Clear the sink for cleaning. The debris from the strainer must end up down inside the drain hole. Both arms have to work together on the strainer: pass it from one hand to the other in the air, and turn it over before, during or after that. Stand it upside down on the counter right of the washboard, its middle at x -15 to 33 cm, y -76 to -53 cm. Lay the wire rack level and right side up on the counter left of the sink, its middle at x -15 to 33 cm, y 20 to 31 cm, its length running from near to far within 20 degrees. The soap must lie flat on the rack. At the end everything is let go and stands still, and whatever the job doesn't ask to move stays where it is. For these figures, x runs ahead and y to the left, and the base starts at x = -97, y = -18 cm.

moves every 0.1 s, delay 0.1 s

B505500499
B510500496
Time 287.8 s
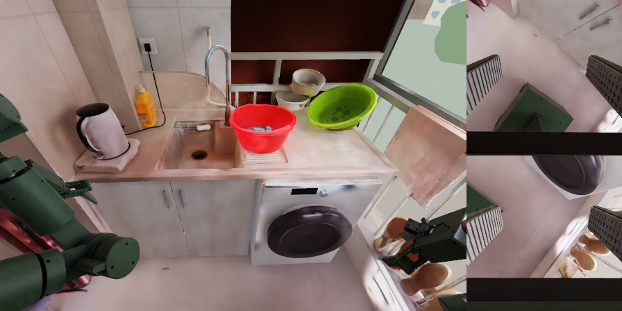C539 R607639316501595530577480560086e636622280 L391624339501595532578479559086e426605303 E500539

B515499494
B518499493
B519499493
B519499492
B519499492
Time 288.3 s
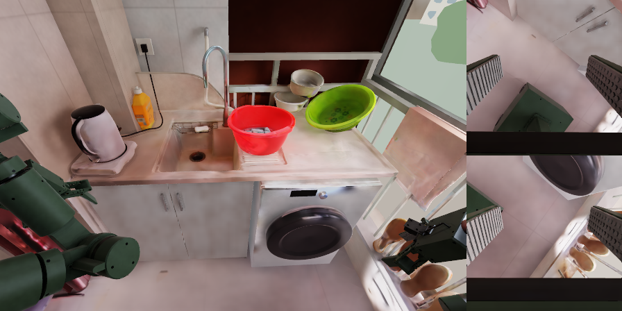C539 R610635317500595530576480562086e639618281 L393620337501595532577479560086e429601300 E500539

B519499492
B519498492
B519498492
B519498492
B519498492
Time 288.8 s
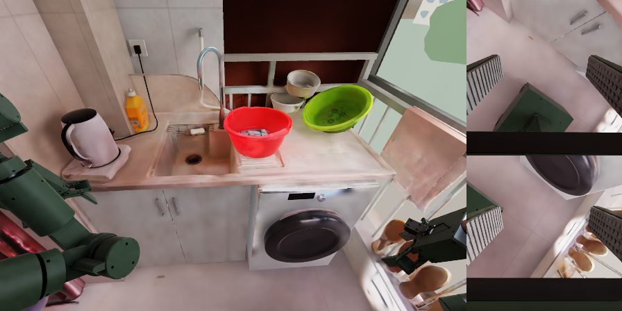C539 R608639317501595530577480561086e637622280 L391624338501595532578479559086e427605302 E500539

B519499492
B519499492
B519499492
B519498492
B519498492
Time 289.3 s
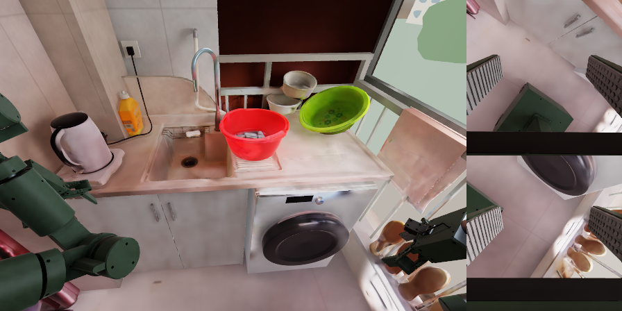C540 R608637313501595530577480561086e637620277 L391622333501595532578479560086e427603297 E500539

B519498492
B519498492
B519499492
B519499492
B519499492
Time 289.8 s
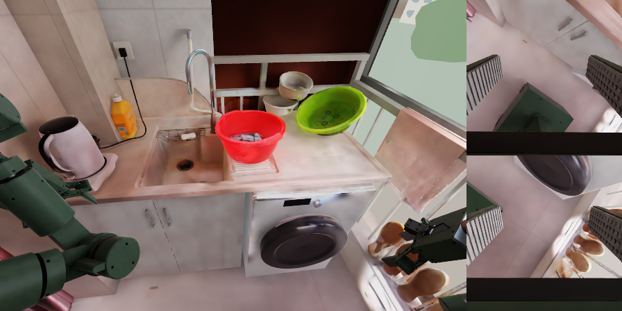C539 R610635318501595530577480561086e639618282 L393620339501595532578479559086e429601302 E500539

B519498492
B519498492
B519498492
B519498492
B519499492
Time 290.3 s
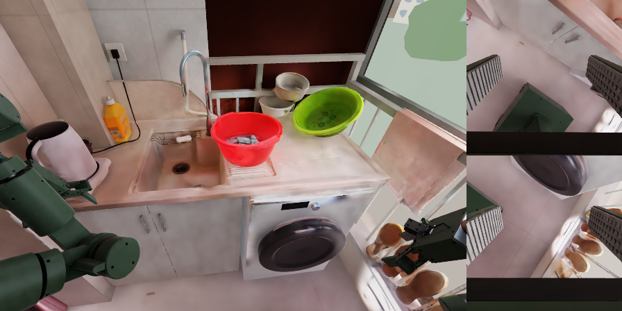C539 R608639316501595530577480561086e637622280 L391624337501595532578479560086e427605300 E500539

B519499493
B519499492
B519499492
B519498492
B519498492
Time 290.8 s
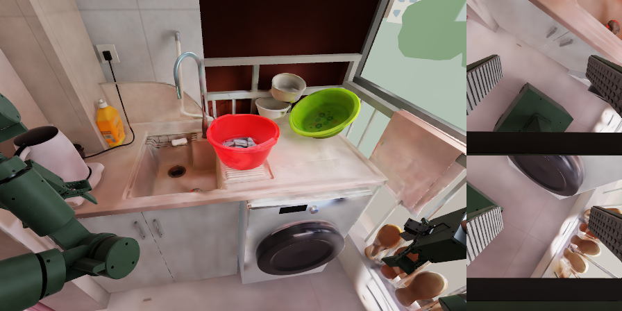C540 R611639318500595530576480562086e640622282 L393624336500595532577479560086e430605300 E500539

B519498492
B519498492
B519499492
B519499492
B519499492
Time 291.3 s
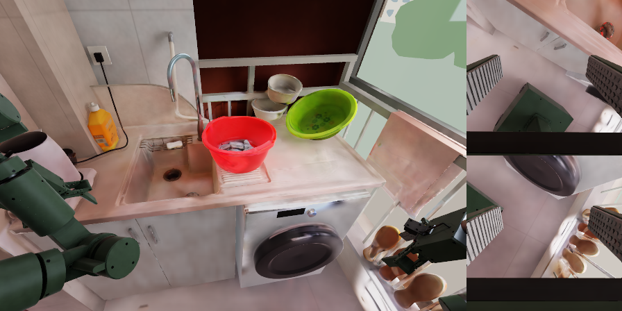C539 R609637321501595530577480561086e638620284 L392622342501595532578479559086e428603305 E500539

B519499492
B519498493
B519498492
B519498492
B519499492
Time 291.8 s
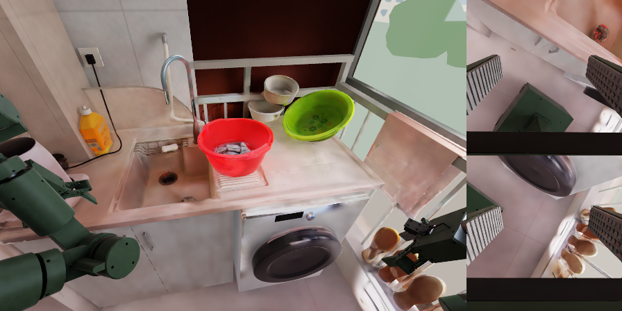C539 R607633316501595530577480561086e636616279 L390618338501595532578479559086e426599301 E500539

B519499492
B519499492
B519498492
B519498492
B519498492
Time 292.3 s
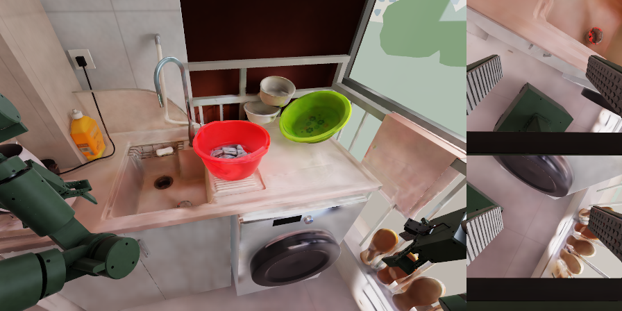C540 R611638315501595530577480561086e640621278 L394624336501595532578479559086e430604299 E500539

B519499492
B519499492
B519499492
B519499492
B519498492
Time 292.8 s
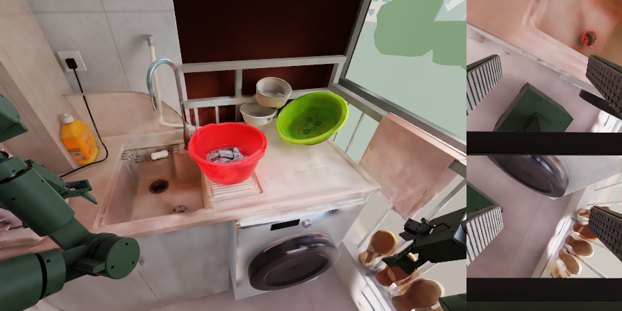C539 R604638314501595530577480561086e633621278 L387624335501595532578479559086e423605298 E500539

B519498492
B519498493
B519499493
B519499492
B519499492
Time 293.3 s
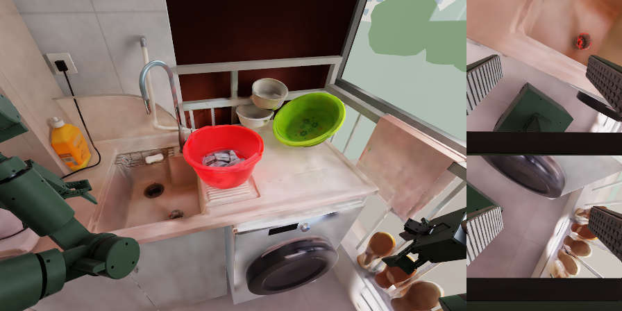C539 R606636317501595530577480560086e635619280 L389622339501595532578479559086e425603302 E500539

B519499492
B519498492
B519498492
B519498492
B519499492
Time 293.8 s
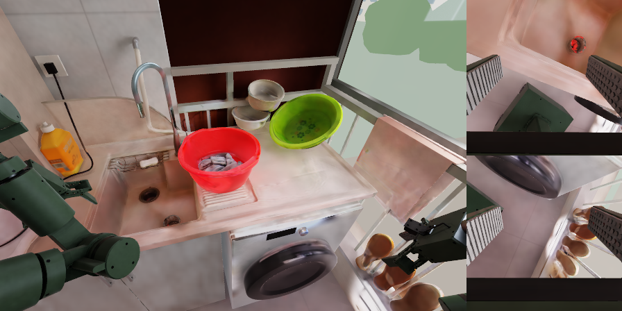C539 R607635313501595530577480561086e636618276 L390620333501595532578479560086e426601296 E500539

B519499492
B519499492
B519499492
B519499492
B519499492
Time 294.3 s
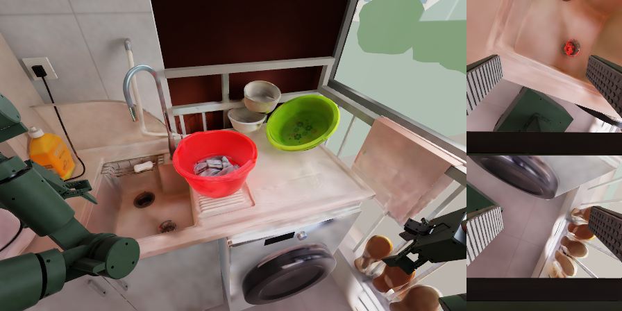C539 R609638318501595530577480561086e638621282 L392624340501595532578479559086e427605303 E500539

B519498492
B519498492
B519498492
B519499492
B520499492
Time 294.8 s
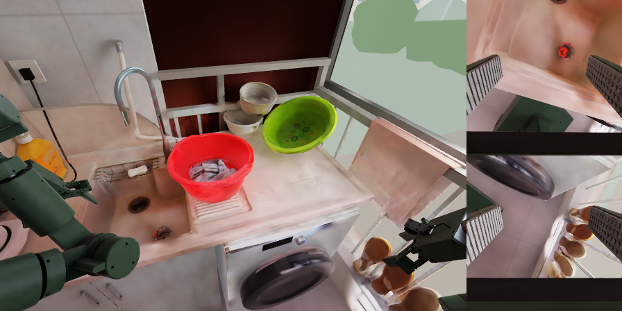C539 R611637319500595530576480562086e640620282 L394622338501595532577479560086e430603301 E500539

B520499492
B520499492
B519499492
B519499492
B519498492
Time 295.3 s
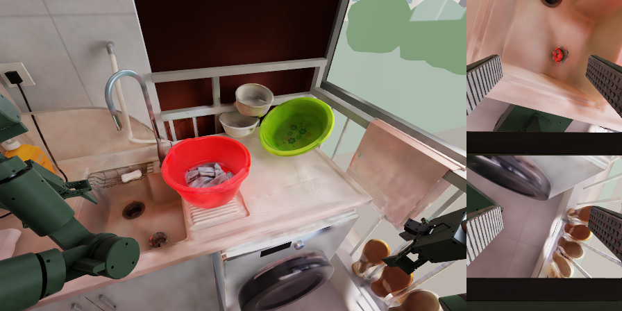C539 R610638317501595530577480561086e639621280 L393624338501595532578479559086e429605301 E500539

B519498492
B519498492
B519499492
B519499492
B519499492
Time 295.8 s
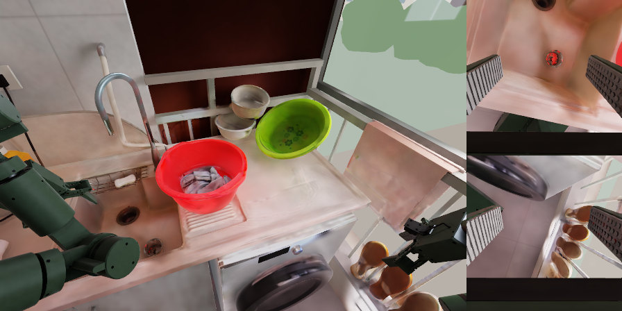C540 R610639317501595530576480561086e639622280 L393624336501595532577479560086e429605300 E500539

B519499492
B519499492
B519499492
B514499494
B509499497
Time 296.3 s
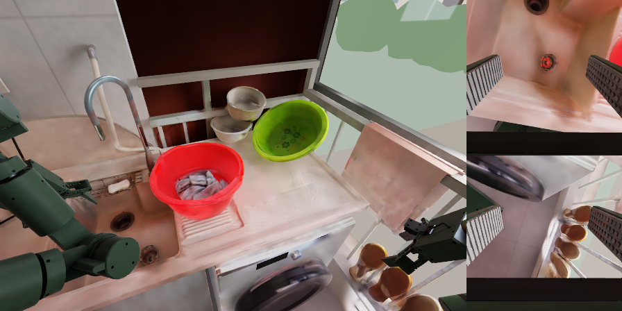C539 R611632318501595530577480561086e640616281 L394618339501595532578479559086e430599301 E500539

B505499498
hold
hold
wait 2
L499502501500499499500e500501499
L497510504498497498500e499504498
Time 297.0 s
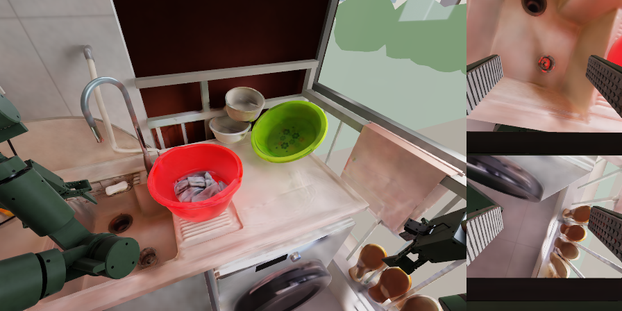C539 R611632317501595530577480561086e640616280 L394618338501595532577479560086e429600300 E500539

L496522507496494496500e497509495
L495534509495492493500e496513492
L496545511494490489500e496515490
L500555510493486486500e495517488
L504564508492483484500e495520485
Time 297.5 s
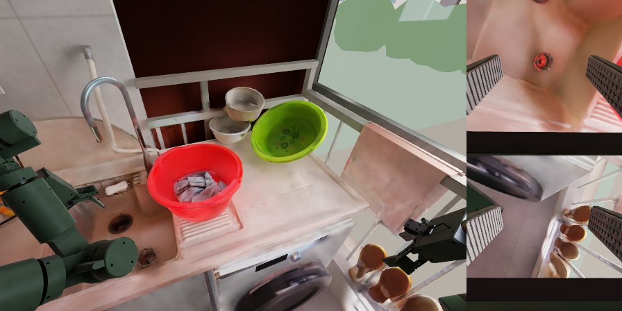C539 R611632317501595530577480561086e640616280 L392639344513596524560473575086e428606296 E500539

L510570505492481481500e495520483
L516572501492477478500e496519482
L520571498492474475500e496519481
L522567496492471474500e495517481
L521561495491469475500e497516481
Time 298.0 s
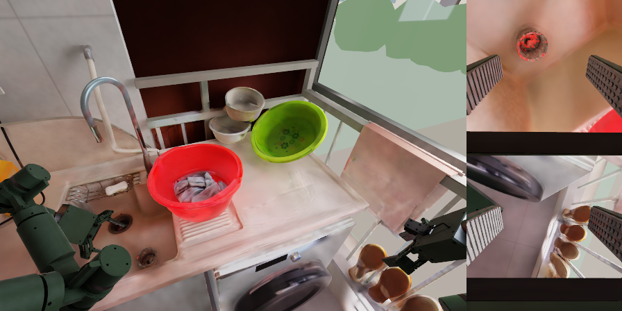C539 R611632317501595530577480561086e640616280 L400674346540588523512470595086e426616287 E500539

L520552495491469475500e497514482
L516543495492470477500e497512484
L510535496493473480500e498510486
L505527497494477483500e498508488
L502519497496482488500e499505491
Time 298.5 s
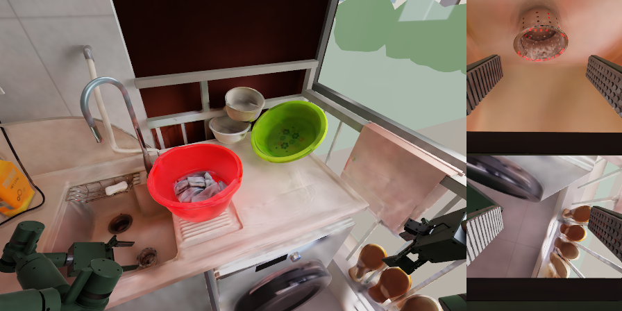C539 R611632317501595530577480561086e640616280 L409700345558569543445495584086e424622278 E500539

L501510498498490494500e501502495
L501503499499497498500e500501498
hold
hold
hold
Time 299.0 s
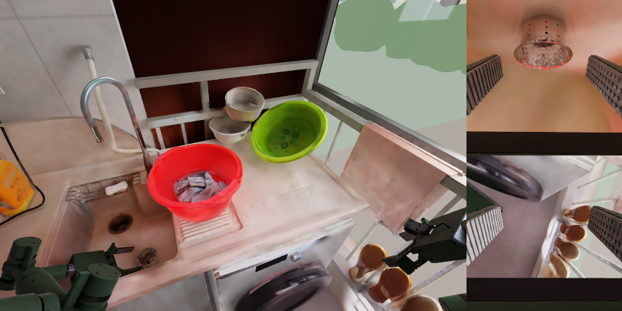C539 R611632317501595530577480561086e640616280 L409703344558567546438499579086e425624276 E500539

hold
L508510507e501500500
L525527519e504499499
L530528519e505498499
L516513507e502499500
L503502500
hold
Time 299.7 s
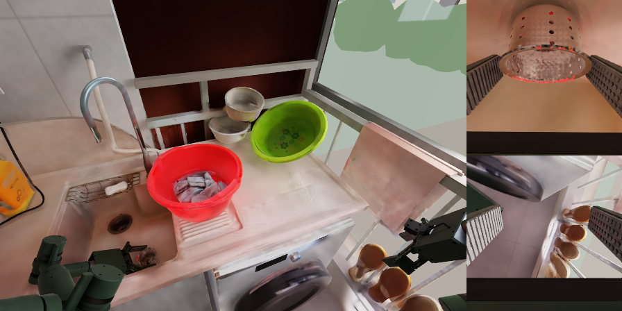C539 R611632317501595530577480561086e640616280 L418712350558567546438500578086e426623276 E500539

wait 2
L500500500500500500495
L500500500500500500495
L500500500500500500489
L500500500500500500489
L500499500500500500489
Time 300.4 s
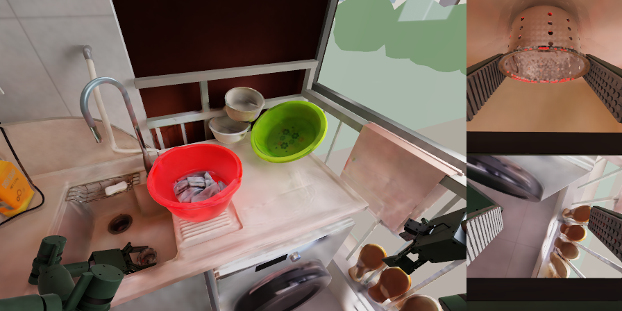C539 R611632317501595530577480561086e640616280 L418712350558567546438500578077e426623276 E500539

L500500500500500500489
L500500500500500500495
L500500500500500500495
L500497500500500500495
L499495500500500500505
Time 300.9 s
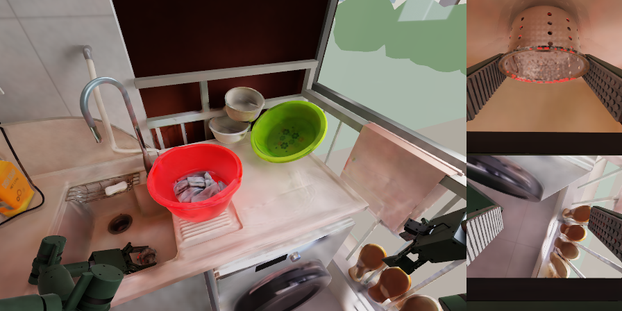C539 R611632317501595530577480561086e640616280 L418712350558567546438499579077e427623276 E500539

L497491503501500502500
L494487505503500504500
L490485509505500507500
L487484512506500510500
L485484515508500512500
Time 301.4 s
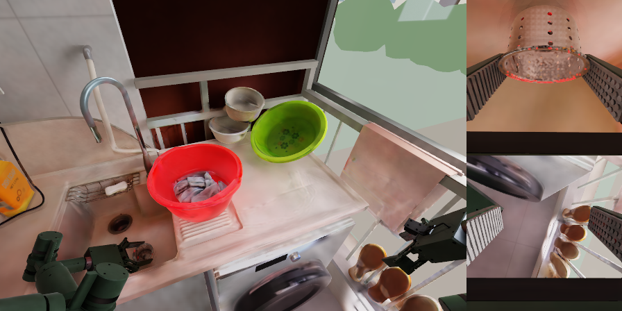C539 R611632317501595530577480561086e640616280 L413706353552569550439489578077e431621276 E500539

L483485516509500513500
L483485514508500513500
L483485514508500513500
L484485515508500513500
L484485515508500513500
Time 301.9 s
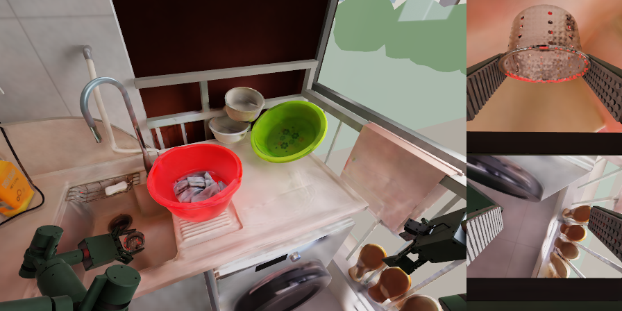C539 R611632317501595530577480561086e640616280 L402696363532571563446459574077e439618273 E500539

L486486512507500511500
L488489510506500510500
L492493507504500507500
L496495504503500503500e500504492
L498497502e498505493
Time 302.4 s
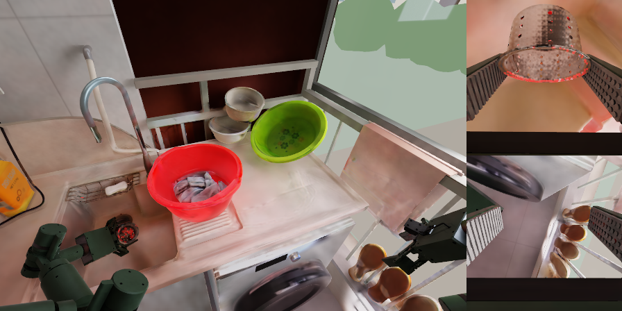C539 R611632317501595530577480561086e640616280 L396691368520568570454443568077e443617271 E500539

hold
hold
hold
L499501502e499500501
L497502507502502502500e497501503
L495502513505503505500e494501504
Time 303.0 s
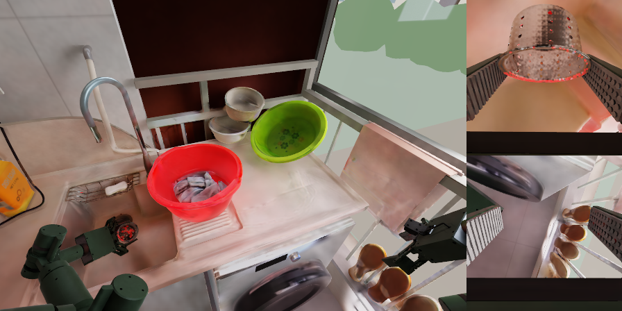C539 R611632317501595530577480561086e640616280 L396691369520567571456441568077e442618270 E500539

L492503519507504506500e492502505
L490505523508504507500e488503507
L485505525509503509500e487503508
L483506526510503509500e485503509
L479506526510502510500e482503511
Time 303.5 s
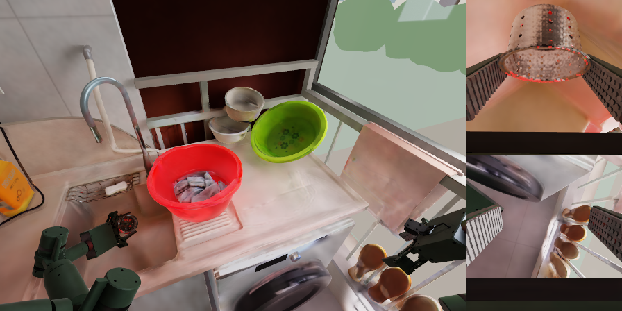C539 R611632317501595530577480561086e640616280 L389694382516557580471425559077e436620274 E500539

L475506525509501511500e482502511
L473506524509499511500e482502511
L471507521508497511500e483501510
L471508517506496510500e483501510
L471507514504496509500e483500509
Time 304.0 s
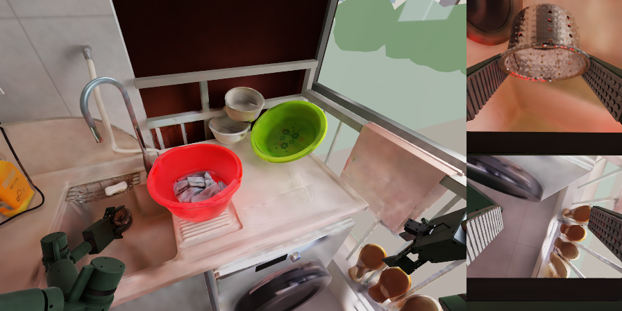C539 R611632317501595530577480561086e640616280 L375698393503547588486413547077e427621279 E500539

L473507511503496508500e484500509
L476506509502496507500e486499507
L480506506501496506500e489499506
L486505504501497504500e492499504
L492502502e495499502
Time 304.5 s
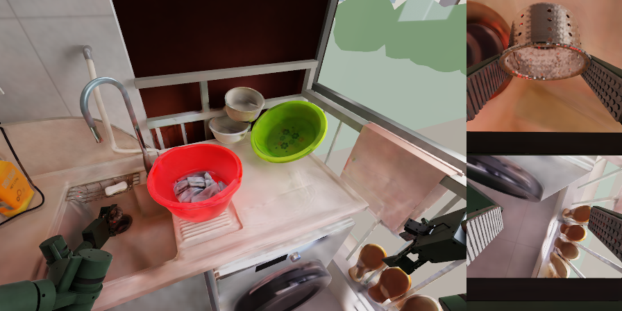C539 R611632317501595530577480561086e640616280 L362702398489542590495409542077e420621283 E500539

L497500501e499499501
hold
hold
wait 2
L500500500498509520500
L500500500495518539500
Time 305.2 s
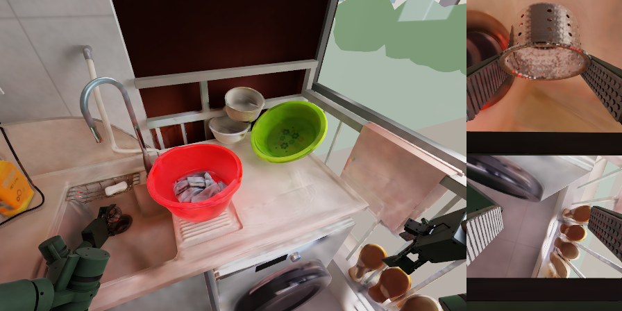C539 R611632317501595530577480561086e640616280 L360702399489542590511410543077e418622282 E500539

L501501498494520542500
L501501499495520542500
L501502499495518539500
L501502498495517537500
L501501498495516534500
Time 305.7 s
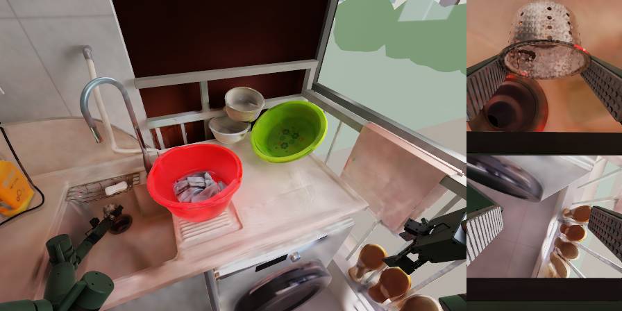C539 R611632317501595530577480561086e640616280 L361702399489542590584456531077e416628273 E500539

L500501498496515532500
L500501499497513528500
L500502499496511523500
L501501499498506512500
L500500499
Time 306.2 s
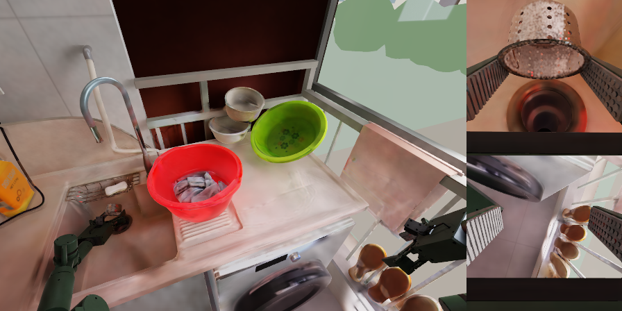C539 R611632317501595530577480561086e640616280 L361702399489542590599500512077e413632267 E500539

hold
hold
hold
L502495496499501500500
L504491491499502500500
L508482482498504499500
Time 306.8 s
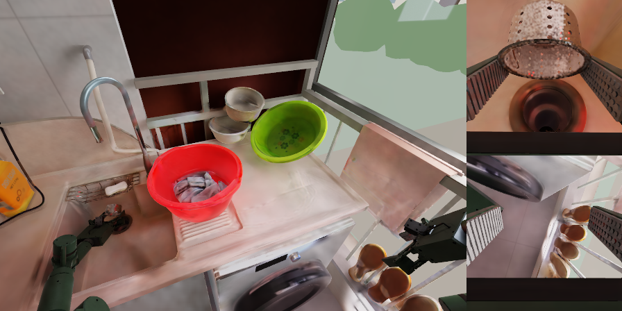C539 R611632317501595530577480561086e640616280 L362700397490543590599501511077e416632265 E500539

L512475474496506499500
L514469468496506500500
L515466464496507500500
L517467466497509500500
L519468468499510499500
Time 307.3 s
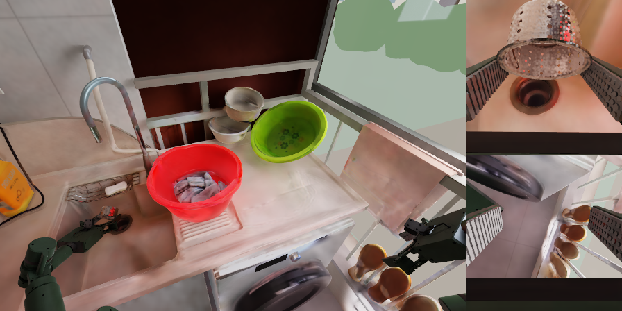C539 R611632317501595530577480561086e640616280 L370683379504549587600500495077e425632258 E500539

L521471470503512498500
L523474472506514498500
L524476472507515498500
L525476473508516497500
L525476474508516497500
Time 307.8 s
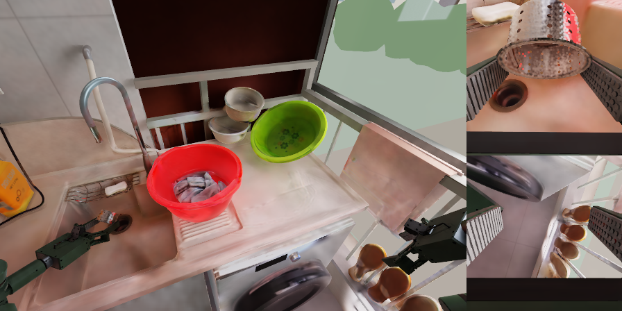C539 R611632317501595530577480561086e640616280 L385668364531538587594497467077e420635247 E500539

L524476474507516498500
L525476474507516498500
L526476475508516497500
L530475478506516497500
L534474480504516498500
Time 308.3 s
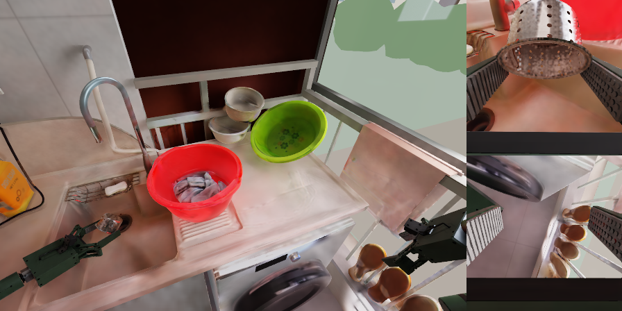C539 R611632317501595530577480561086e640616280 L401654350560524576579499439077e409638240 E500539

L538472483503517498500
L541471485501518498500
L542470486501517499500
L543470487502517499500
L543470487501518498500
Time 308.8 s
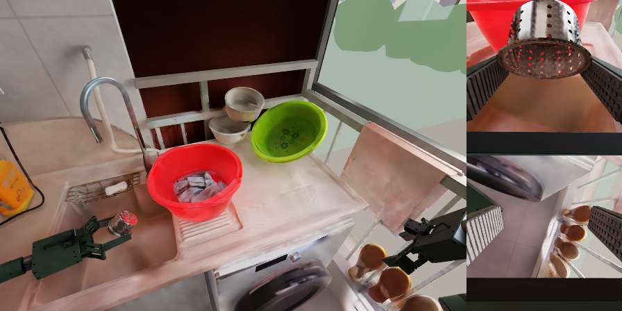C539 R611632317501595530577480561086e640616280 L424638341583519553554499416077e403638245 E500539

L543470487501518498500
L543470487502517498500
L543469486501517498500
L539472487501516499500
L535475490502514499500
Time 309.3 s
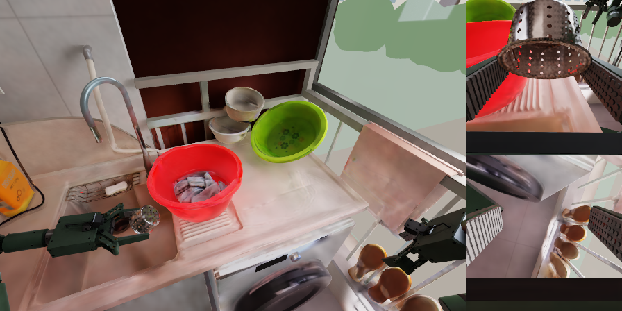C539 R611632317501595530577480561086e640616280 L448622333596516522523499403077e402637256 E500539

L524483493501510499500
L514489496500506499500
L506495498
L501499500
hold
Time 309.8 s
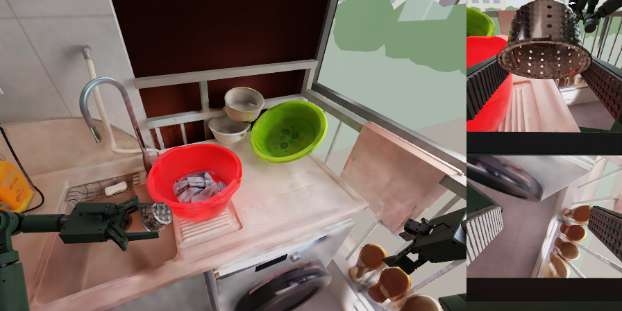C539 R611632317501595530577480561086e639616281 L455617331598514512512500401077e403635262 E500539

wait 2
R492500503500501502500e497500502
R471501512500503508500e488502507
R444501521499505515500e476503512
R419499527497507520500e465503518
R399494531495509524500e456502520
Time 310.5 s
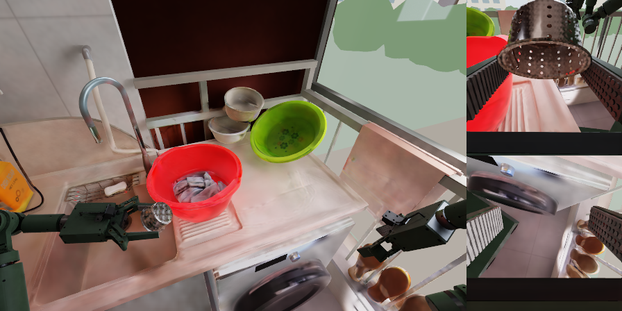C539 R587633326482594528584499554086e629616285 L455617331598514512512500401077e403635262 E500539

R384487530493511526500e449500520
R374481525492511527500e443497518
R369475518490511526500e440494514
R370470509488511524500e438489512
R376466501488509522500e440487507
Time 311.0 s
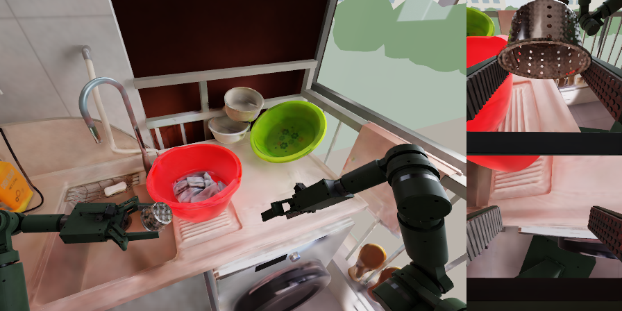C539 R517621338443579522581551530086e600614294 L455617331598514512512500401077e403635262 E500539

R387466494488508519500e445486502
R402468489490507516500e452485499
R421473486492505513500e462487496
R443480487493503509500e471489496
R468488492496501505500e483493498
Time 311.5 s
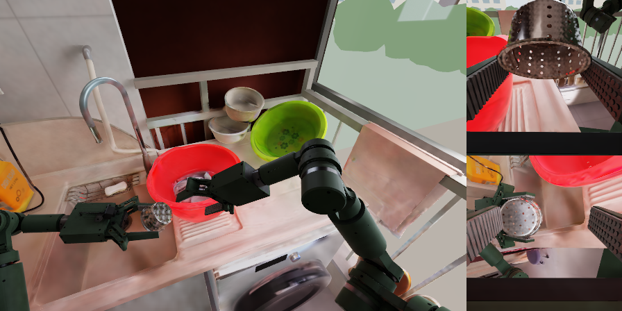C539 R468605333424563517565576508086e577608294 L455617331598514512512500401077e403635262 E500539

R489495496e494497499
hold
hold
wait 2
L505496500
L511493501
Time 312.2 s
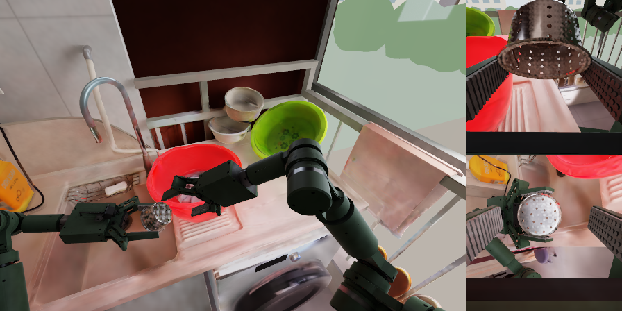C539 R465604332423562516563577508086e574607294 L456616331598514512512500401077e404635262 E500539

L517489502
L522486502
L521487502
L518488501
L512491501
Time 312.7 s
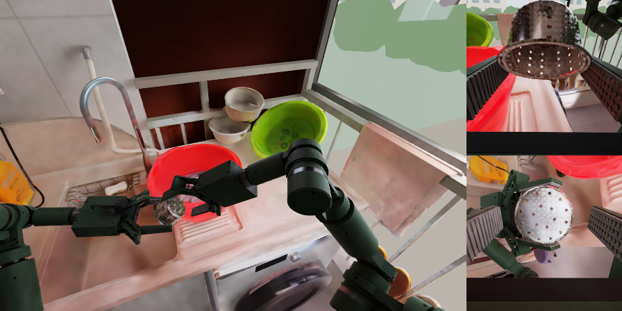C539 R465604332423562516563577508086e573607294 L466610332598514512512500401077e409634264 E500539

L507495501
L503498500
hold
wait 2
R500500500500500500495
R500500500500500500495
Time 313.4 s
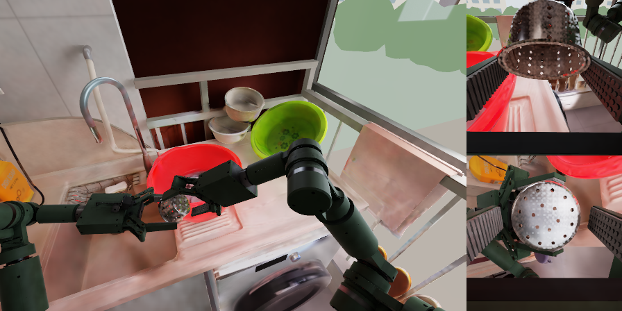C539 R465604332423562516563577508085e573607294 L468608332598514512512500401077e411634265 E500539

R500500500500500500491
R500500500500500500491
R500500500500500500491
R500500500500500500491
R500500500500500500491
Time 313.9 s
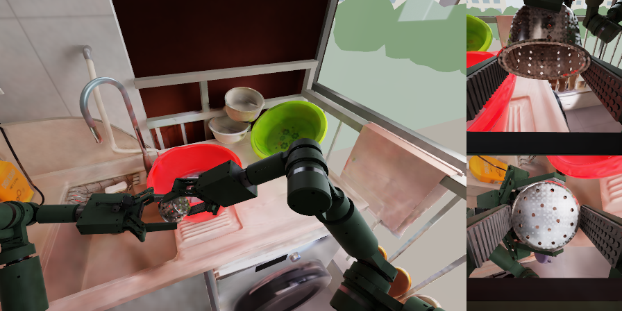C539 R465604332423562516563577508068e573607294 L468608332598514512512500401077e411634265 E500539

R500500500500500500491
R500500500500500500491
R500499500500500500495
R500499500500500500495
R500500500500500500495
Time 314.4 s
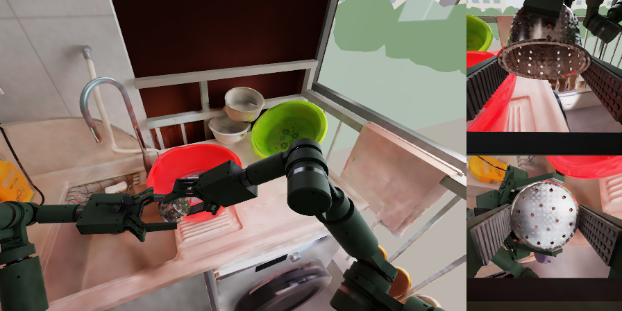C539 R465604333423562516564577508065e574607294 L468608332598514512512500401077e411634265 E500539

R500500500500500500505
hold
hold
L500499500500500500514
L500499500500500500510
L500500500500500500508
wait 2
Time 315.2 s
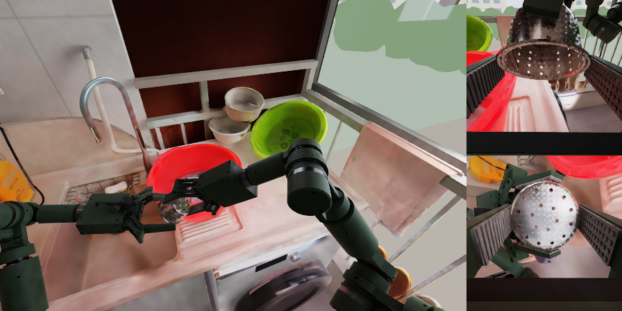C539 R465604333423562516564577508065e574607294 L468608332598514512512500401083e411634265 E500539

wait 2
R504496501 L496496500
R508493501 L492493499
R514487502 L486488498
R519483503 L481483498
R526479502 L474479496500500500495
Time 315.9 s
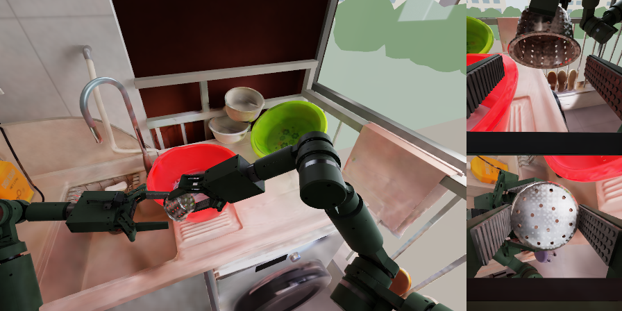C539 R471599333423562516564577508065e576605297 L462603331598514512512500401083e406633268 E500539

R532476500 L469477493500500500495
R536473499 L465475491501500500495
R539471499 L462472491501500500489
R537472500 L463473492500499501489
R535473499 L464475491500499501489
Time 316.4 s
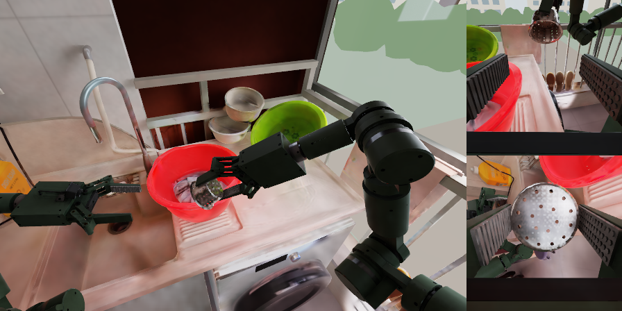C539 R491585332423562516564577508065e581600302 L443589326598514512512500401066e392629275 E500539

R528479499e500489507 L472480493500500500489
R521484500e496492504 L480485496500500500489
R509491500 L490492498500500500489
R501497501 L498498500500500500489
L499500500500500500489
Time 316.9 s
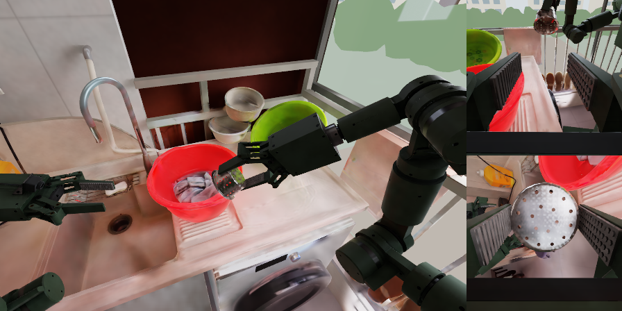C539 R500578332423562516564577508065e583596306 L434583324598514512512500401047e382625278 E500539

L500500500500500500489
L500500500500500500489
L500500500500500500495
L500500500500500500489
L500500500500500500491
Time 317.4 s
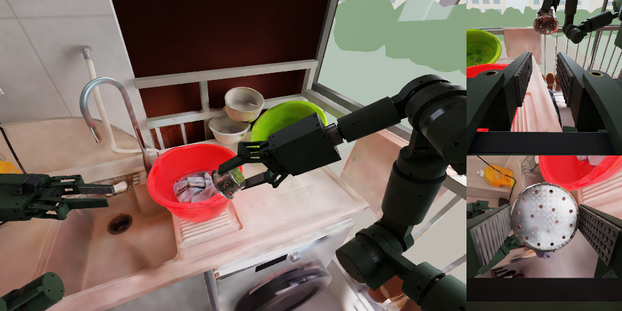C539 R500578332423562516564577508065e583595306 L434583324598514512512500401028e382625278 E500539

L500500500500500500495
hold
hold
hold
hold
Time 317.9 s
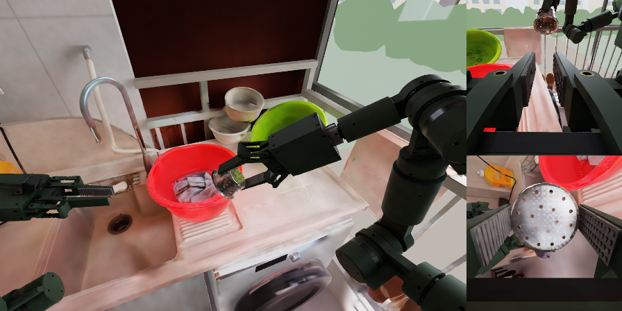C539 R500578332423562516564577508065e583596306 L434583324598514512512500401020e382625278 E500539

R501505503501500498500e502500500
R505520514503500493500e509501501
R511540528505500487500e517503502
R520559539506500482500e524504502
R531573546506499478500e529505501
R545584549506498475500e531505501
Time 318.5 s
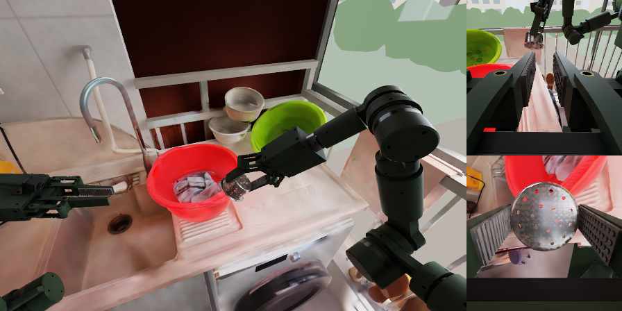C539 R509603349443579522582555516065e593597306 L434583324598514512512500401020e382625278 E500539

R559589548505498473500e532505499
R570587543503497472500e531504498
R575579536502497474500e528503497
R572566527501497478500e525503496
R559549517499497483500e518502497
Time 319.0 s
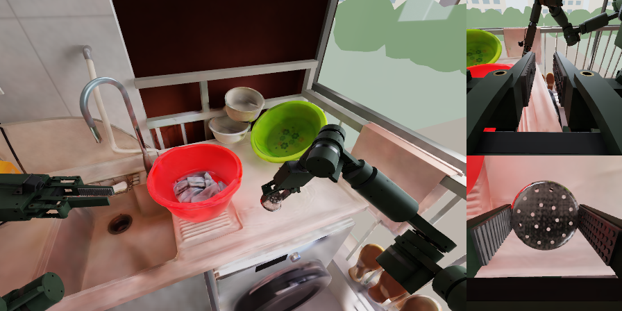C539 R545648371485595526597509525065e607599306 L434583324598514512512500401020e382625278 E500539

R536527508499499490500e510501498
R513509502500500496500e504500499
R502502500
hold
hold
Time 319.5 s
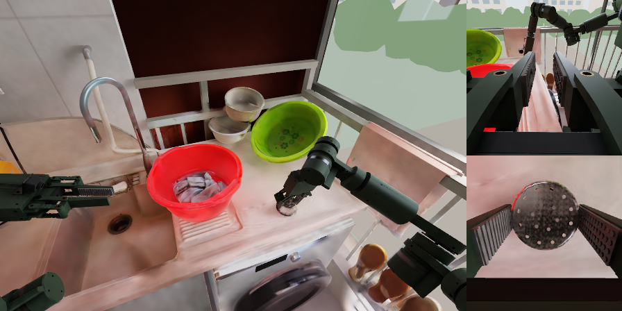C539 R554655373493597525597500526065e611600305 L434583324598514512512500401020e382625278 E500539

hold
R500501500
R500502500
R500502500
R500502500
Re492509496
R500502500e490510495
R499503499
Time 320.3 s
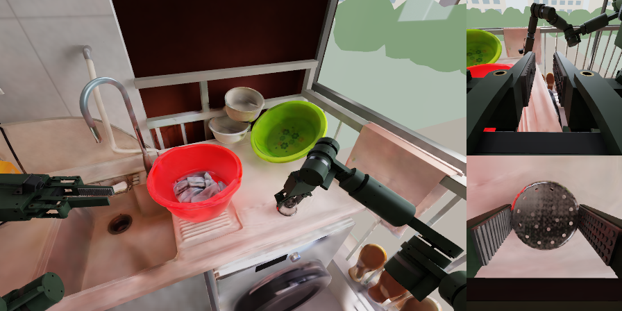C539 R554656373494597525597500526065e610601304 L434583324598514512512500401020e382625278 E500539

R500502500
R500502500
hold
R500500500
hold
R500499500
R500498500
hold
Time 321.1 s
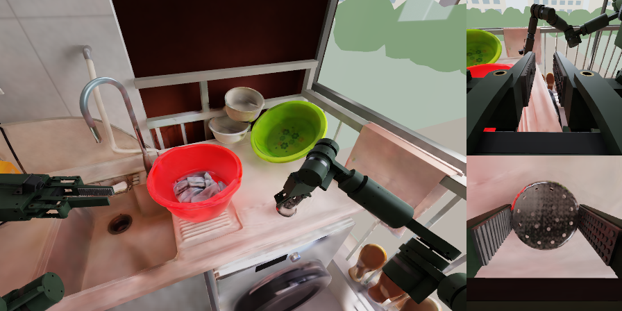C539 R555656373494597525597500526065e609602304 L434583324598514512512500401020e382625278 E500539

hold
hold
R499500500500500500514
R500500500500500500511
R500500500500500500508
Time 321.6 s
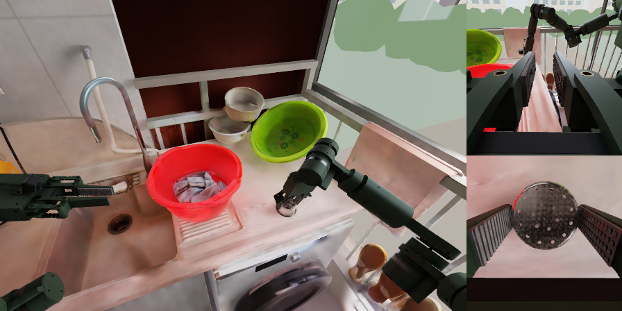C539 R554656373494597525597500526073e609602304 L434583324598514512512500401020e382625278 E500539

hold
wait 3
R500493500
R500487500
R501476498
R502467495
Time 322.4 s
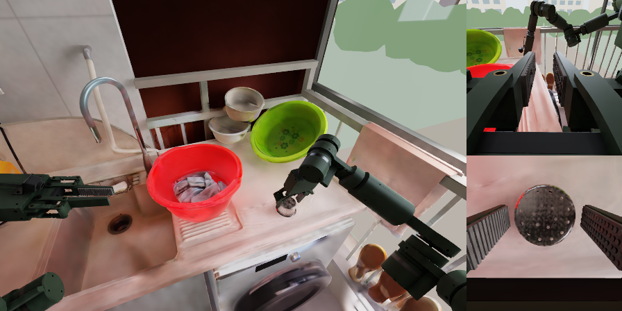C539 R555652373494597525597500526074e608601305 L434583324598514512512500401020e382625278 E500539

R503464490e492496503
R504463486e490498502
R501473487
R502482491
R501491495
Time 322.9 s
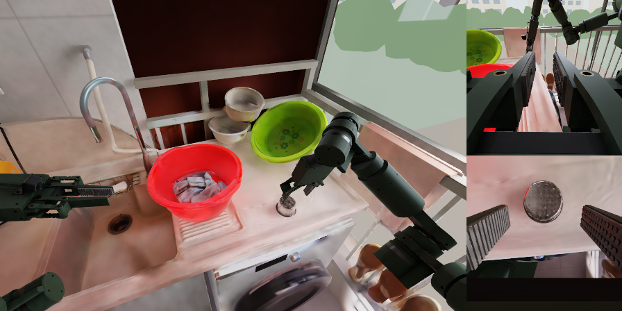C539 R557634366494597525597500526074e606597307 L434583324598514512512500401020e382625278 E500539

R500497499e496503499
Re496503499
hold
hold
hold
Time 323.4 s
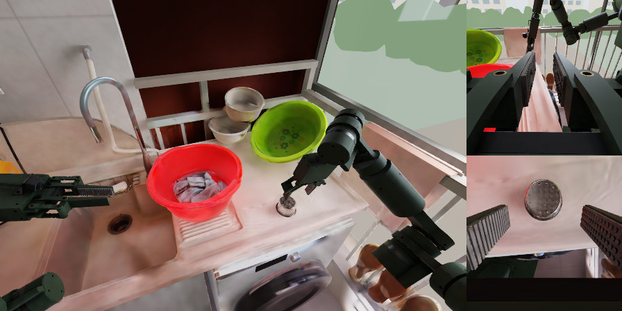C539 R557633366494597525597500526074e605597307 L434583324598514512512500401020e381625278 E500539

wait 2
L500501503500500501500e498499501
L499505510498499503500e494497503
L498512520497498506500e489494505
L498520529496498509500e485490508
L496528536495497513500e481487510
L492536541494495517500e478484511
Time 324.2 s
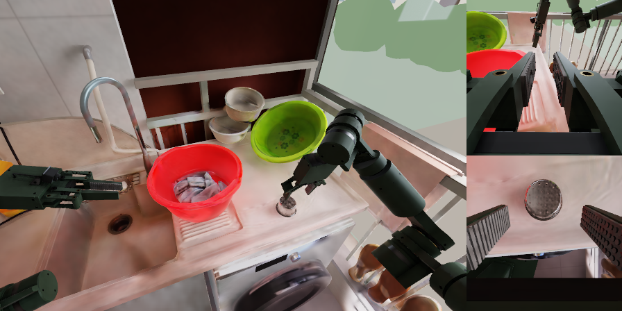C539 R557633366494597525597500526074e605597307 L433592337595529514516496401020e375620281 E500539

L486545544494494520500e476481512
L477553545495494523500e475479511
L466558544495494526500e475476511
L455560541496494528500e476475510
L444559536498494530500e477475508
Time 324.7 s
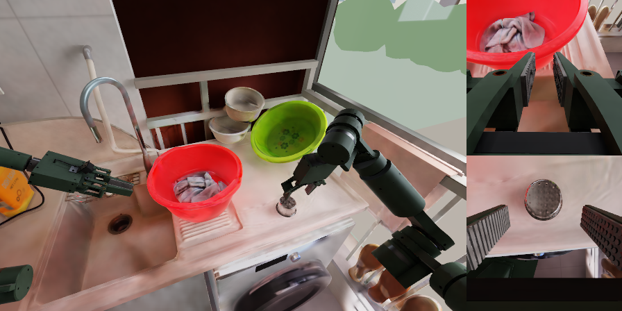C539 R557633366494597525597500526074e605597307 L417622362568570520531497405020e362609287 E500539

L434554531498494531500e478476507
L427546525498495531500e480476506
L425536519499497529500e483478504
L429525514499498525500e486481503
L439516510499498521500e489484502
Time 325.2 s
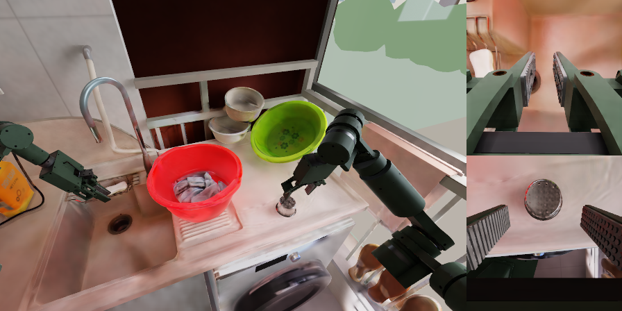C539 R557633366494597525597500526074e605597307 L378646375518596521535514407020e353598290 E500539

L454509506500499516500e492489501
L473503503500500509500e495494500
L491501501e498497500
hold
hold
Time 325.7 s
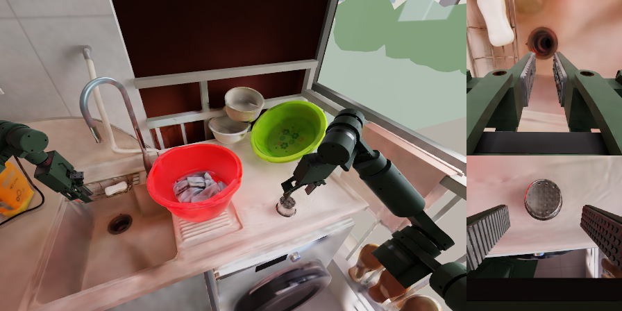C539 R557633366494597525597500526074e605597307 L365649376503598521533519408020e350593291 E500539

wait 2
L500502502e500499501
L500510509500500499500e503497504
L499519517e505495508
L498525522499499499500e508493511
L495528523e509491513
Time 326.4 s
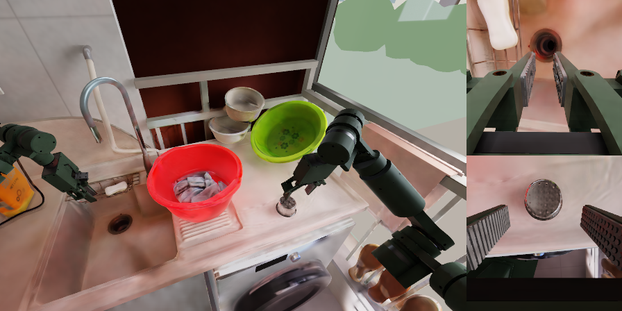C539 R557633366494597525597500526074e605597307 L364655382504598521534518408020e351592293 E500539

L491527522e509491512
L488524518500499501500e508492511
L489518514501498502500e506494508
L493510508e504496505
L497503502e502498502
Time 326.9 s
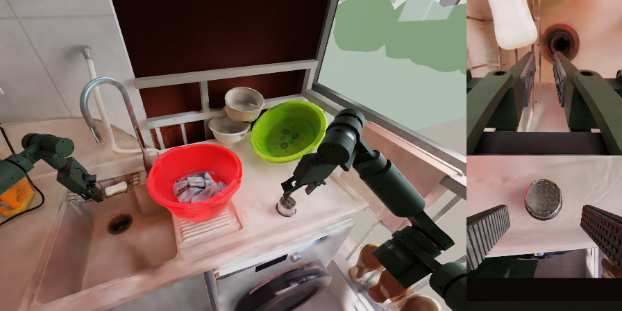C539 R557633366494597525597500526074e605597307 L359668392502598522536519409020e355588298 E500539

hold
hold
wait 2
L500501501
L500502501
L500502501
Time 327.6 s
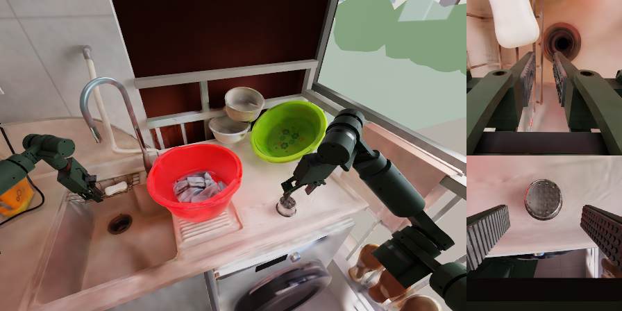C539 R557633366494597525597500526074e605597307 L359668392502598522536519409020e355588299 E500539

L500502501
L500501502
L499502501
L500502500
L500503500
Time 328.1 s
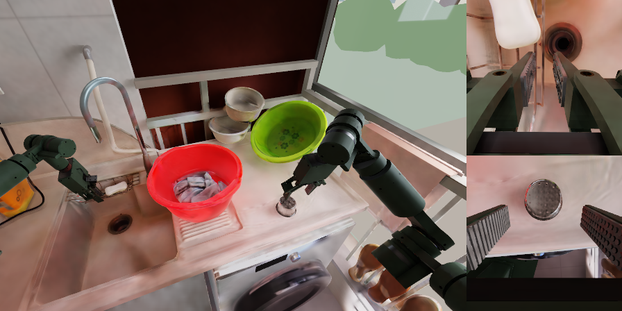C539 R557633366494597525597500526074e605597307 L359669393502598522536519409020e356588299 E500539

L500503500
hold
L500502500
L500502500
L500502500
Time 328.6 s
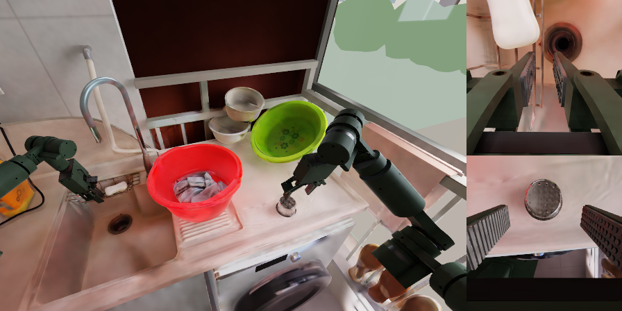C539 R557633366494597525597500526074e605597307 L359670393502598522536519409020e356589299 E500539

L500503500
L500502500
L500502500
L500502500
L500503500
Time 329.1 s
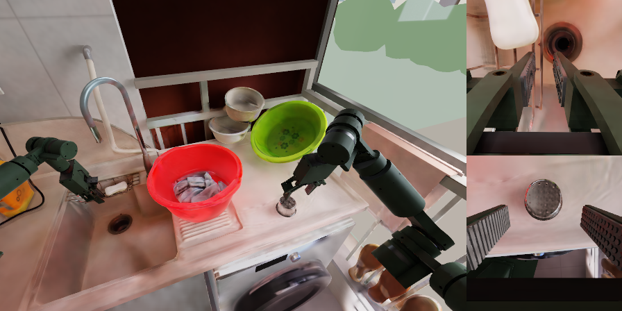C539 R557633366494597525597500526074e605597307 L359671393502598522536519409020e356589299 E500539

L500503500
L500500500
hold
L500500500
L500499500
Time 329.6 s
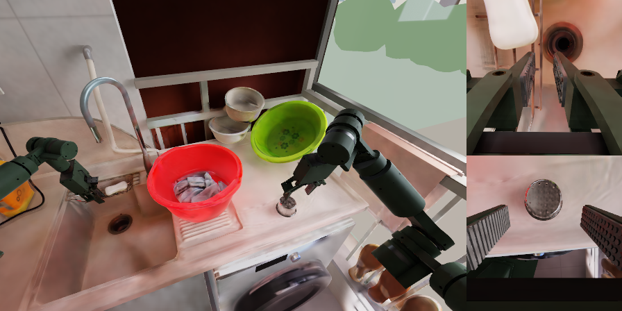C539 R557633366494597525597500526074e605597307 L359671393502598522536519409020e356589299 E500539

L500498500
hold
hold
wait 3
L500499500
L500499500500500500480
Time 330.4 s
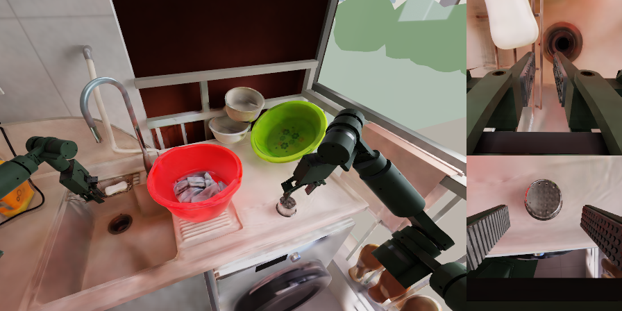C539 R557633366494597525597500526074e605597307 L359671393502598522536519409020e356589299 E500539

L500500500500500500480
L500500500500500500490
hold
hold
hold
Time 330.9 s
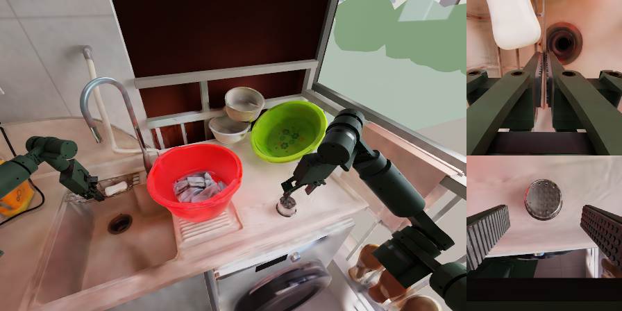C539 R557633366494597525597500526074e605597307 L359671393502598522536519409004e356588299 E500539

L501497499
L501494498
L501489496
L501484494500499500497
L499481487500495500497
L498479481501491500497
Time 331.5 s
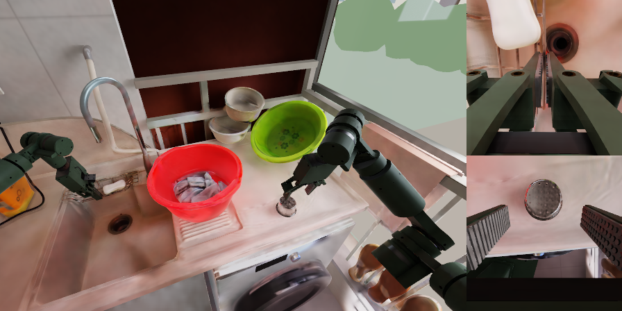C539 R557633366494597525597500526074e605597307 L360664389502598521539519410004e352589296 E500539

L495479475501488500497
L493479471500485500497
L493479469500484500497
L493479468500484500497
L493480468500483500497
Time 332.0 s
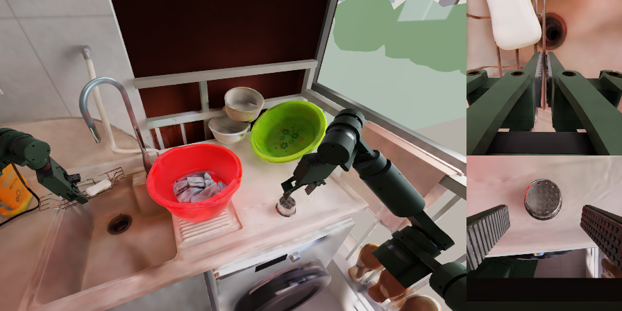C539 R557633366494597525597500526074e605597307 L356651373496598522564519425004e343590286 E500539

L493479469500483500497
L493479469500483500497
L494479468500483501497
L495481472500486500497
L495483477500488500497
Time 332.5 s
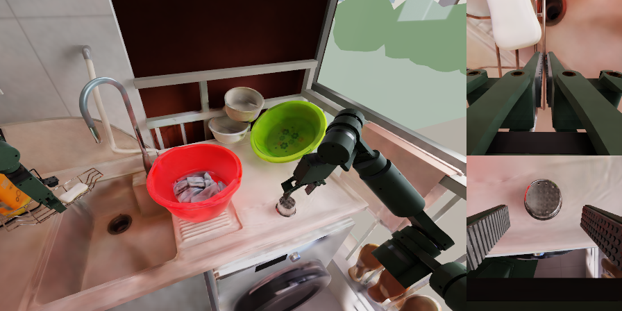C539 R557633366494597525597500526074e605597307 L353640356489598519584519449004e339591280 E500539

L496489484500491500497
L498494491500495500497
L499497495
hold
hold
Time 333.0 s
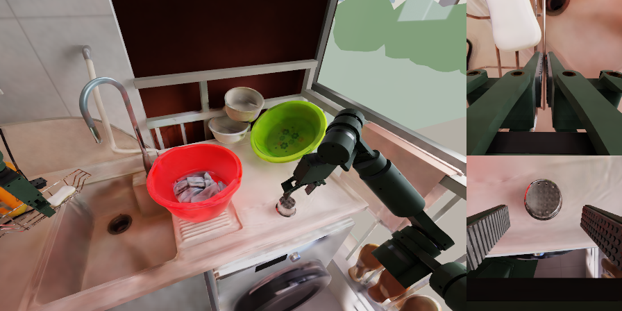C539 R557633366494597525597500526074e605597307 L352637351487598517588519458004e338593277 E500539

hold
L499504497501496500497e503507498
L495516488501485499497e511525493
L489530474501471499497e521544487
L485539458500462499497e528554477
L484542445499459498497e530553470
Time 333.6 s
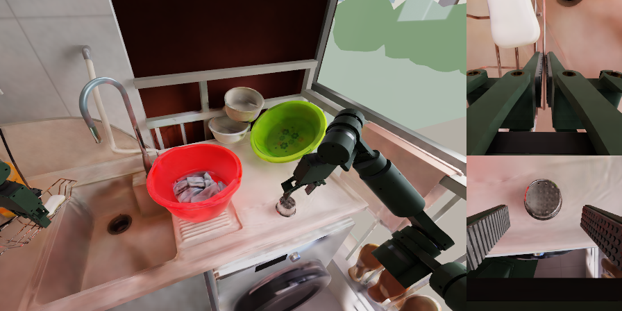C539 R557633366494597525597500526074e605597307 L346648340481597512598519498004e345605272 E500539

L485536443499463499497e527543468
L491523459498476500497e518526478
L498510483499492500497e507509492
L500502497
hold
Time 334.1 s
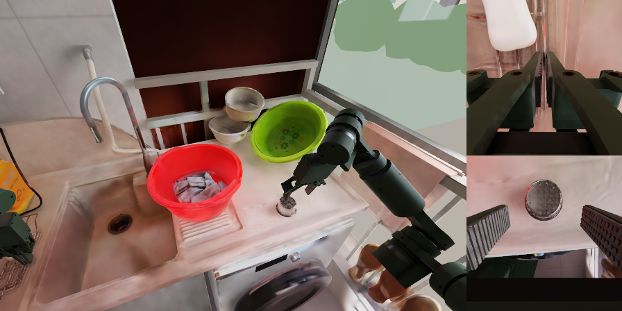C539 R557633366494597525597500526074e605597307 L342658323479598503592519534004e353620263 E500539

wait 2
L500501500
L500502500
L500502500
L500502500
hold
L500502500
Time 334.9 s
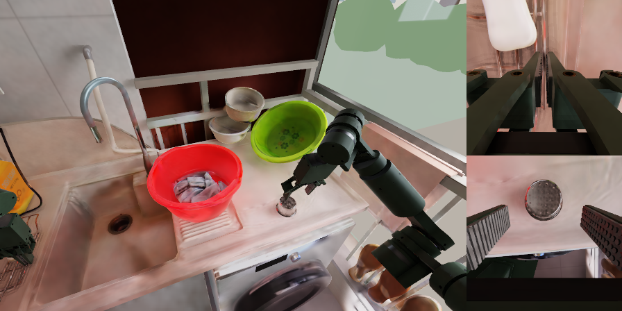C539 R557633366494597525597500526074e605597307 L342659323479598503592519534004e354620262 E500539

L500502500
L500502500
L500503500
hold
L500501500
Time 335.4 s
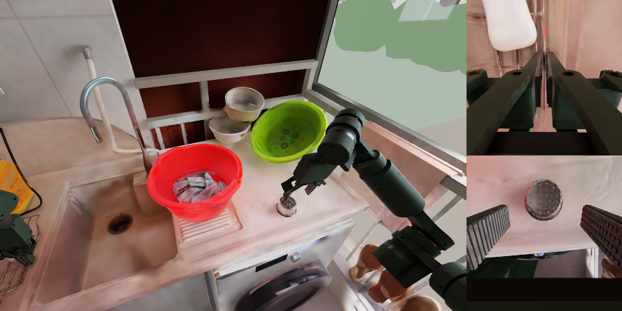C539 R557633366494597525597500526074e605597307 L342660323479598503592519534004e354620262 E500539

L500502500
L501503500
L500500500
L500500500
hold
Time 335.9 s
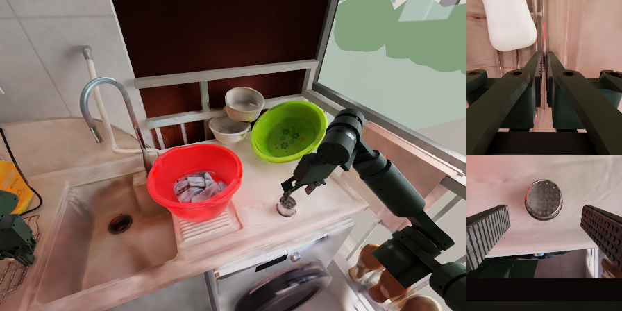C539 R557633366494597525597500526074e605597307 L342660323479598503592519533004e354620262 E500539

hold
hold
hold
L500500500500500500516
L500500500500500500516
L500500500500500500514
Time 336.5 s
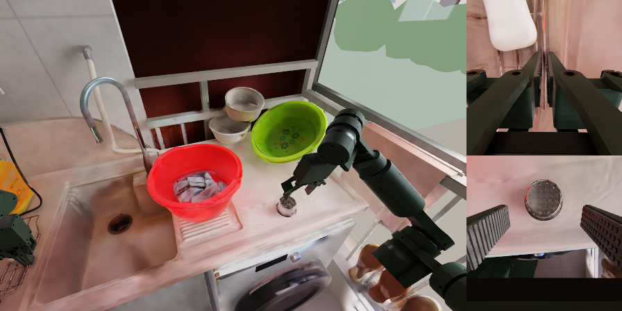C539 R557633366494597525597500526074e605597307 L342660323479598503592519533015e354620262 E500539

hold
hold
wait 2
L500494500
L500488500
L503477500
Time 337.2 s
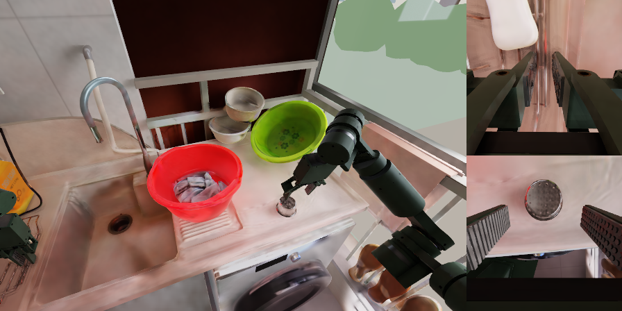C539 R557633366494597525597500526074e605597307 L342657323479598503592519533018e354619265 E500539

L507468500
L517460500
L525455499
L522466501
L517477501
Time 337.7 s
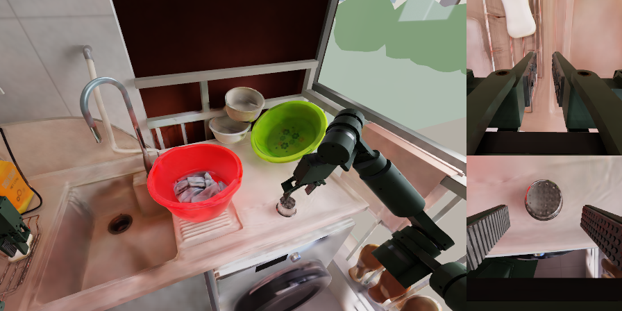C539 R557633366494597525597500526074e605597307 L351638321478598503592519533018e356614277 E500539

L509488500e498492508
L502497501e493495499
hold
hold
hold
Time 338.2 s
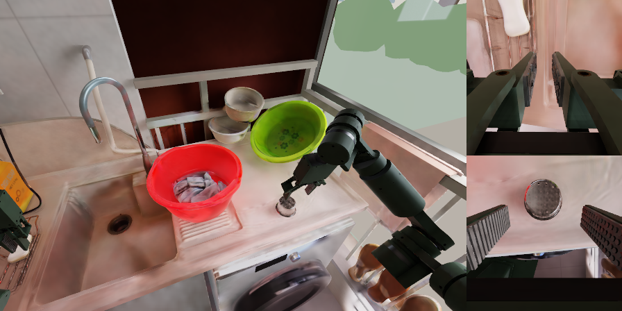C539 R557633366494597525597500526074e605597307 L353635321479598503592519533018e357612281 E500539

hold
hold
hold
hold
hold
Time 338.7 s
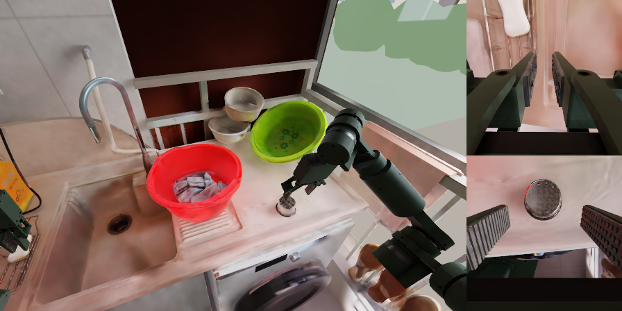C539 R557633366494597525597500526074e605597307 L353635321479598503592519533018e357612281 E500539

hold
hold
hold
hold
hold
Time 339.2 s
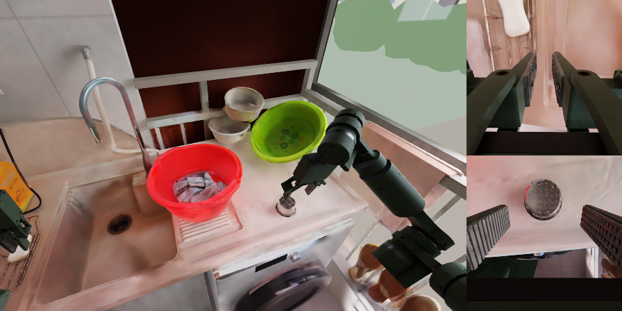C539 R557633366494597525597500526074e605597307 L353635321479598503592519533018e357612281 E500539

done
